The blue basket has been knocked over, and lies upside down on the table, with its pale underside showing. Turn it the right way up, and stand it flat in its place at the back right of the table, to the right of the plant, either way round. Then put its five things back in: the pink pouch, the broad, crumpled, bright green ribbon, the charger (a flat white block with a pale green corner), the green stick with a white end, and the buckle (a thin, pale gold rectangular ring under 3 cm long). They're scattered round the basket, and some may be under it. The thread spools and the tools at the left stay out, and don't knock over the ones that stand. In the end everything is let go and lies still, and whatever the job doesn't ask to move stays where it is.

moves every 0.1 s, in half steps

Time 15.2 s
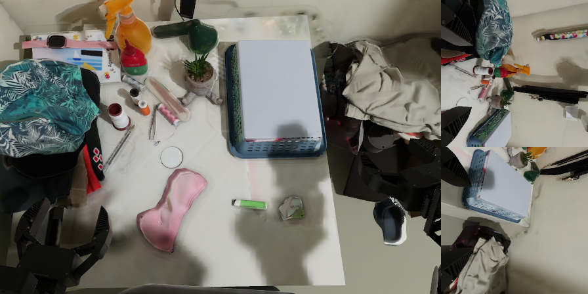C572 R582668307476560577596503528094e581653186 L445664281515526595599498485095e431617144

R498508501499504514500 L523506517495514504500
R498516504498510528500 L546512534492528509500
R502520506497514532500 L554502546495534512500e400550556
R501518507497512532500 L554502546494534511500e399552567
R501518507498512534500e478510514 L555504545494536511500
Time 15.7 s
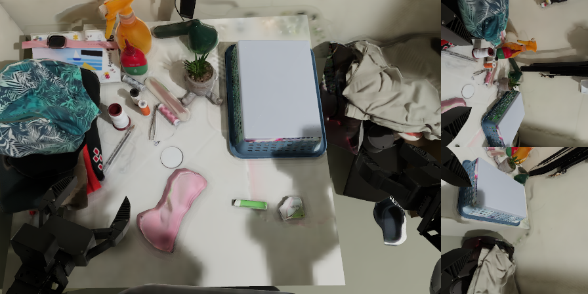C572 R581671308469555577595525521094e574656190 L456668288533535587593502464095e417625153

R502518506498514534500e481508512 L554502546495534510500
R508520503497514532500 L554504546495534510500
R502520506497512532500 L558504545495534510500
R502520506498512534500 L557506546494534511500
R500518506498512534500e489504509 L557506546494534511500
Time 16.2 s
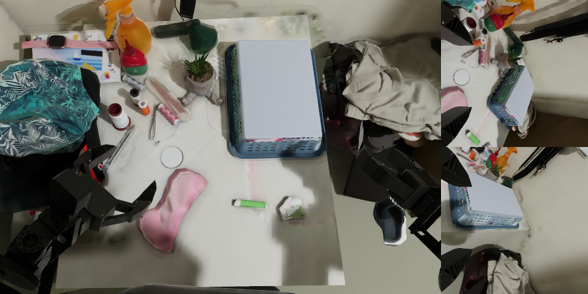C572 R580676309461546580584553511094e567659194 L470672298555546570577506436095e403640177

R504520505495514534500e503500500 L554506546494534511500
R505522503495514534500 L554508546494534511500
R507524505497512532500 L554508546494534511495
R504524505497512532500 L554510546494532511495
R504524505497512532500 L552516544494532511486
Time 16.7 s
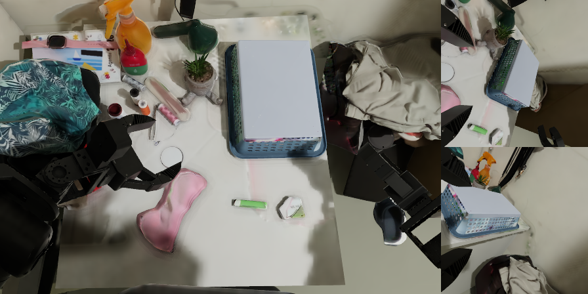C572 R580681311457534584562578500094e567659194 L485675310569557545550506414090e397646213

R503528503497512532500 L550524544494530511488
R501534504495514534500e505496490 L544532541494528511482
R500538503495512534500 L544536538495526510487
R498540501495510534500 L544540538494524508484
R498534507498512534500 L545544535494524508489
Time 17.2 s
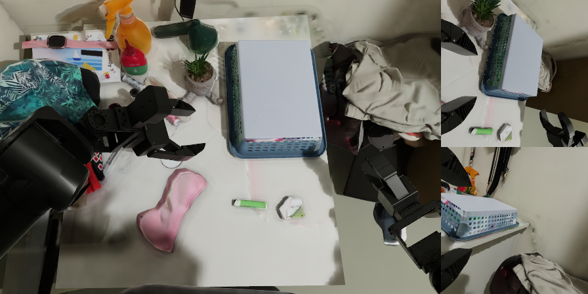C572 R580689312458523587536593492094e567659194 L497684319573564523527504404067e403646237

R500534506497512530500e506498498 L538540534495522510488
R495530504496508525500 L529534527495518507492
R497526500496506520500 L525526523497514505495
R498512501499504511500 L512518514498508504500
R498510501499504511500e524492484 L512512511498508501500
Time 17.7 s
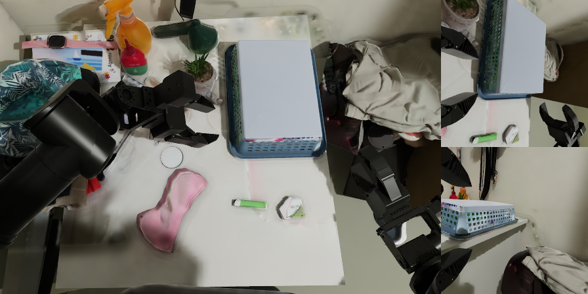C572 R580693313460517590517598489094e567659194 L504691324572568511514502401057e410644249

R501510504499504511500e534490481 L512514511497508503500
R495522497495500510500 L512514511498506504500
R496514498497502508500 L509512511500506503500
R498508501500502506500 L508510506498506501500
R498504501501502507500e528490486 L507510508498504501500
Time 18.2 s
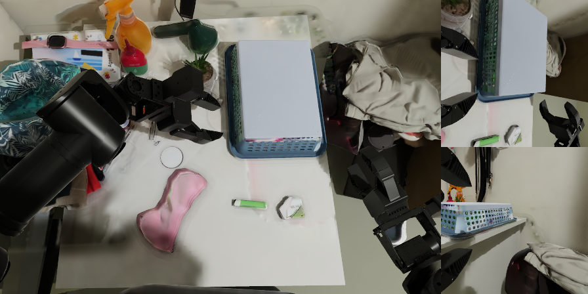C572 R580696314461515591509599488094e571658192 L507694326572569506508500400057e413643253

R498506501500502506500e537486481 L507508508500504503500
R493516495495500504500 L508508506500504503500
R493512498498500507500 L507508505498504501500
R500504500e516494494 L503506503
Re516494494
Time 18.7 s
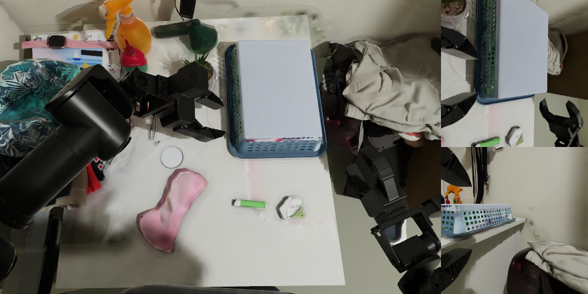C572 R580697314461514591505599487094e576656190 L508695327571570504506499400057e416643255

R497502497
R496502498
hold
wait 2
R500502503 L513522502
R501504504503500500500 L527544506500502500500
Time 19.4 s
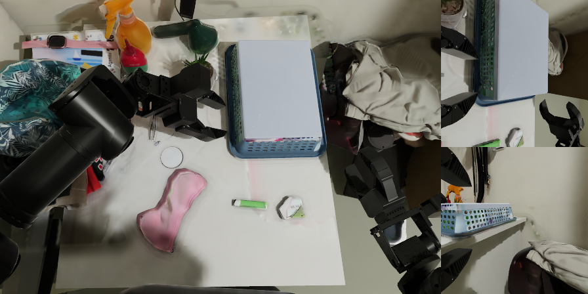C572 R580698314461513591505599488094e577655190 L510698328571570503505500400057e418643256

R505506506e530492500 L534552502
R505508506503498500500e537488499 L532546503
R501510502503498500500 L537526494500494500500
R501510502501498502500 L541512483500488500500
R502506506504498502500e524494506 L546502473500486500500
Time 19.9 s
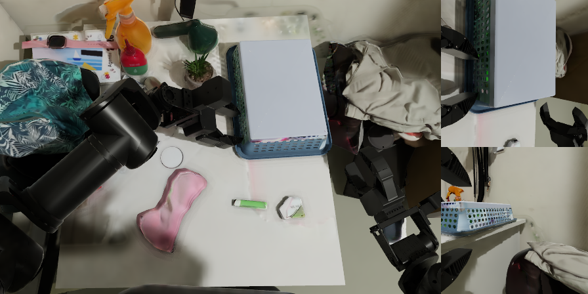C572 R580699315460510591504599491094e582654191 L518706327570571506509500400057e425646255

R504506507e528492507 L547498475500484500500
R500510506501500502500 L547496477499482498500
R499508508 L548498476499482498500
R494504521503500500500 L547498477500484497500
R488502532 L548498479500484497500e526514485
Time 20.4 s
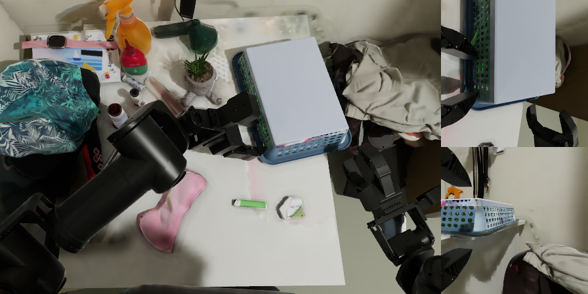C572 R580700318460507591503600494094e585654194 L531706321568571519526500403057e433652249

R484500536e510502526 L545498482500482500500e529512488
R484500536e511502525 L549498480500484500500
R484502533501498502500 L554498479499486498500
R484500533 L549500483499484498500
R485500534 L515488487499490498500
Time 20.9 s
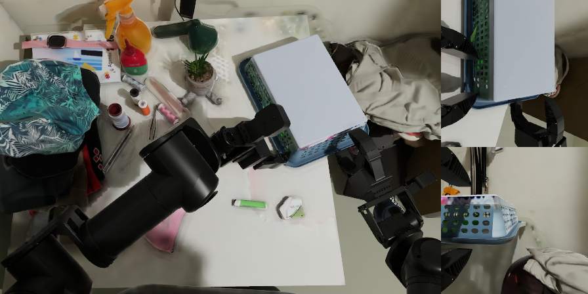C572 R576700327459506591502600495094e586655200 L542705318565571528539500408057e442655245

R484500536 L485476483e474498501
R487500528 L473470494e464494510
R493500517 L479470497
R496502511e512496508 L488476495
R497502508e515496505 L489482496
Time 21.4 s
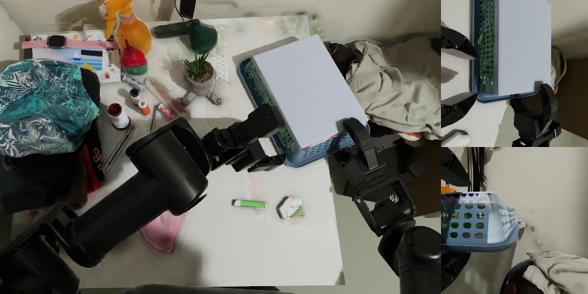C572 R573700332460505591502600495094e585656205 L538699316565571528540500408057e437655246

R497502505 L490486495
R497502505 L490488495e483494507
R498500507 L492490497e482492510
R500500506 L490488501
R500500506 L493488498
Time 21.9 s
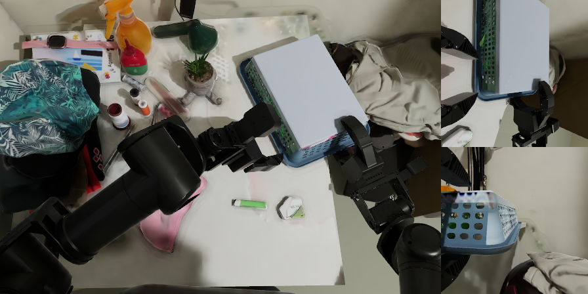C572 R573700333459506591502600495094e586656205 L536696315565571528540500408057e434654247

R500502506 L495490497
R498502504 L494494500
Re508496501 L496498501
Re510496499 L498500501
hold
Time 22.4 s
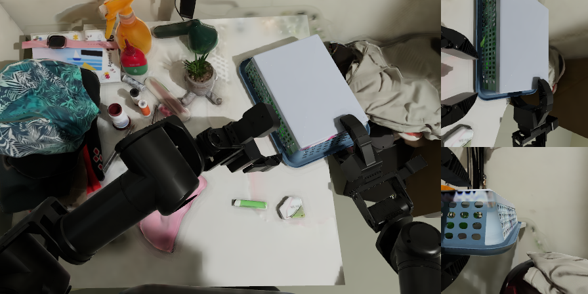C572 R572700334459506591502600495094e587656206 L536696314565571528540500408057e434654247

hold
hold
R498496513 L483486499498488504525
R496494525503500500500 L466474495495476507525
R496470522 L468462491494474505532
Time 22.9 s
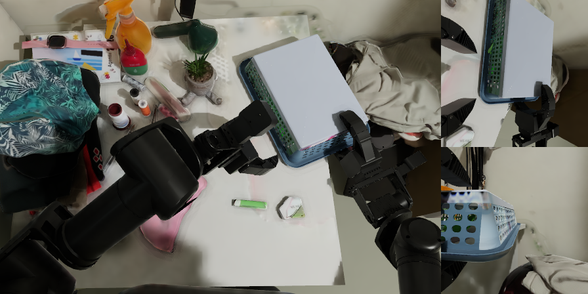C572 R572699337459505591502600495094e587656208 L531693314558574534550500413079e436655245

R497454508504500502500 L467466489492474507520
R500434503508500503500 L469466492495476507511
R498428504508500503500 L471468494495478507500e488482535
R498444504507500502500 L478478496495484504500e470476548
R498444504507500502492 L476484506497488505500e469476543
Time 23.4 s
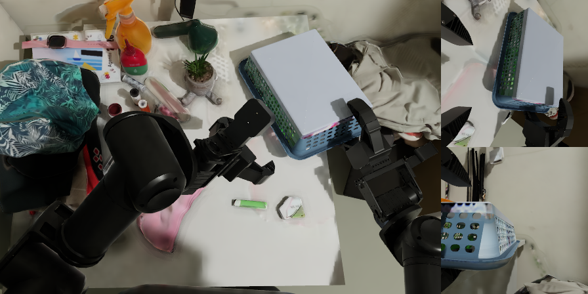C572 R571685338459500591501600501094e587655205 L525687311549578539563499423095e439655245

R500434503507500505492 L481486509498492504500e475482532
R500444503505500503493 L489494512
R495446507505500503486 L497500505
R492436515508500503489
R493444514508500503492e510496502 Le478488514
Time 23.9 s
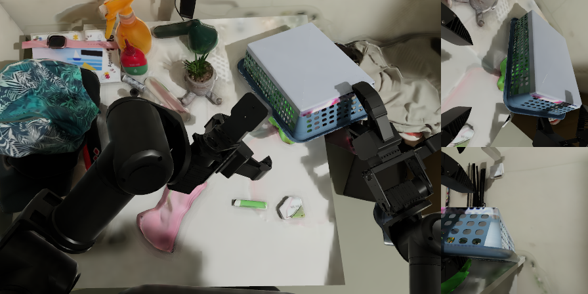C572 R570670340459493591498600506079e587655203 L524685312547579540565499424095e436653249

R491446524507500502484e511496512 Le472484519
R484444530507500502487 L494504505
R484448527507500505490
R482454534505500503483
R480452544505500503486 Le469480522
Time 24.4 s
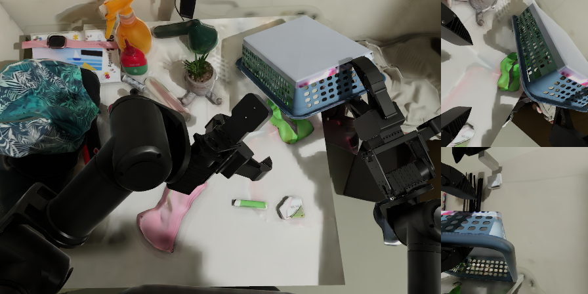C572 R567659347460489591496599511059e587656208 L524686312547579540565499424095e433651252

R479452540508498503489 Le463476527
R478460541505500503484 L493504504
R477462550503500503486e501498544
R479464540504498502490e509496537 Le472478519
R480468541504500502484 Le467472526
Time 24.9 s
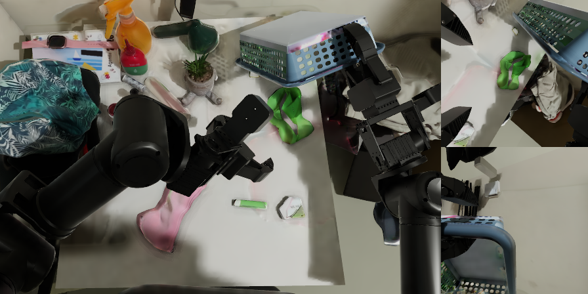C572 R563649358460484590494599515039e586656218 L524686312547579540565499424095e429647255

R477466550504500502487 L494502505
R479474534503498500490
R485480532500500500485
R486484536498502501487 Le476478518
R482478531501500502491e505492530 Le475476520
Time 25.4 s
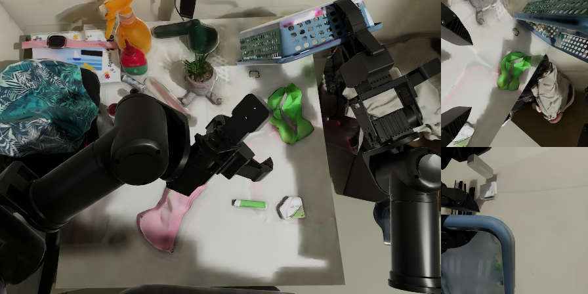C572 R558643367460482590493598516019e584656227 L524686312547579540565499424095e426645258

R492486515500500500481e516492515 L495502504
R498492504500498500483
R498490501500500500490
R498484501502500499491
R497476500503500500491
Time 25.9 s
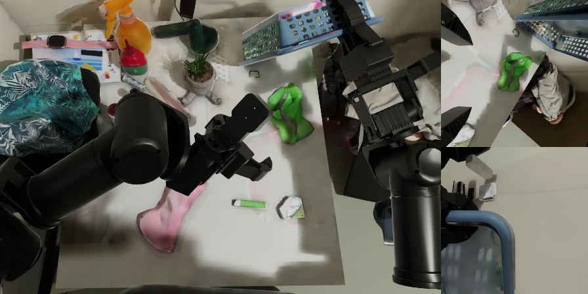C572 R557641368460483590494599516010e586655228 L524686312547579540565500424095e425643259

R500476500501500502491 Le487488509
R503474500 Le487488509
R501478502
R501478502
R501480502e513494502
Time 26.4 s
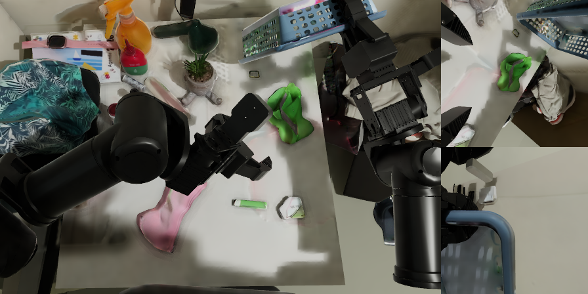C572 R558637368460483590493599516010e586655229 L524686313547579540565500424095e424642261

R503480500e515494502
R500482500
R497488500
R498492501
R498494501
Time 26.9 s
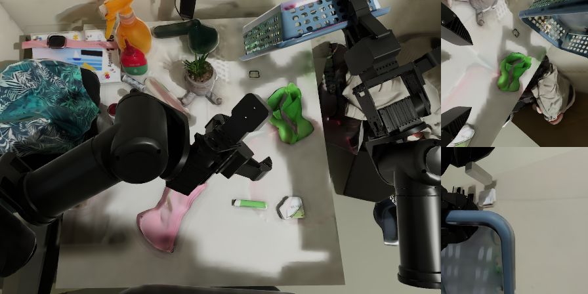C572 R558635368460483590493598516010e587654229 L524686312547579540565500424095e423642261

R498494501
R500496500
R500494500
R500496500
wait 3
R501478486504492486492
R502458469507484472492
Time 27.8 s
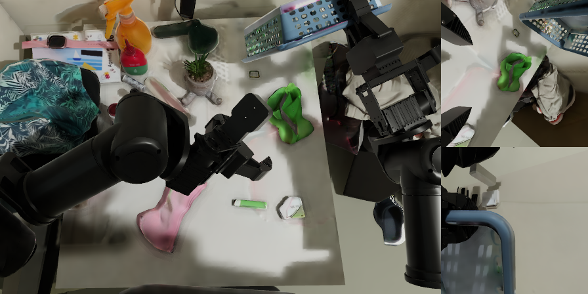C572 R557633367457483589496599517010e590653229 L524686312547579540565500424095e423642261

R509448462511482467492
R507454462509482468492
R507460462509482468492
R507464462509482468492
R507468462509482468491
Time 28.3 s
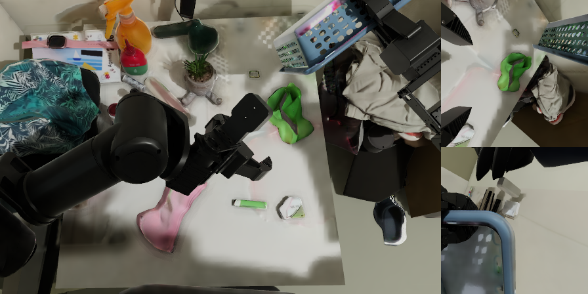C572 R558621356437493577523593528010e608641228 L524686312547579540565500424095e423642261

R505470461509482468492
R505478461509482468492
R505486461511482467492
R507496462509482468492
R508500461509482468492
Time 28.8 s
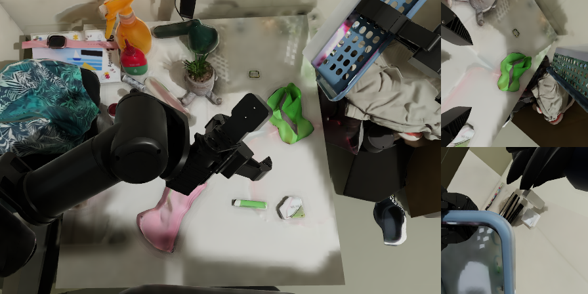C572 R558618345424507565542581541010e619629228 L524686312547579540565500424095e423642261

R508508461509484468491e524466494
R508514461509484468491e520470493
R507524459509482468492
R510528460509482468492
R510536460509482468492
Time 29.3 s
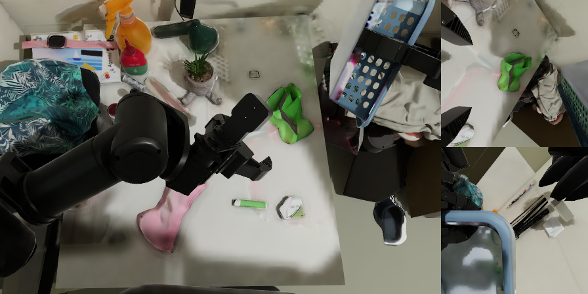C572 R559623334418525552555562556010e625620225 L524686312547579540565500424095e423642261

R511540461509482468492
R511546461509482468492
R511550461509482468492
R512550463509484468492
R514548461509484468491
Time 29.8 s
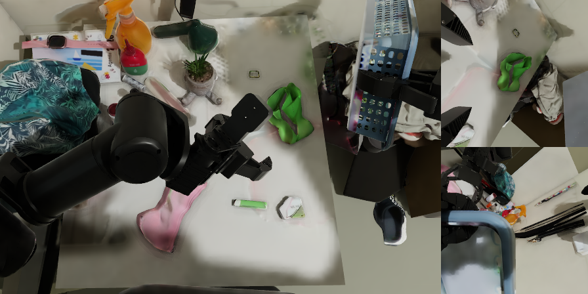C572 R562635324421545541559539571010e628614220 L524686312547579540565500424095e423642261

R515548463509482468492
R516548464509482468491
R518548466509482468491
R519548464508482469492
R521550466508482469492
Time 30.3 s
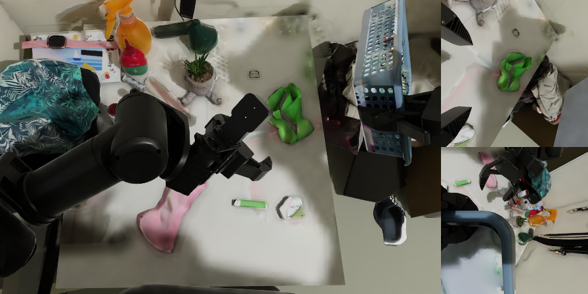C572 R566648314430564533554516583010e630609214 L524686312547579540565500424095e423641261

R522550467509482468491 Le493494504
R522552467509482468491 Le493494504
R523552469509482468491
R524556473508482469492
R526560475509484471492
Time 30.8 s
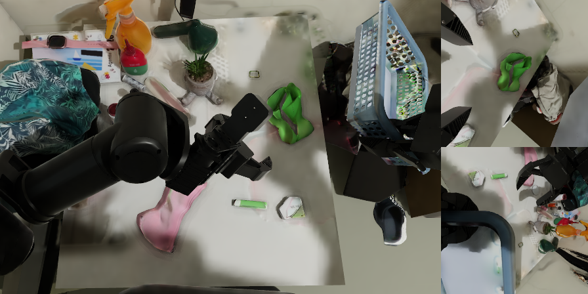C572 R572662307446579528540495591010e631606209 L524686312547579540565500424095e423641262

R526562475507484472492e498500480 L510506523503498497487
R524562476506484473491 L518512545505496496487
R524564479507484472492 L524516554503496497484
R525564480507484472492 L526516554503498497490
R525564480507484472492 L525514555505496496490
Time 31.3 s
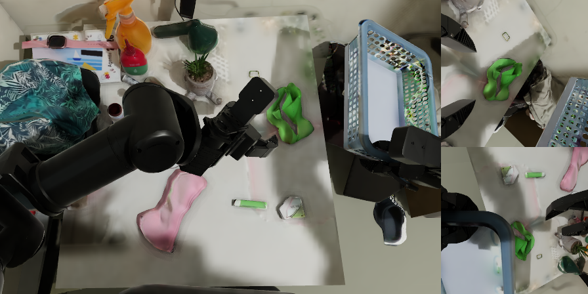C572 R579678302464589528523480595010e631604207 L529689324548576544567500426077e428639264

R529564482507484472491 L524516554503496495494
R529564482507484472492 L524516554503496495491
R531566484507484472491 L522516555503496497493
R518540490502490485491 L514510531502498499495
R516536491502492485491 L511508528502498499500
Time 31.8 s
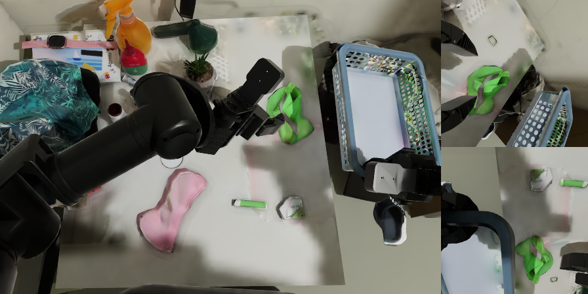C572 R585691298479593529505471596010e632600209 L533693336549573547570499428067e434638268

R523538499507490481491 L515508532503498497500
R522540491504490480492 L516508534
R516524497502494487492 L509506519
R513518499502496490492 L507504517502500499500
R514520501505496490492 L510502518
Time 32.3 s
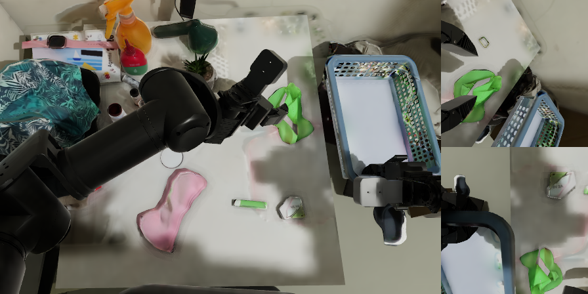C572 R588697297488594531495468595010e633597215 L536694342549572549571499429067e437637269

R516520500505494490492 L509502516502498499500
R514518498502496490492 L508502515
R511514501502498493492 L506504510e501486513
R508510501502496493492 L506502510e499484514
R510510502502496493492 L502500514503500500500
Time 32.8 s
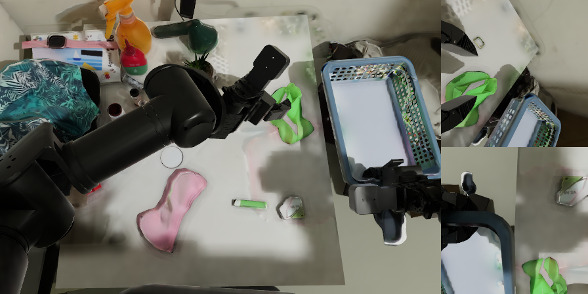C572 R590702297493594532489467594010e633593220 L538695346549571550571499430067e440635271

R510512502502498493492 L505500512
R511510501503498495492 L507502508
R508506501e500498503 L504500505
R506504500
R504498505
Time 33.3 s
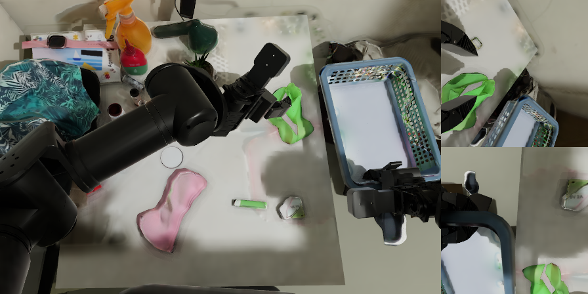C572 R591703296495594533487467593010e633591224 L538696347549571550572499430067e441634271

R504498505
R503500503
R503500503
hold
hold
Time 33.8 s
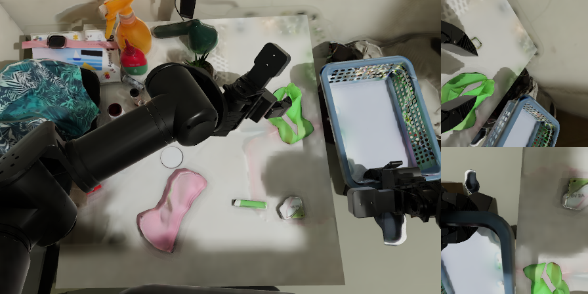C572 R591703297495594534487466593010e633592223 L538696347550571550571500430067e441634271

hold
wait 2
L501506502502488499492
L504514505502478499492
L509526498497478500484
L507528502497478500484
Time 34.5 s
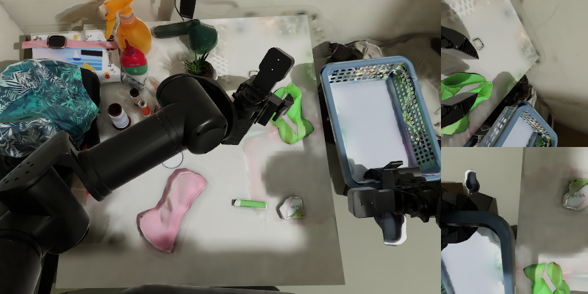C572 R591703297495594534487466593010e633592223 L539698348542570557580501440054e445637269

L507536508499486498485
L505546509499496498492
L501552510e522494504
L504550510e525492504
L498530504498500504492
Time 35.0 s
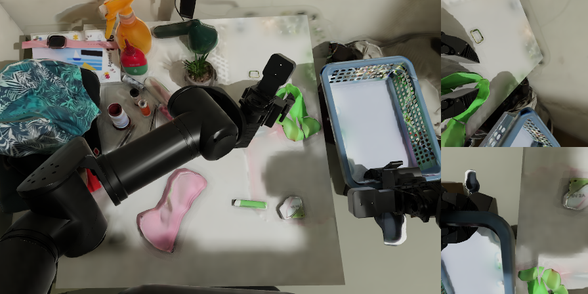C572 R591703297495594534487466593010e633592223 L543706351542569559582498443043e451638268

L487518498498498504492
L483512496498498504484
L482512495498498504484
L482502495498498504484
L482492495498498504484
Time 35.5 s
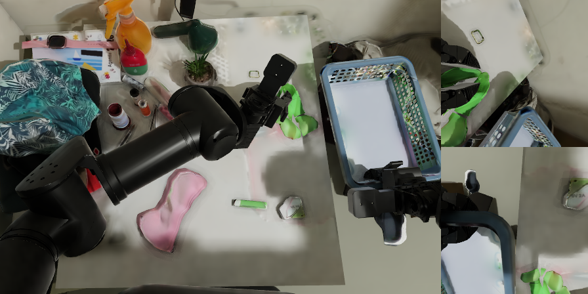C572 R591703297495594534487466593010e633592223 L542705350541570559582499443023e450637269

L482458492497498503485e468486515
L485424489498500501487e460478522
L492394494503502500490
L494386490502500499492
L497428497502500499493
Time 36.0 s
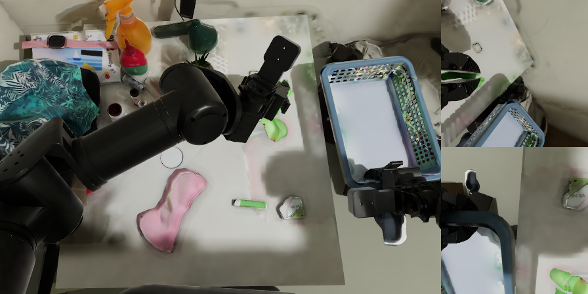C572 R591703297495594534487466593010e633592223 L539688347540571558583500444009e443633272

L500474503502500499495
L497502500500500500495
hold
hold
hold
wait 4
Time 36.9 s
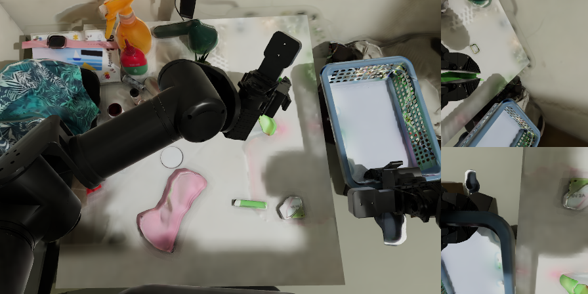C572 R591703297495594534487466593010e633591225 L539684347540570558582500443009e442632273

R476500506 L503470497
R451500511500502500492 L507440496
R455494513 L510442502
R454500506 L513440502
R448500511500502500492 L511436498
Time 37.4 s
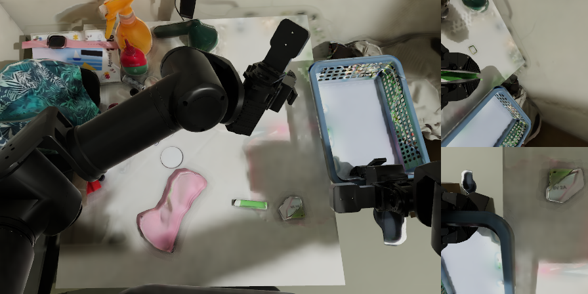C572 R582704299496594534489466593010e629585241 L540673346540571558583500444009e443629275

R453498510 L513440502e502468520
R453498510500500500492 L510442502e500466521
R448500511 L506436500
R451496514 L510444499
R451498511500500500492 L513468502
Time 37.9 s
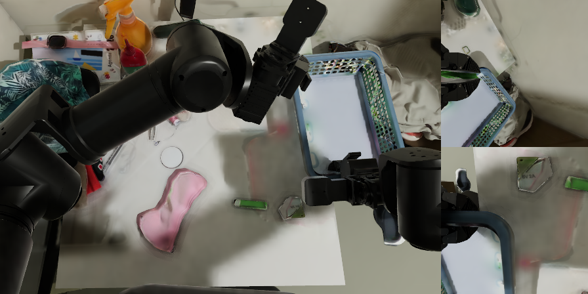C572 R571704301497594533490467594010e622587253 L543660346540570558583500443009e444623279

R441500512500504500492 L514490501
R425498518 L516494500e505476512
R430498517 L514498501e502474514
R430498517501502502492 L504530505
R430498517 L501560504
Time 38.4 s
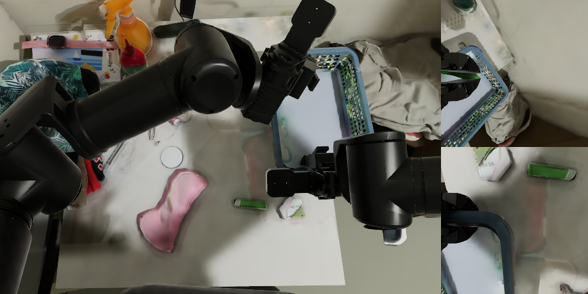C572 R555704304498594533492467594010e612592266 L546662346541570559582500443009e445621280

R430498517500502500492 L499578498
R430498517 L497578500
R455498513 L497578500
R483498505 L497578500
L498572504
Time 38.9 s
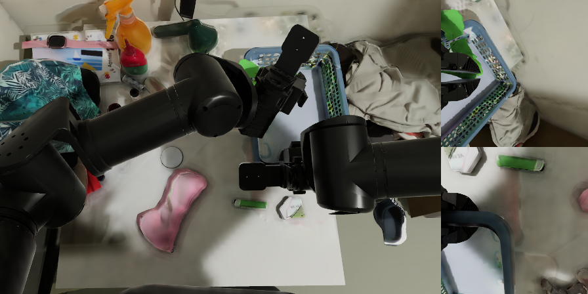C572 R544704306498594533493467594010e604597273 L546680347541570559582500443009e446627277

R497496503 L499564508
R495496504 L498538507
R497496503 L498534504
L501532510e510496502
L498538507e510496502
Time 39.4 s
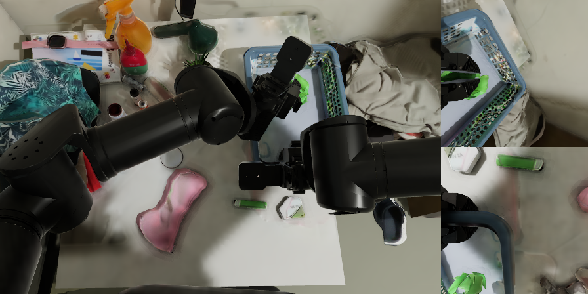C572 R544704306498594533493467594010e604597273 L546691349541570558582499443009e448628276

L498520507
L501514507
L499516508
L498518507
L500516503
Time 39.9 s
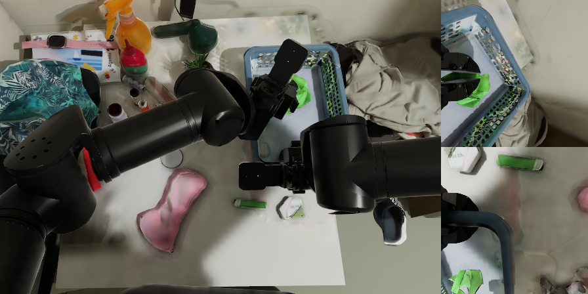C572 R544703306498594533493467594010e604597273 L545695351540570559582500443009e450628275

L501514502
L500514503
L500514503
L500514503
L501510502
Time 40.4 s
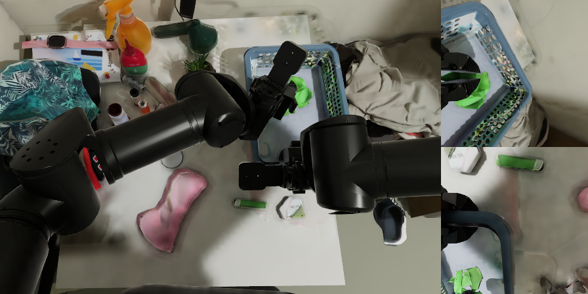C572 R544703306498594533493467594010e604596273 L545698352540570559583500444009e451629275

Re495492504 L500504500
Re495492504
hold
hold
hold
hold
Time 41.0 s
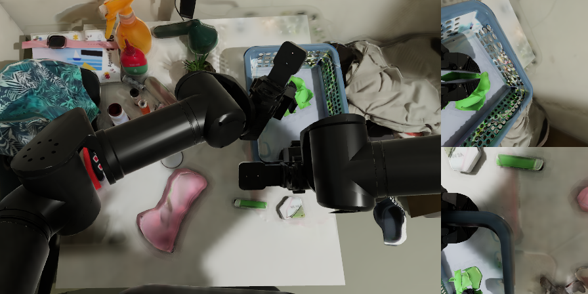C572 R544703306498594533493467594010e604596273 L545698352540570559583500444009e451629275

hold
hold
hold
hold
L500500500500500500529
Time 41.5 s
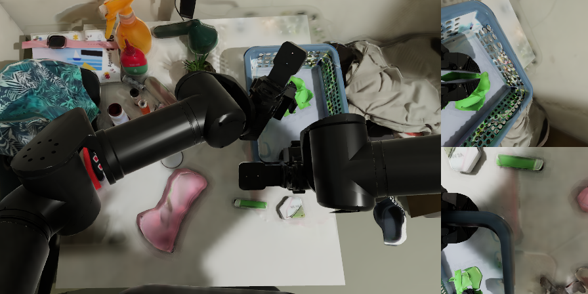C572 R544703306498594533493467594010e604596273 L545698352540570558583500443009e451629275

L500500500500500500529
L500500500500500500523
L500500500500500500509
hold
hold
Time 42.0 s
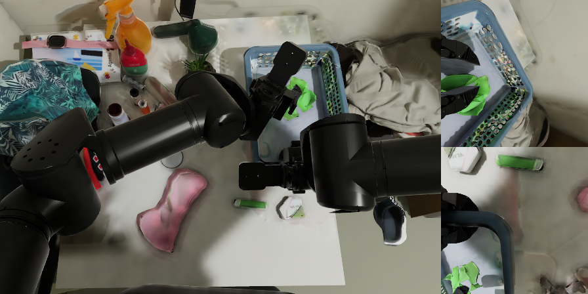C572 R544703306498594533493467594010e604596273 L545698352540570558582500443036e451629275

hold
hold
L496472490
L490446480
L490428482
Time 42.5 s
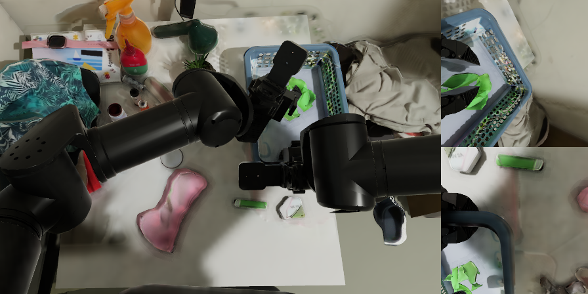C572 R544703306498594533493467594010e604595273 L544692348540571558583500444036e447628276

L489426491
L487424498
L487424503
R527500495 L472458519507492496505
R556500491 L457490533510486494505
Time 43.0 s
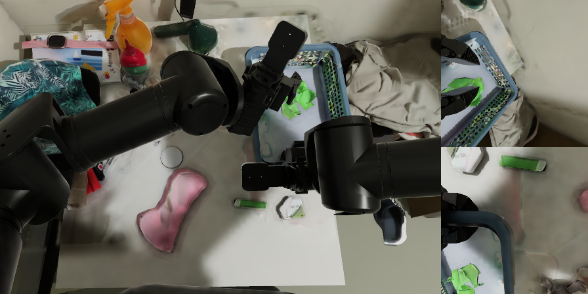C572 R547703306497594534493466594010e606594271 L539678350539568561584500446038e440626277

R574502488 L447514533509484495505
R572500485 L450512534510484494500
R570500483 L459520536510484494500
R570500483 L464532535509486495500
R542500490 L480548528506490498500
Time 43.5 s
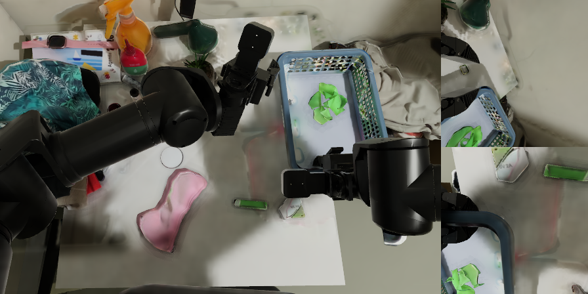C572 R564703303498594533493466594010e617589260 L528683359534561572591500458042e435631273

R514502495 L488558526504492499500
L500556518502494499500
L499550514
L499538511
L498522507501498502500
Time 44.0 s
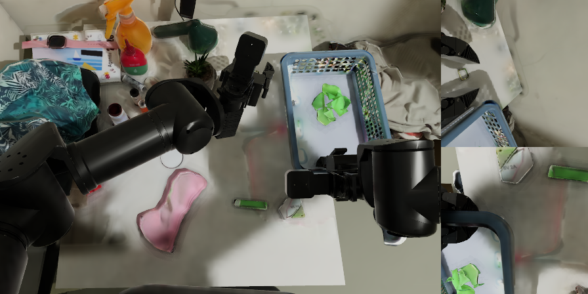C572 R565703303498594533493466594010e618588259 L528694363532559574592499461042e441634271

L498518504
L500520503
L498522501
L500516500
L501514502
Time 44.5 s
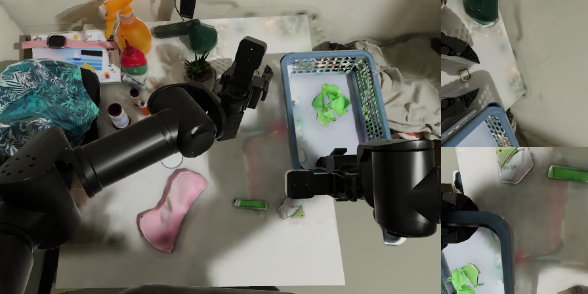C572 R565703303498594533493466594010e618588259 L528698364532559574592500461042e443635271

L500514503
L498514501502498499500
L498514501
L500510500
hold
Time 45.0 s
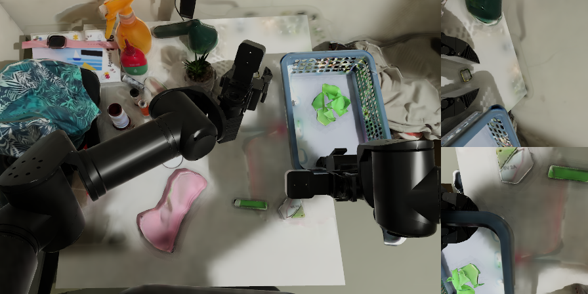C572 R565704303498594533493467594010e618588259 L528701364531559575592499462042e444636270

hold
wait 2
L501514504
L502524506500498500500
L498528504
L500520503498498501500
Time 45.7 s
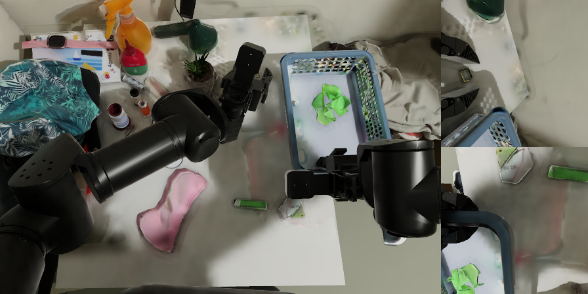C572 R565704303498594533493467594010e618588259 L528705365531558575593499463042e448637269

L498516504
L501514502
L498516501
L498518501
L500516503
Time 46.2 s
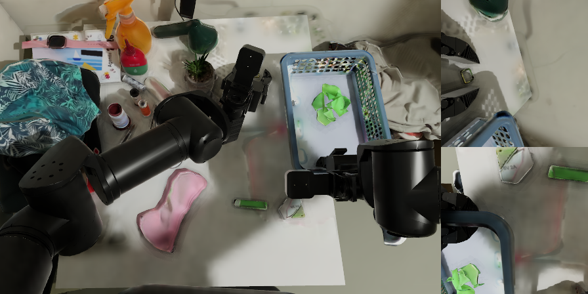C572 R565704303498594533493467594010e618588259 L529708366530559575593499463042e451637269

L500510500
hold
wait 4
L499504498
L499508498
L499506498
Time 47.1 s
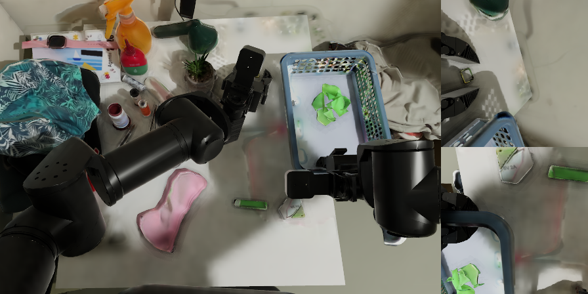C572 R565704303498594533493467594010e618588259 L529709367530558575593499463042e452637269

L497506497
L497506497
L497506497
L497506497
L497506497
L497506497
L497506497
L497506497
L497506497
L497506497
L497506497
L497506497
L497502497
L497500497
L497500497500500500460
L499500498500498500460
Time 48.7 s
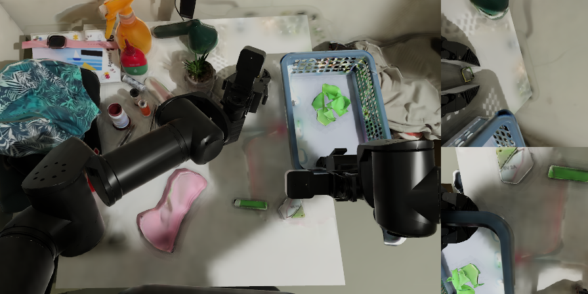C572 R565704303498594533493467594010e618588259 L529709366531558575593499463032e451637268

L494502500500498500469
L496504501500498500474
L496504501498500501474
L497504500498500501474
L495458494
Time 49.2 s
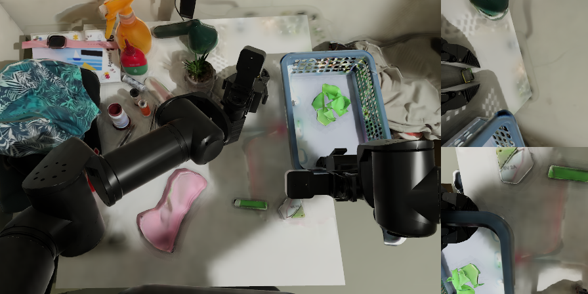C572 R565704303498594533493467594010e618588259 L528708365529559575593500463027e451637269

L492412488
L503420500
L515452508506502495490
L507488505
L504488505
L504488505
L505488503
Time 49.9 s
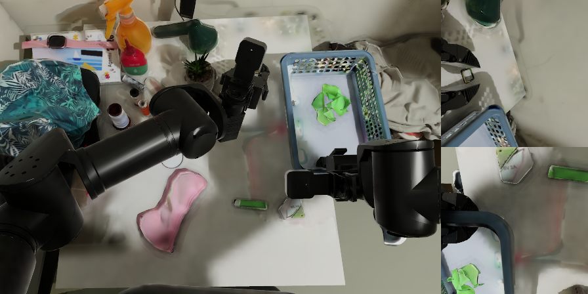C572 R565704303498594533493467594010e618588259 L528699364530559575593500463027e444636270

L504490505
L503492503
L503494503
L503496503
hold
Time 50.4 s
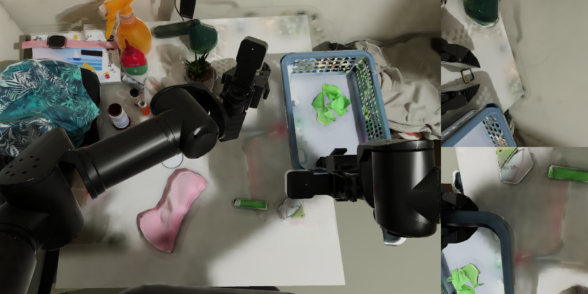C572 R565704303498594533493467594010e618588259 L528698364530559575593500463027e444635271

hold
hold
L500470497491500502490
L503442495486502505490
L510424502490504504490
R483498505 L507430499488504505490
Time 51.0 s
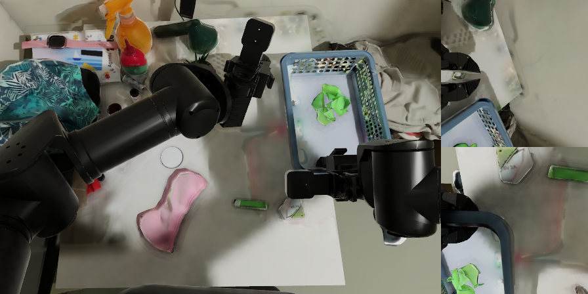C572 R565704303498594533493467594010e618588260 L529688363528566569593500462005e443630275

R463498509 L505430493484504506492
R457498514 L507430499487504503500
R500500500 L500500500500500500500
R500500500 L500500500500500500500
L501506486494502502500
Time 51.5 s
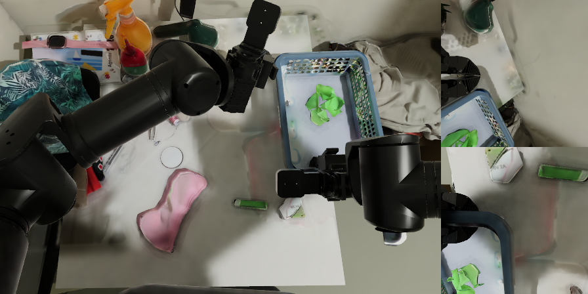C572 R560704303498594533493467594010e616590263 L529681362528572564592499461000e443625278

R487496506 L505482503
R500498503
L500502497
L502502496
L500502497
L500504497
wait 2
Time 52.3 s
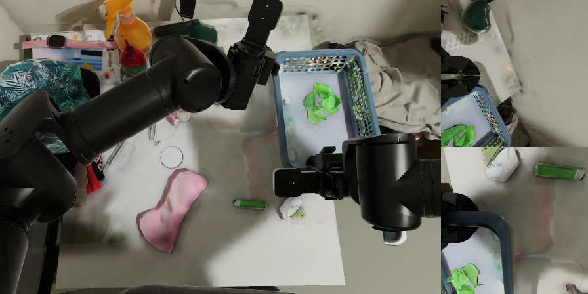C572 R560703304498594533493467594010e615590263 L529680362528571564592499461000e442624278

hold
hold
L489520499498516501514
L477540499498532501514
L468552507500534503526
L480556507501532502519
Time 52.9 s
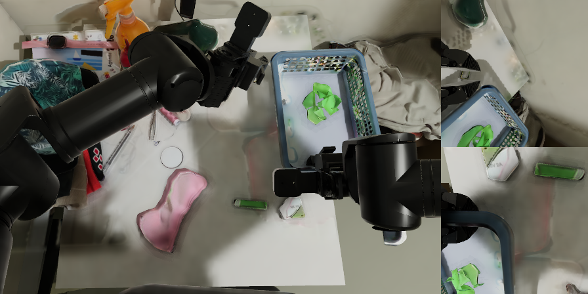C572 R560703304498594533493467594010e615590263 L527688362542572556581498441020e438623279

L487534506501518502512
L492530507500504503516
L504530507501500502513
L503536503500500500510
L500524500
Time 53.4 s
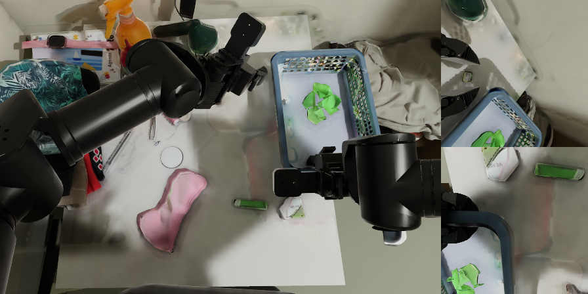C572 R559703304498594533493467594010e615590263 L526696362544572554578499437039e439624278

L501518502
L505516503
L503520500
L501516502
L504516502
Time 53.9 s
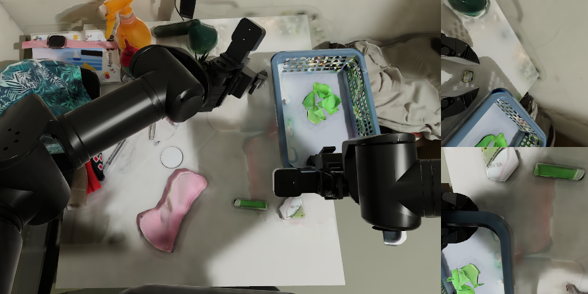C572 R559703304498594533493467594010e615590263 L527700363544572554578499437040e442625278

L504516502
L503516500
L501510502
L501504502
hold
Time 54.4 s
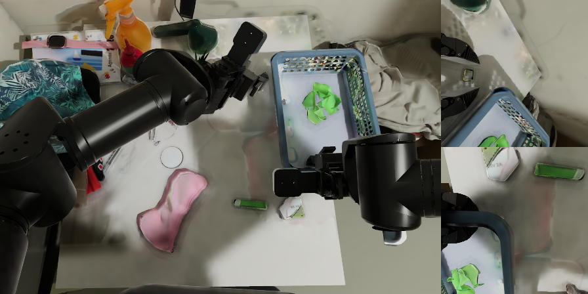C572 R559703304498594533493467594010e615590263 L528703363544572554578499437040e444626277

hold
hold
L500510503501504502500
L501520504501508502500
L500522503501508502500
L498514504
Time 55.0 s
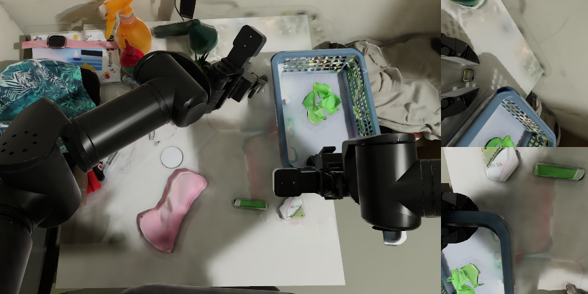C572 R559703304498594533493467594010e615590263 L528706363546572552575500434040e445626277

L498512504
L500512503
L500516500
L501516502500502500500
L500514500
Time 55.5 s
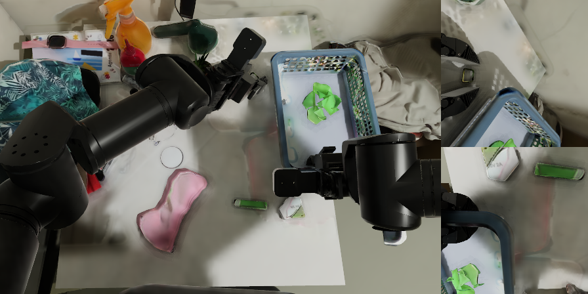C572 R559703304498594533493467594010e615590263 L529709364547571552574500433040e448627277

L497508500
L499506498
L497506497
L497506497
L497506497
L497506497
L497506497
L497506497
L497504497
L497504497
L497504497
L497504497
L497504497
L499504498
L499504498
L497504497
L497504497
L499504498
L497500497
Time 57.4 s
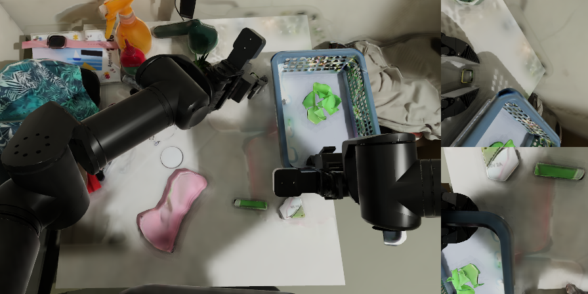C572 R559703304498594533493467594010e615590263 L529709364547571552574500433041e448627276

L497498497
L499498498500500500494
L498498501500500500494
L498498501500500500488
L497500503500498500488
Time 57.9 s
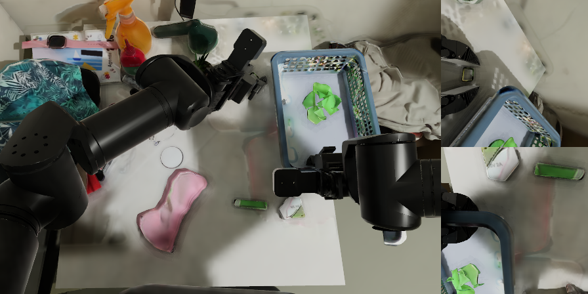C572 R559703304498594533493467594010e615590263 L529709363547571552574500432033e448627276

L494500502500498500488
L494500502498498501488
L493502504498498501488
L491502505501498502488
L491502505501498502494
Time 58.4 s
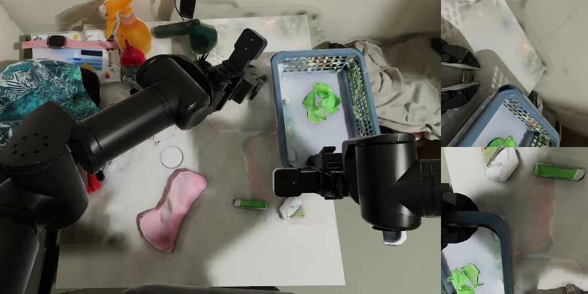C572 R559703304498594533493467594010e615590263 L530709363548571551574499432025e448627276

L491502505501498502494
L491496505501500502494
L491490505501500502504
L491470502
L492450499
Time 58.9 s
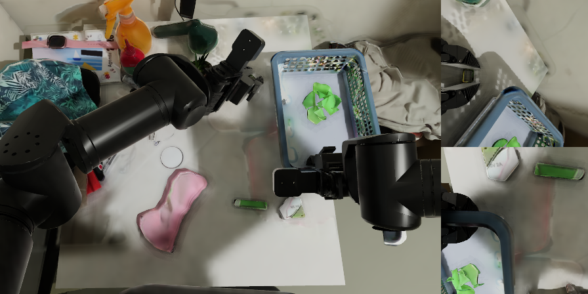C572 R559703304498594533493467594010e615590263 L527708362546573551574501433025e445627277

L502454506
L511468512
L508482509
L508482509
L508482509
L508482509
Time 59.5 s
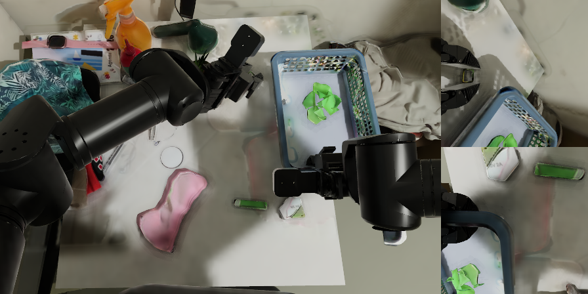C572 R559703304498594533493467594010e615590263 L527704362546572551574501433025e442625277

L507486508
L505490503
L504494502
L501498502
hold
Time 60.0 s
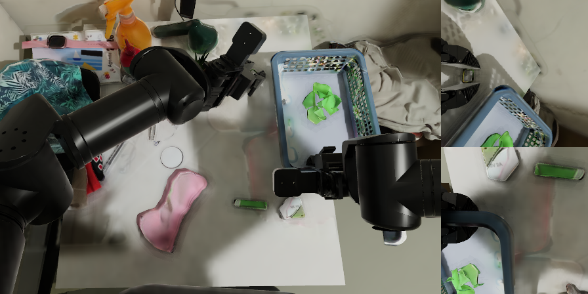C572 R559703304498594533493467594010e615590263 L528703363547571552574500432025e442625278

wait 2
L494470500500494500500
L492440497500490500500
L500448497500494497500
L504448499499490498500
L499440496498484501500
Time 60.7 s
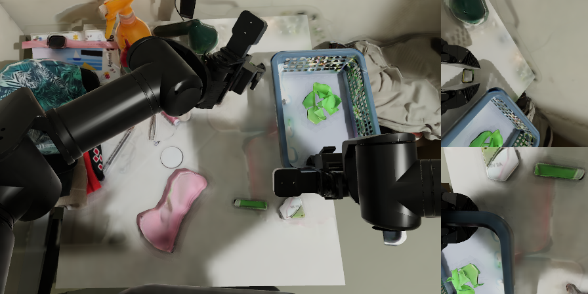C572 R559703304498594533493467594010e614590264 L526692362541572555580500440025e439623279

L507438499502488499500
R473502508 L516442500502484499500
R447502515 L520440501500478500500
R431500518 L536456498500482497500
R435502520 L534482499500482497500
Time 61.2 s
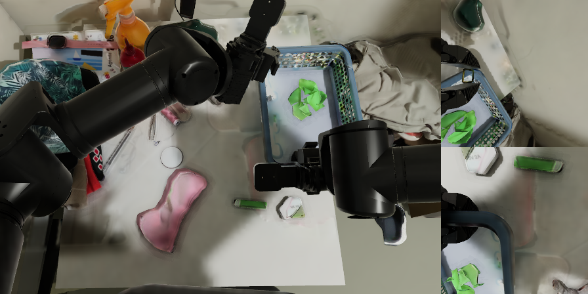C572 R549704306498594533493467594010e607593270 L531678363531571563589501455025e443622280

R435502520 L524504500499488498500
R435502520 L520510498
R435502517 L505530503
R435504517 L503550500
R461502510 L499566496
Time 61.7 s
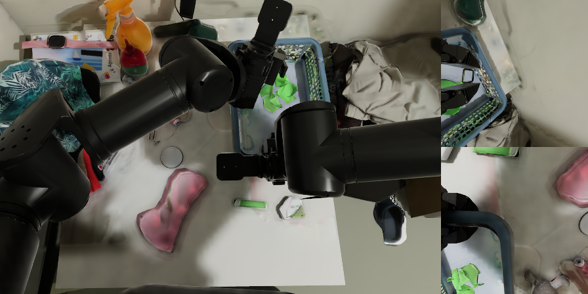C572 R533704311498594533493467594010e595599278 L534684364530571564591499458025e448624278

R490500504 L500562494
R504502499 L499540496
L497534497
L500532500e508498501
L500536497e510498499
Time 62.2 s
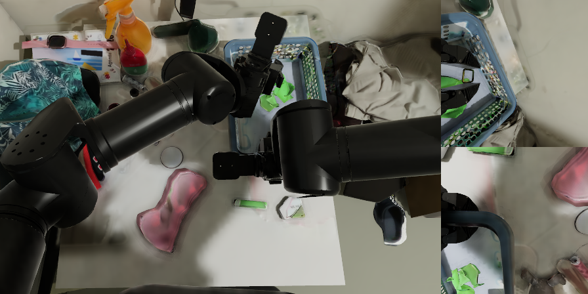C572 R533704311498594533493466594010e594599279 L534694363530571563591499458025e451626277

L500522500
L501516502
Re497488503 L500516500
Re495488504 L499518498
L500518500
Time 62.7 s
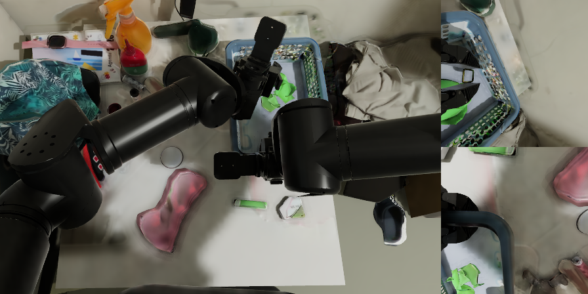C572 R533704311498594533493467594010e594598279 L534697364530571563591499458025e452626277

L500518500
L499516498
L498512501
L501508502
hold
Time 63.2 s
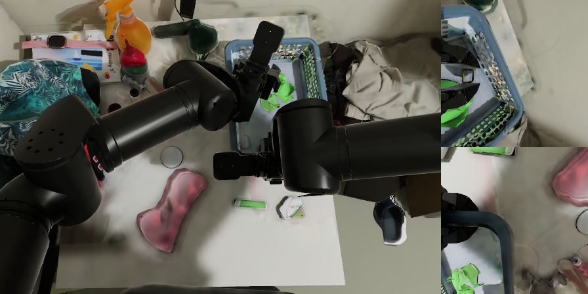C572 R533704311498594533493467594010e593598279 L534700364530571563591499458025e453625277

hold
hold
L500508497
L499514496
L497512497500500500514
L500504500500500500512
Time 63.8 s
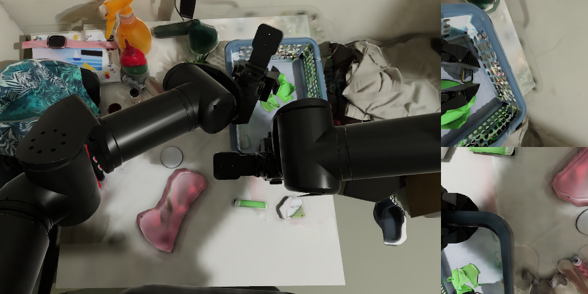C572 R533704311498594533493467594010e593598279 L534702364530571563591499458030e453625277

L500502500500500500509
hold
hold
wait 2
L498472491
L494442484
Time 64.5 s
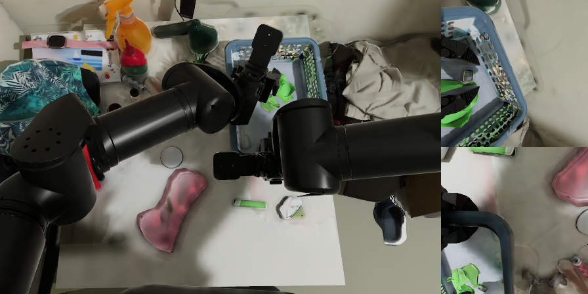C572 R533704311498594533493467594010e593598279 L533699362529572563591500458036e451624278

L499446490
L501444492
L494438487
L496444495
L497444497
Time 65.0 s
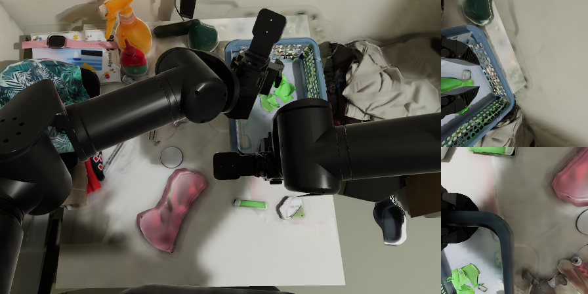C572 R533704311498594533493467594010e593598279 L532685360530572563591499458036e443620280

L492436494
L496442501
L479460489502504499505e462500496
L456468472502506499505
R504498526501500502492 L444466470503506497506
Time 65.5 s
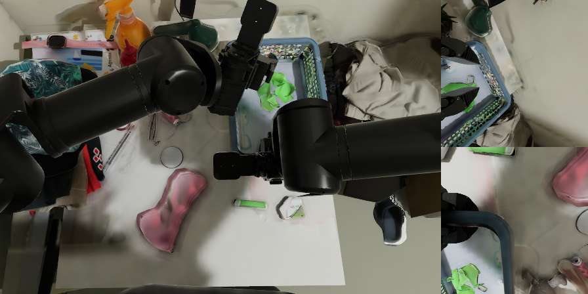C572 R533704312497594533493467594010e593597280 L525674357532571563589499455040e432618280

R508498552 L450466464502508499500
R513496566506502500492 L451464466503508500500
R512496564 L450462467504508499500
R509500559e487480509 L450462467503508497500
R510500560504498499492 L450462467502508499500
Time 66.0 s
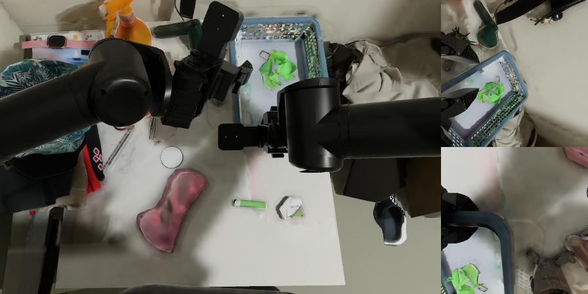C572 R535704327496593535493464593010e591594281 L512666348537570562586499449043e414616275

R511506549 L451460469502508499505
R509512532 L449460470504508499505
R503520519 L447466467504508499500e441494464
R500526516 L449470463503508497500e442496461
R502518506 L449478460502506499500
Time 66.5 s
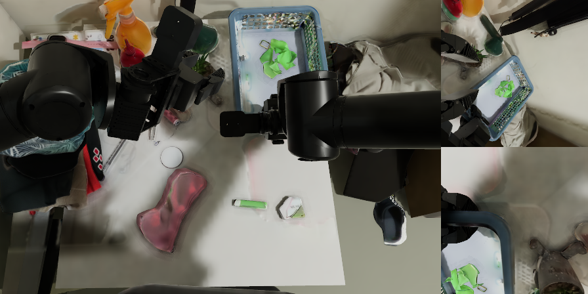C572 R535707334497593537493463593010e589594282 L498658339542568560582499443047e398612267

R503508500 L446484457503506500500
R502504496 L449492451502506499500
R502504496 L448498453502506499500
R502504496 L449502451502506499500
R502504496 L449504451503504500500
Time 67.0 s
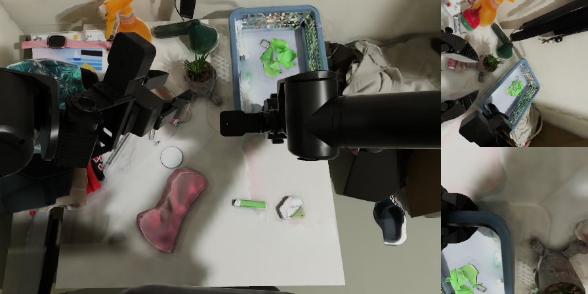C572 R535707334497593537493463593010e589594282 L485656327546567559579499439047e384608253

R502504496 L451506450503506500500
R503504497 L452506449502506499500
L448506450502504499500
L449508449502506499500
L449508449
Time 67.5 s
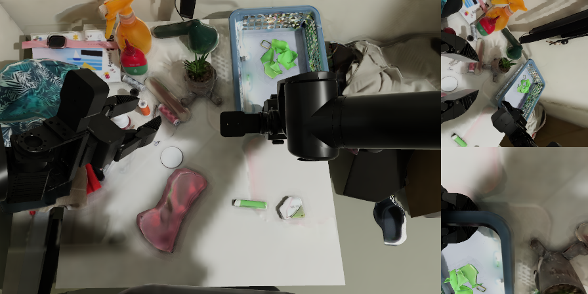C572 R536708334497593537493463593010e589595282 L472657315550565558576499435047e373600235

L449510449500504500500
L451510447502506499500
L450512446500506500500
L451512444500504500500
L451510447500504500500
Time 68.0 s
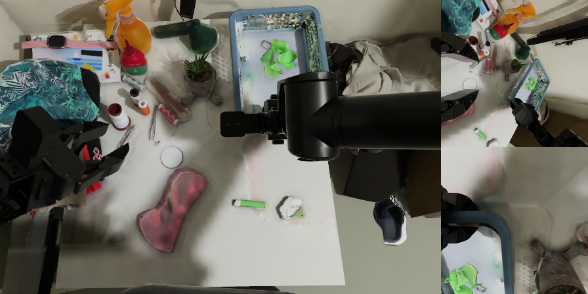C572 R536708334497593537493463593010e589595282 L459659303553563557573500432047e369587215

L450514446500506500500
L448512447
L448514444497504500500e513428451
L450512446499506498500e517428461
L445514447
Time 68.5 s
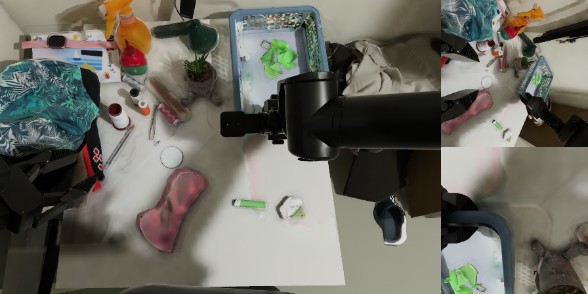C572 R536708334497593537493463593010e589595282 L447660290557561554569500428047e371572201

L445516447498502501500
L451512453500504500500
L456512459
L464510468498502501500
L480506480
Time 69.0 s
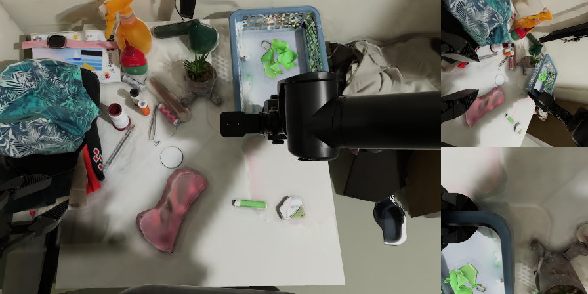C572 R536708334497593537493463593010e589595282 L437662280559561553567500426047e375563194

L482506486
L484504482
L481506482500502500500
L484504485
L485504489
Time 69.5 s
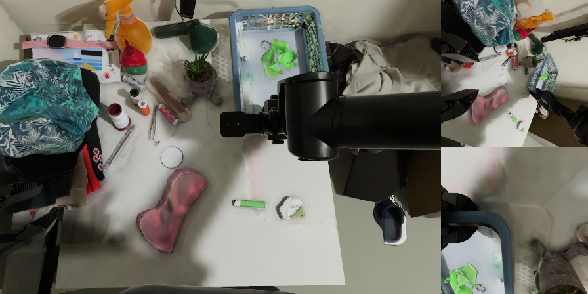C572 R536708334497593537493463593010e589595282 L433663277560561552566500425047e376562193

L488504489
L491504489
L491504489
L491502489
L493502492
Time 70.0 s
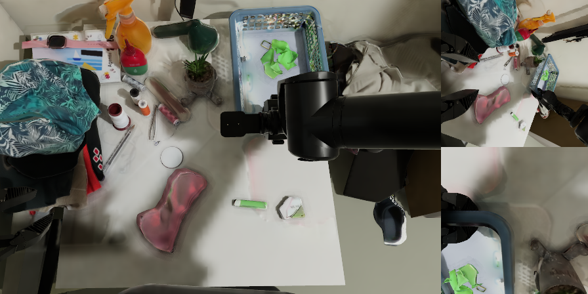C572 R536708334497593537493463593010e589595282 L431663275560561552566500425047e376561192

L496502495
hold
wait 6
R500498500500500500534
R500496500500500500534
R500448484500500500528
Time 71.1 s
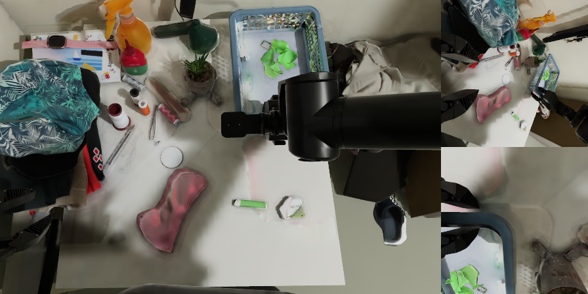C572 R537707332498593536493464593035e590593282 L431663275559561552566500425047e376560192

R498404470501500502512
R488386468501500504500
R486396457497500505500
R482426449494500508500
R479450446491500508500
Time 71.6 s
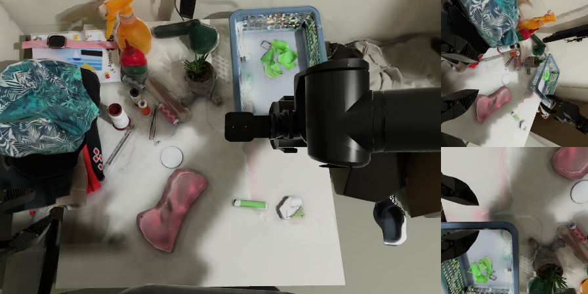C572 R536686320495595531496469595042e598582278 L431663275559561552566500425047e376560192

R480474441487502509500
R477484440486502512500
R479498436485504510500
R477504435485504510500
R479508436485504510500
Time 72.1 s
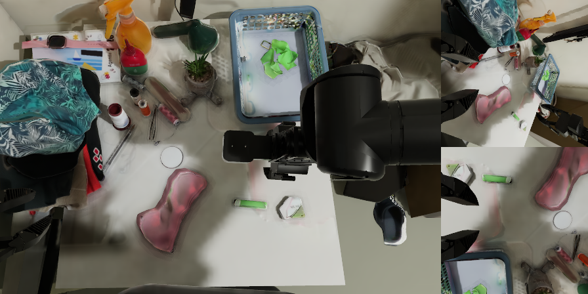C572 R532686302488598517501483599042e602584275 L431663275559561552566500425047e376560192

R480514438485504510500
R477522440485502510500
R478528442485502510500
R487516467492502507500
R490520477495502504500
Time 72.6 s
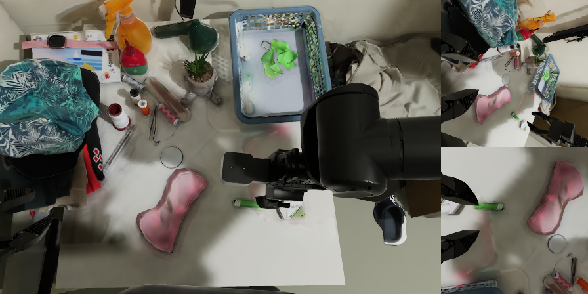C572 R528691289482598506505494600042e604589273 L431663275559561552566500425047e376560192

R487526477495502504500
R489530472493502504500
R490518485
R490516495
R490516498
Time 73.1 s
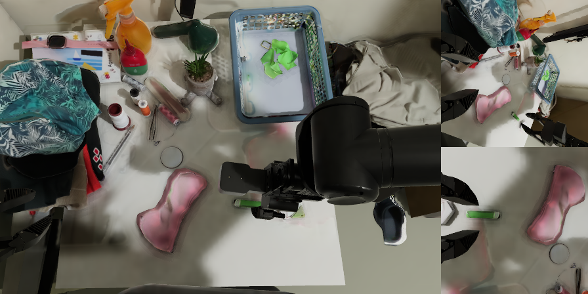C572 R527697285480598503506498600042e604593274 L431663275559561552566500425047e376560192

R490518495500500503500
R490514498
R493512498
R493508501
R493508501498498501500
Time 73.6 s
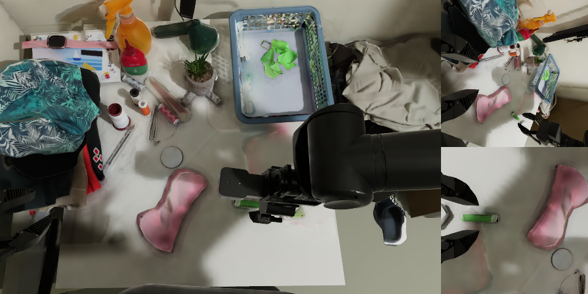C572 R526701283480598502506500600043e603596274 L431663275559561552566500425047e376560192

R493508501
R493508501
R493504501
R493500504
R494498505
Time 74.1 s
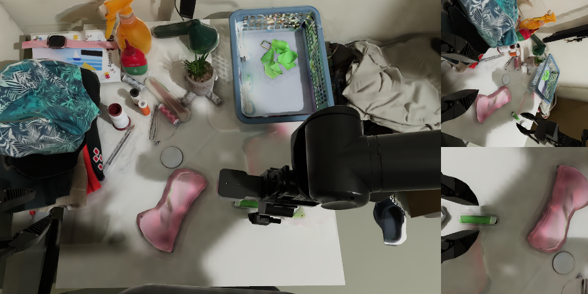C572 R526703283479598501506500600043e602597274 L431663275559561552566500425047e376560192

R494496505
R494496505
R495496504
R495496504
R497498503
R497498503
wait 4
R503508503500504500500
R505518503500508500500
R504530499498508501500
R502536499
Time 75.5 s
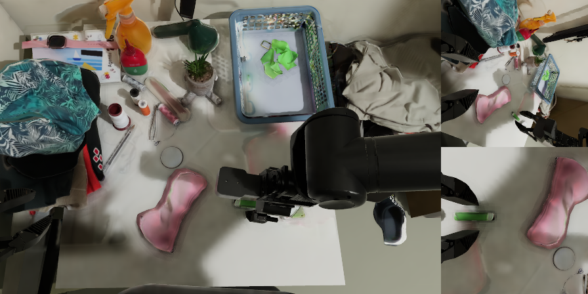C572 R525706284478598503510499600043e602599274 L431663275559561552566500425047e376560192

R503526497499502498460
R503510495499500498460
R505502496499500498468
R505502496499500498486
R505502496499500498486
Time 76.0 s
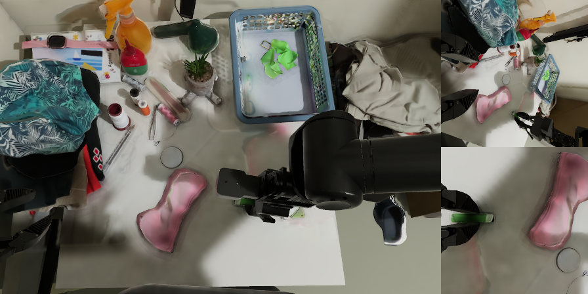C572 R525708284479598503510499600015e602599274 L431663275559561552566500425047e376560192

R503502497499500498486
R503458497
R503412497
R495432510
R495476510
hold
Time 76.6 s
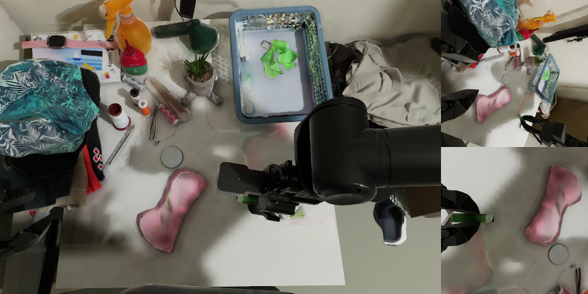C572 R525697283479598502510500600015e603594274 L431663275559561552566500425047e376560192

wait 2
R504472526500510500490
R507444550500522500490
R504440571503528500490
R504454568502528499490
R506468570502532499490
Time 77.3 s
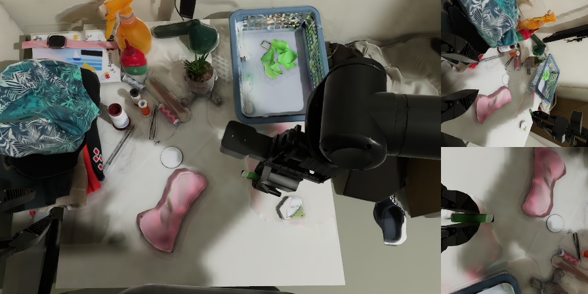C572 R527687295481598505530501595015e603589274 L431663275559561552566500425047e376560192

R504476571502534499490
R507486571500536497490
R506494570500538497490
R506498570500540497490
R506500570500540497490
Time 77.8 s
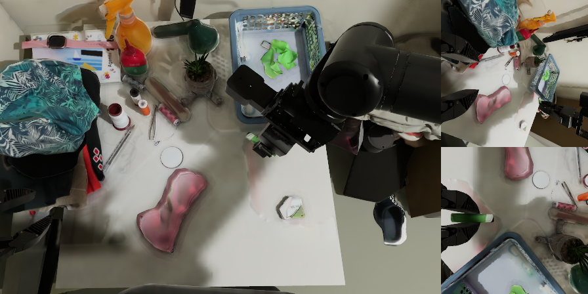C572 R529684312486598510561500579015e599588277 L431663275559561552566500425047e376560192

R507502568500540497490
R509502567499538498490
R509502564499538498490
R509502567500540497490
R509504567500540497490
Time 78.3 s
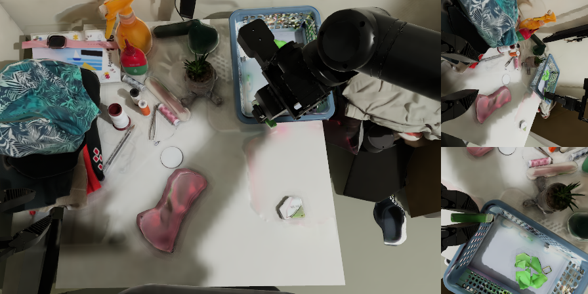C572 R530684329492599513585500553015e592589281 L431663275559561552566500425047e376560192

R510506566500538497490
R510518563500536497490
R506530561499534498490
R505550549497526497490
R505558536500516497490
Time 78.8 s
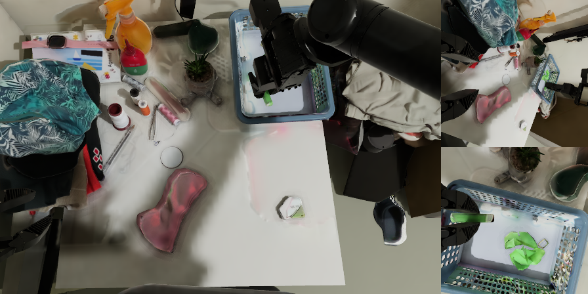C572 R531690344497599514596499528015e582593285 L431663275559561552566500425047e376560192

R505540517499508498490
R505534509
R499536508
R500540503
R501528504
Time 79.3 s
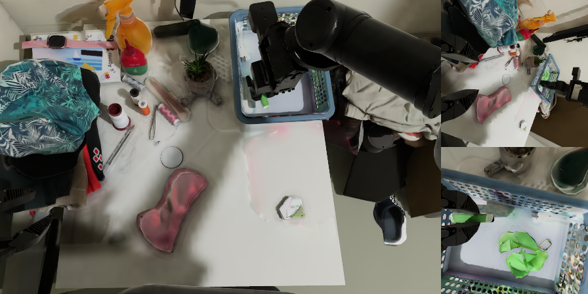C572 R532699346498599514597499525015e577598286 L431663275559561552566500425047e376560192

R501522504
R500520503
R500518500
R501516502
R501514502
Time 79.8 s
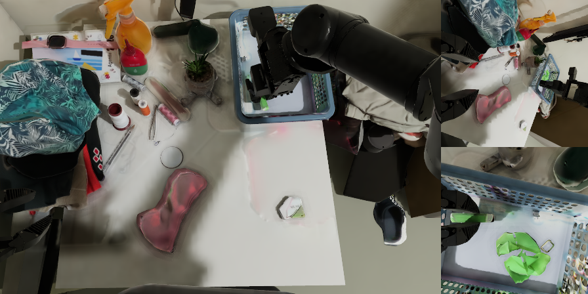C572 R532703346498599514597499525015e575600286 L431663275559561552566500425047e376560192

R500514503
R500514503
R500512500
R500508500
R500504500
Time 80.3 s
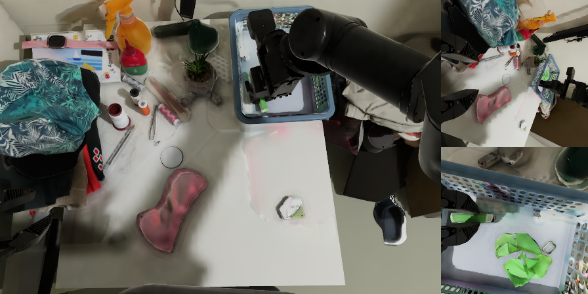C572 R532705347498599514597499525015e574601286 L431663275559561552566500425047e376560192

hold
hold
R501502502502502499514
R501502502502502499513
R499502498500500500510
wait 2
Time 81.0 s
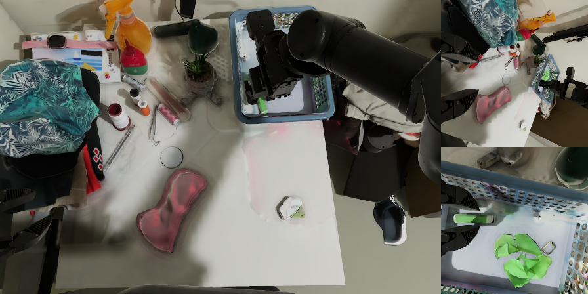C572 R531706347498599514597498525026e574601286 L431663275559561552566500425047e376560192

hold
hold
R502456499
R502410496
R501394486501490502515
R502406469498478501515
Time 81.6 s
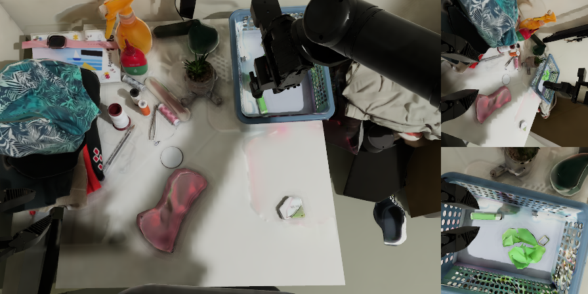C572 R533691344499599513596497529033e581594285 L431663275559561552566500425047e376560192

R506442452497468500520
R507470451499464498513
R509490441497464497515
R509492444499464498510
R509494444497462500514
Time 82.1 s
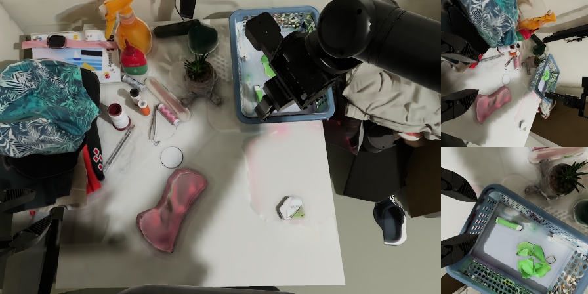C572 R536685330497599511582496558056e591588282 L431663275559561552566500425047e376560192

R511494443496462498510
R511494443497464497515
R509494444497464497511
R509496441497462497511
R508496442499462498507
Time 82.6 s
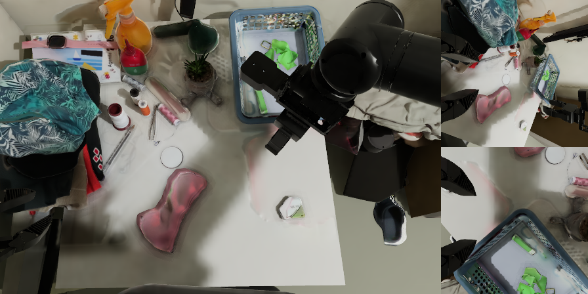C572 R540685315497600507558496582073e597586278 L431663275559561552566500425047e376560192

R511500440499464498500
R511504440497464497500e522480486
R514510437496464498500e518478487
R517516437497464497500
R517522434496466495500
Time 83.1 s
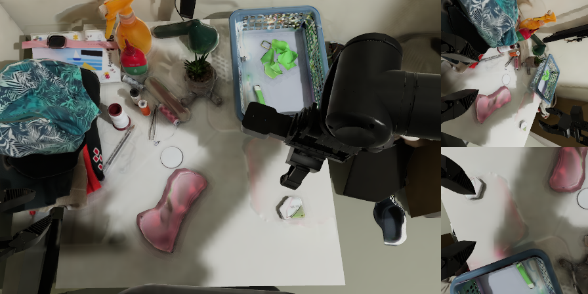C572 R544688300497600504528497596076e603583274 L431663275559561552566500425047e376560192

R513524436497466497500
R515526439497466497500
R515528436495468497500
R508516461496482498500
R506520471499486498500
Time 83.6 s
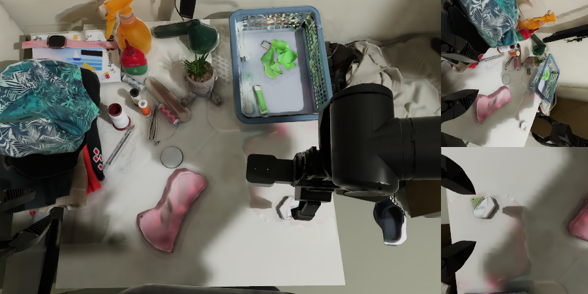C572 R547694288499600502504498600076e606584272 L431663275559561552566500425047e376560192

R506528476500484500500
R506532465496486498500
R506518479499492498500
R501516489
R500518494500496500500
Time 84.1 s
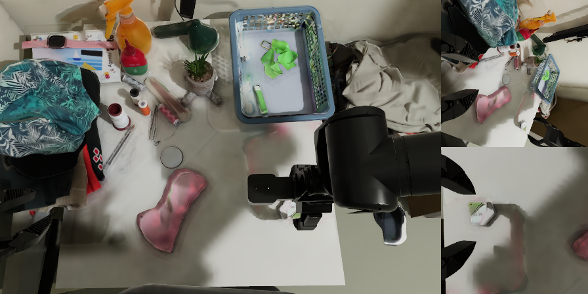C572 R548699283499600501495499600076e606586272 L431663275559561552566500425047e376560192

R502520493
R500516494
R500514494500498500500
R500512497
R502512496499498498500
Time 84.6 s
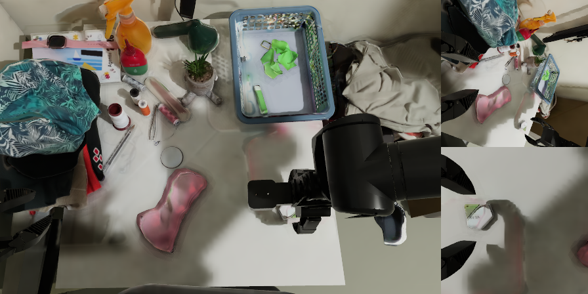C572 R548703282499600501494499600076e606588272 L431663275559561552566500425047e376560192

R500512497
R499510496500498500500
R499506498
hold
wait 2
R501508502500502500500
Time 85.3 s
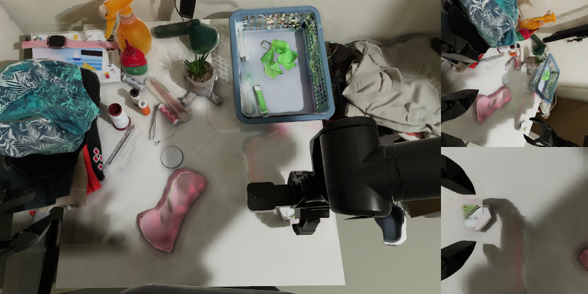C572 R548705282500600501493499600076e605589273 L431663275559561552566500425048e376560192

R503516503500506500500
R503526500
R499530498
R500520500500500500460
R502506499500500500460
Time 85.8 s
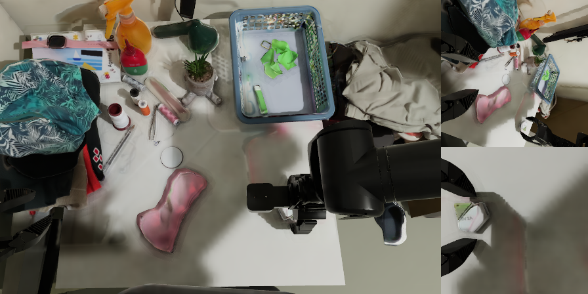C572 R549710282500600501496499600060e604593273 L431663275559561552566500425048e376560192

R498500501500500500460
R498500501500500500460
R500500500500500500460
R500500500500500500460
R500500500500500500460
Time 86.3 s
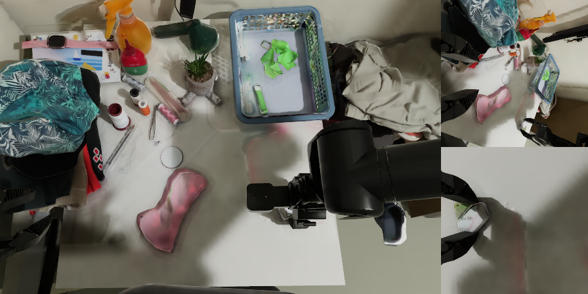C572 R549710282500600501496499600047e604592273 L431663275559561552566500425048e376560192

R500454500
R500410500
R497432508
R497478508
hold
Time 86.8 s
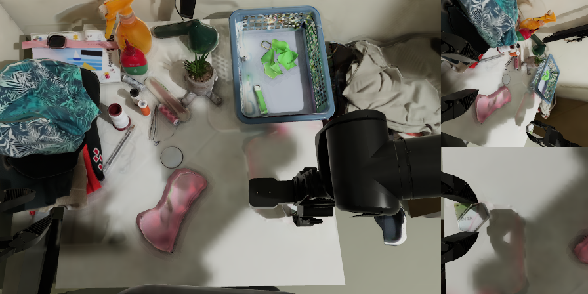C572 R548699282499600501495499600047e607585271 L431663275559561552566500425048e376560192

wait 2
R501470526500506500490
R502440551501510502490
R498438574507512502490
R500452567504514502490
R499466565503514500490
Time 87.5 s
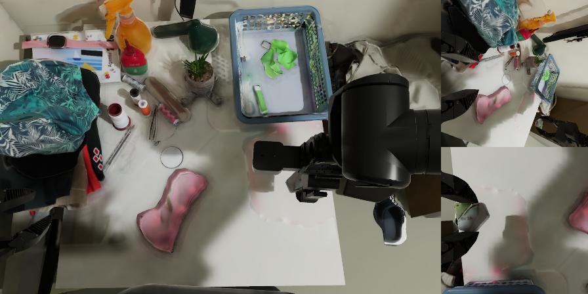C572 R549688294499600501505499600047e607579271 L431663275559561552566500425048e376560192

R498472571506516500490
R497480572504518502490
R498486574504518502490
R495494573505518503490
R496498571504520502490
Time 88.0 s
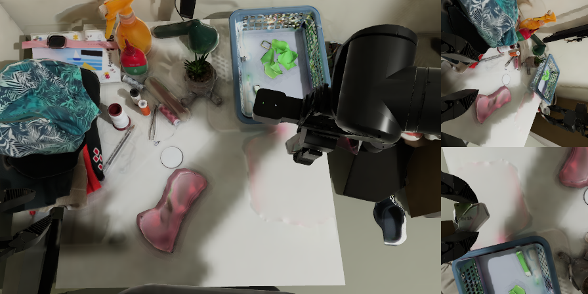C572 R549684312498600505521495598047e603578274 L431663275559561552566500425048e376560192

R498500571504520502490
R498498574504520502490
R497500572504520502490
R494500572504518502490
R497504572504518502490
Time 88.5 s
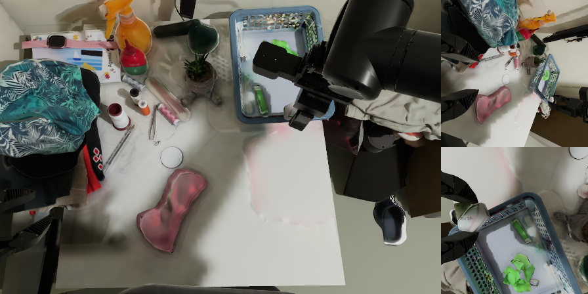C572 R549684330499600509538492592047e595581279 L431663275559561552566500425048e376560192

R497506572504520502490
R496520565503518503490
R495532561503516503490
R500548548503512500490
R498554537503508500490
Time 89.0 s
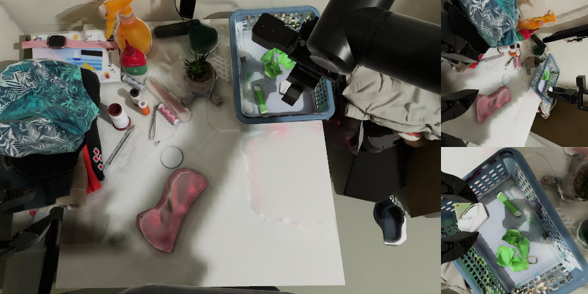C572 R548692346499599512550490586047e586587284 L431663275559561552566500425048e376560192

R500538518
R502534509
R499536508
R498538501
R500526503
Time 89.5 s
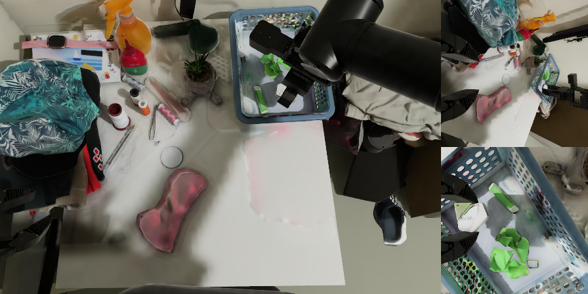C572 R548701348499599512551490585047e582593285 L431663275559561552566500425048e376560192

R500520503
R498518501
R500518500
R498516501
R498514501
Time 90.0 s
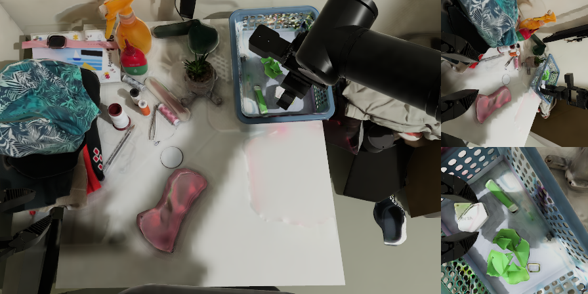C572 R548705348499599512551490585047e581596285 L431663275559561552566500425048e376560192

R498514501
R498512501
R500510500
R498506501
hold
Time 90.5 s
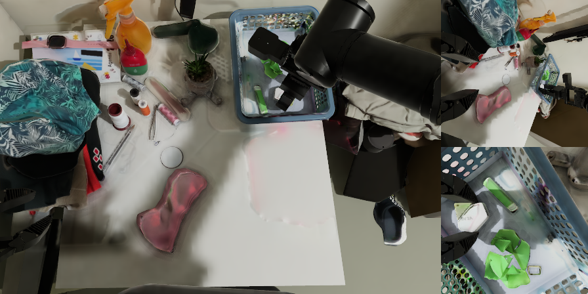C572 R548707349499599512552490585047e580597285 L431663275559561552566500425048e376560192

hold
hold
hold
R499500498500500500514
R499500498500500500513
R500500500500500500511
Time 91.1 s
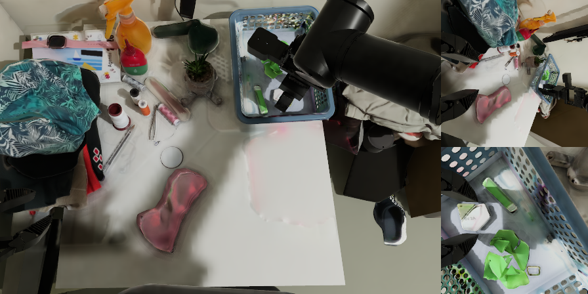C572 R548707349499599512551490585056e580597285 L431663275559561552566500425048e376560192

R500500500500500500505
hold
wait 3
R500454497
R500408494
R488390495503508503509
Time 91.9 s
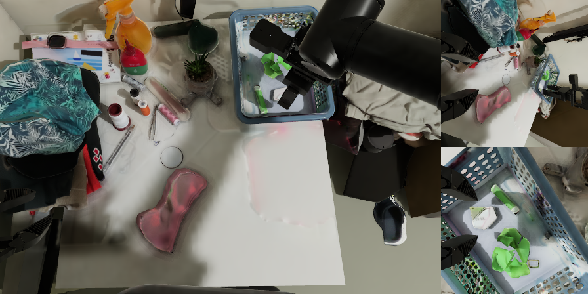C572 R548696347499599512553490585059e583592285 L431663275559561552566500425048e376560192

R476402481503516503509
R462438466503522503512
R454464463503528503508
R452488454498530504509
R453496456500532506506
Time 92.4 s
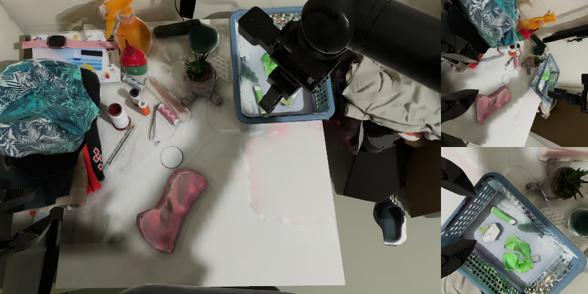C572 R538684337500599513571490569073e586590284 L431663275559561552566500425048e376560192

R453500453501532504508
R455500455500532503506e509508495
R453500453500532503509e507504496
R459500453501532502507
R457502448501530502509
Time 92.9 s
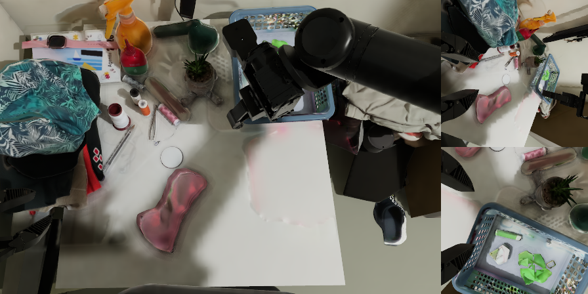C572 R525684326502599515590491544084e588594283 L431663275559561552566500425048e376560192

R454504447498530501506
R452502446500530503508
R452500449500532503506
R450500446498530504505
R449502449501530504500e484506506
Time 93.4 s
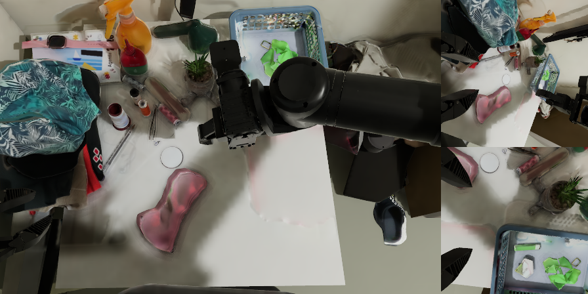C572 R513684314505599514599493515094e587600282 L431663275559561552566500425048e376560192

R448506447500528503500e474502510
R452508449500526500500
R452514449501526502500
R451518447500526503500
R452520449500526503500e451506514
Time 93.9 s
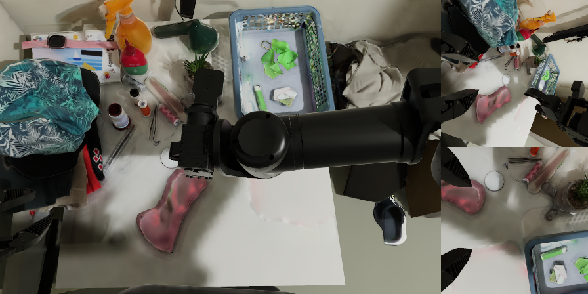C572 R501687301507599513599495488094e579605284 L431663275559561552566500425048e376560192

R452522452500524503500e442498516
R458520455501522502500
R456524453501524502500
R455526449500524500500
R455526449498524501500e431522500
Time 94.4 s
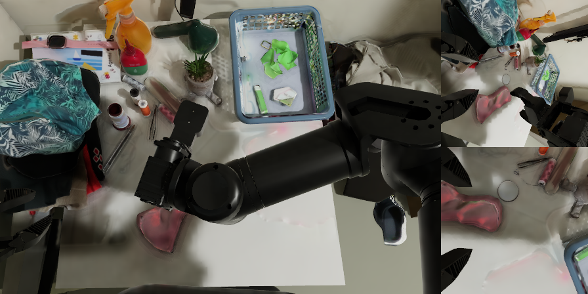C572 R489693289508599512594497465094e564610285 L431663275559561552566500425048e376560192

R475516471498514501500e457500503
R481518482502508499500
R480524483503514500500
R478528474501512502500
R488518486500508500500
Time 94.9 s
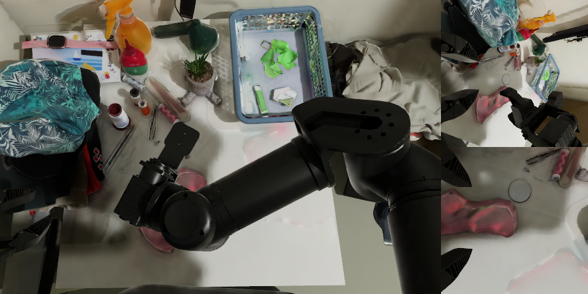C572 R483698284509599512589498455094e554614284 L431663275559561552566500425048e376560192

R492516494
R495518497500504500500
R496520495
R496516495500504500500
R496512498
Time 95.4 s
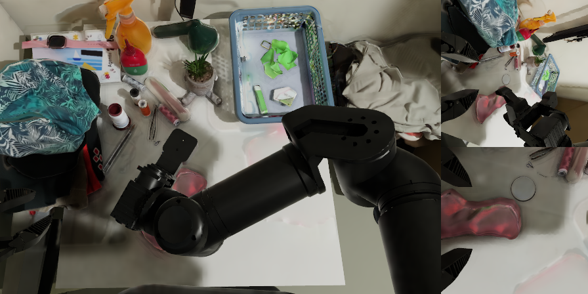C572 R482702282509599511588497452094e552617282 L431663275559561552566500425048e376560192

R495512497
R496512498501502502500
R497512497
R499510498
R499504498
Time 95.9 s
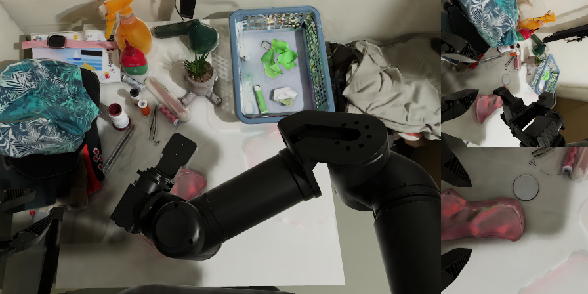C572 R481705282509599511587498451094e551619281 L431663275559561552566500425048e376560192

hold
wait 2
R507512502500504500500
R514522501499506498500
R515530502
R510530505
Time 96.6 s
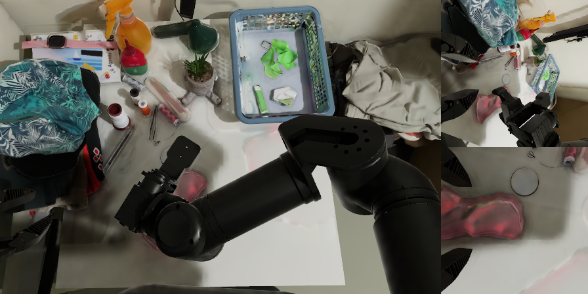C572 R483709282509599511586498449094e551621280 L431663275559561552566500425048e376560192

R507528502
R505516503
R504512502
R503514503
R504514502
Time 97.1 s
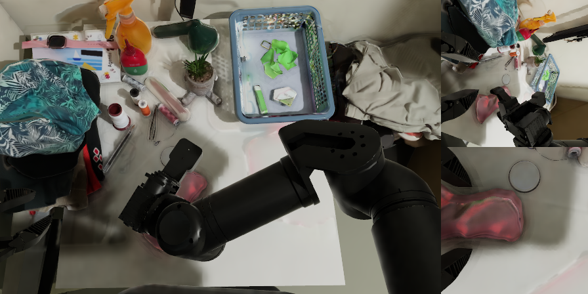C572 R483713282509599511586497449094e552623279 L431663275559561552566500425048e376560192

R503512503
R503514503
R503514503
R501510502
R501504502
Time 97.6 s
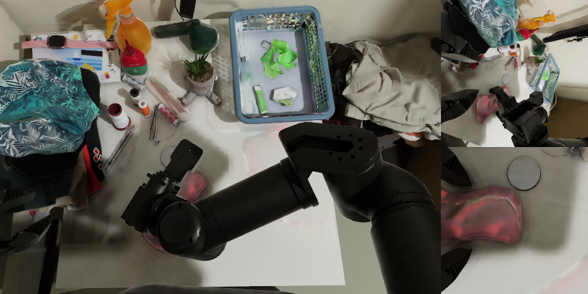C572 R484715282509599511586497449095e552624279 L431663275559561552566500425048e376560192

Re505510493
Re503510495
hold
hold
hold
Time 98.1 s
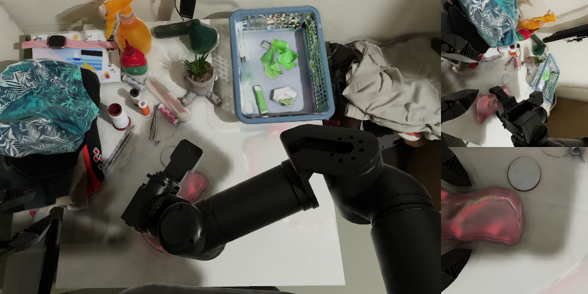C572 R483716282509599511586498449095e552625278 L431663275559561552566500425048e376560192

hold
R503504500
R503506500
R503506500
R503506500
R503506500
R504506499
R504506499
R504506499
R504506499
R504506499
R504506499
R504506499
R504506499
R504506499
R504506499
R503500497500500500492
R503494497500500500492
R503492497499500498484
R503492497500500497484
R506496498500500497484
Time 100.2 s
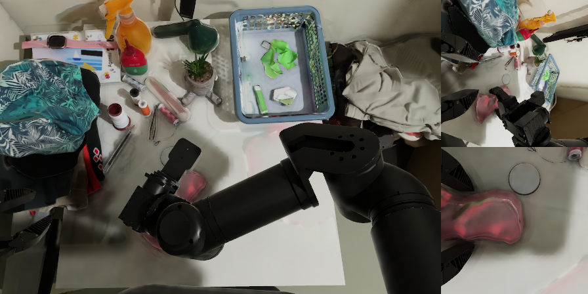C572 R482713283508599512586499449083e552624279 L431663275559561552566500425048e376560192

R507502496499500498484
R509506495497502497484
R510506496497502497484
R510506496497502497492
R510508496499500498492
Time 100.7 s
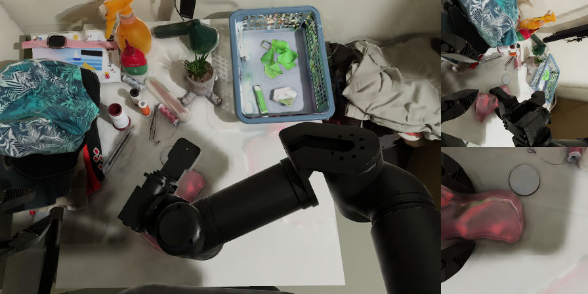C572 R482713283508599512586499449080e552623279 L431663275559561552566500425048e376560192

R510494496499500498492
R510480496
R504440499
R498408501
R494436505
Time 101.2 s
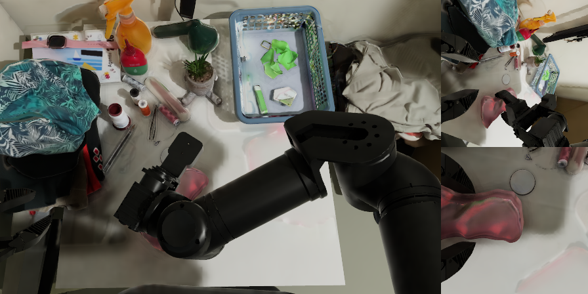C572 R484702282509599511586497449079e553619282 L431663275559561552566500425048e376560192

R497478505
hold
hold
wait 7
R519466521502498499490
R537432542502494499490
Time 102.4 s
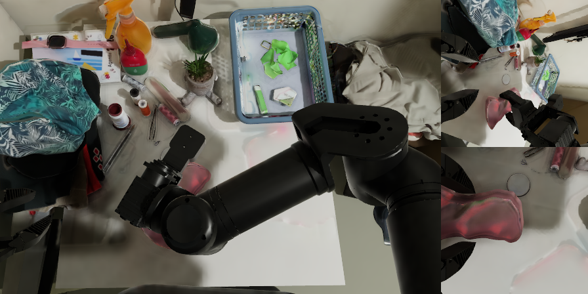C572 R485698283510599511587497450078e555616283 L431663275559561552566500425048e376560192

R538432552504492502490
R535448546504492502490e547440517
R538462544503492500490e546444513
R541466552503492500490
R545480551503492500490
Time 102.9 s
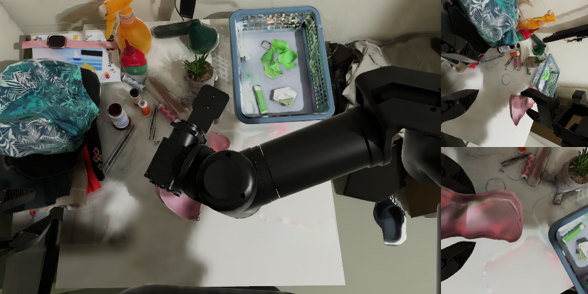C572 R497685297508599514590499457078e570602286 L431663275559561552566500425048e376560192

R545484554504490502490
R546492553503490500490
R549498556503490500490
R549502556504490499490
R550502554504492499490
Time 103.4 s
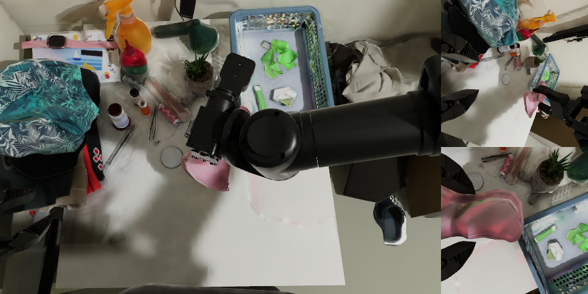C572 R507683310506598518594501466077e582596284 L431663275559561552566500425048e376560192

R549502556503490500490
R552502556503490500490
R550502557504492499490
R550502557504492499490
R549502558503490500490
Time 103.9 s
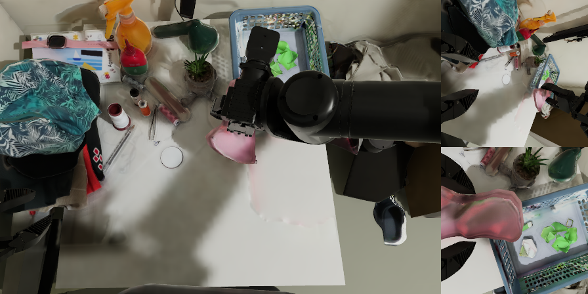C572 R520683325503598522597503477077e591592281 L431663275559561552566500425048e376560192

R547500560503492500490
R544500562504492499490
R543502564504492499490
R541502565503492500490
R540502566503492500490
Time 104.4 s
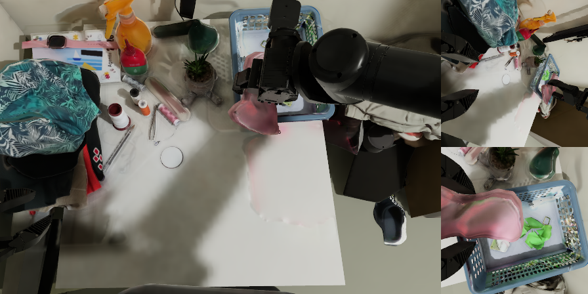C572 R530683341500597525599504486077e593589281 L431663275559561552566500425048e376560192

R534502566504494499490
R530504567504494499490
R526516565503492500490
R527526564503494500490
R524546551
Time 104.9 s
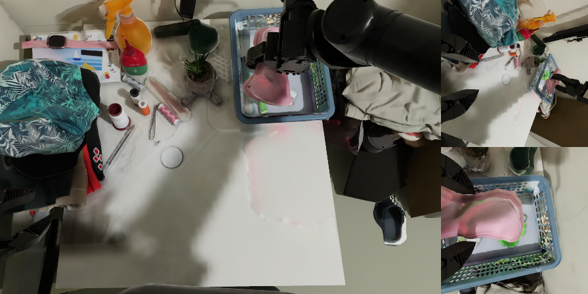C572 R536686357497596528600505493077e586590284 L431663275559561552566500425048e376560192

R519554539500498497490
R510540520
R506534510
R501538507
R501542502
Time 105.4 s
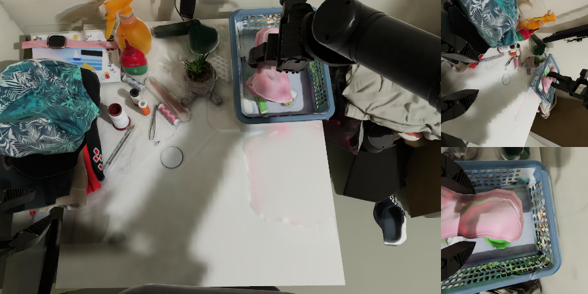C572 R538696362498596528600504494077e579595286 L431663275559561552566500425048e376560192

R501530502
R501524502
R500522500
R500520497
R500516500
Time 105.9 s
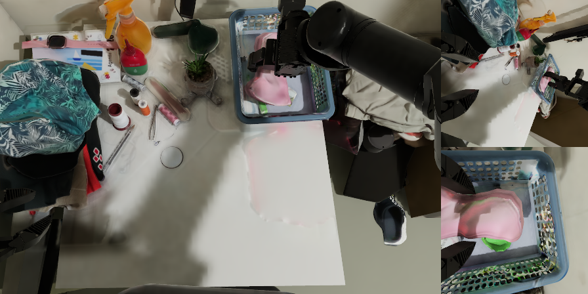C572 R538701363498596528600504493077e576599286 L431663275559561552566500425048e376560192

R499516498
R499516498
R500516500
R500514500
R500510497
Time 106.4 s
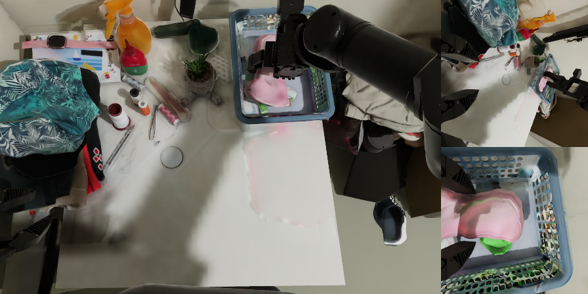C572 R538704363498596528600504493077e574600286 L431663275559561552566500425048e376560192

R500506497
hold
hold
R497502497
R497502497
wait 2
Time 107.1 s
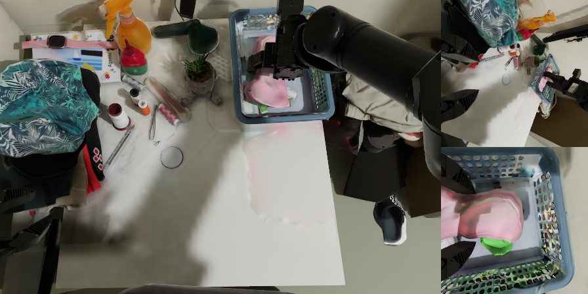C572 R538704363498596528600504494077e574600286 L431663275559561552566500425048e376560192

hold
hold
R500500500500500500514
R500500500500500500513
R500500500500500500510
hold
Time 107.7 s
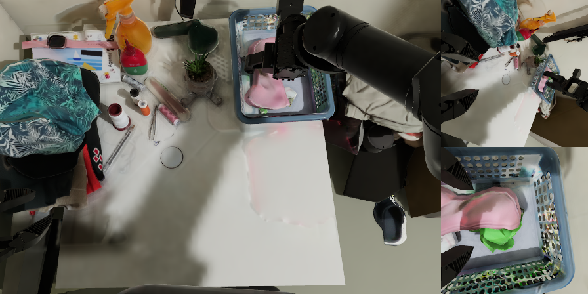C572 R538704363498596528600504494089e575600286 L431663275559561552566500425048e376560192

hold
hold
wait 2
R503464479
R503428458
R502404453
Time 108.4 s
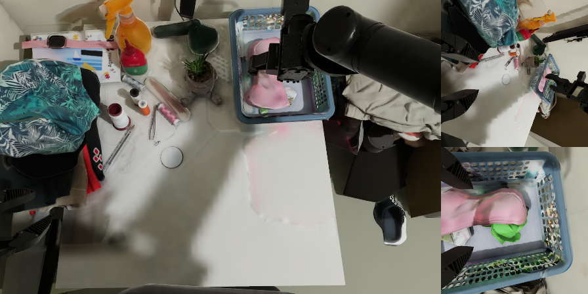C572 R540696357500596527600503493089e583595284 L431663275559561552566500425048e376560192

R496404450
R497406452
R497406452
R497442473
R498478494
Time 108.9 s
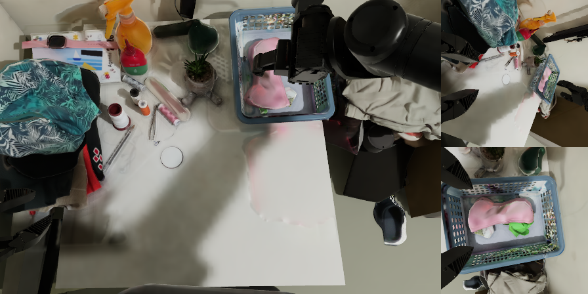C572 R539677347498596528600504494089e597584278 L431663275559561552566500425048e376560192

hold
hold
hold
hold
hold
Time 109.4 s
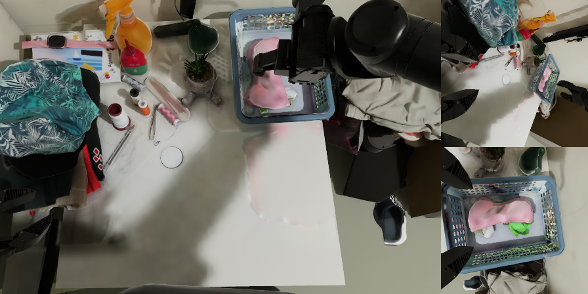C572 R539677347498596528600504494089e597584278 L431663275559561552566500425048e376560192

hold
hold
hold
hold
hold
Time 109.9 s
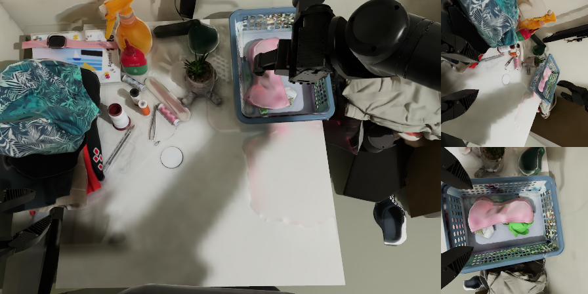C572 R539677347498596528600504494089e597584278 L431663275559561552566500425048e376560192

hold
hold
hold
hold
hold
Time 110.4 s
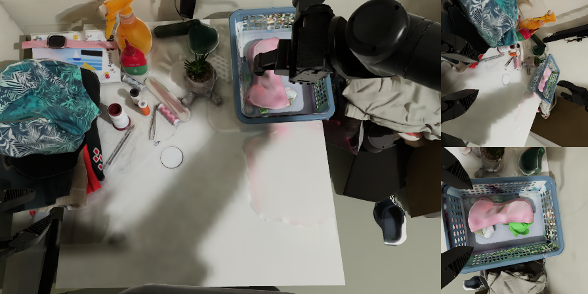C572 R539677347498596528600504494089e597584278 L431663275559561552566500425048e376560192

done
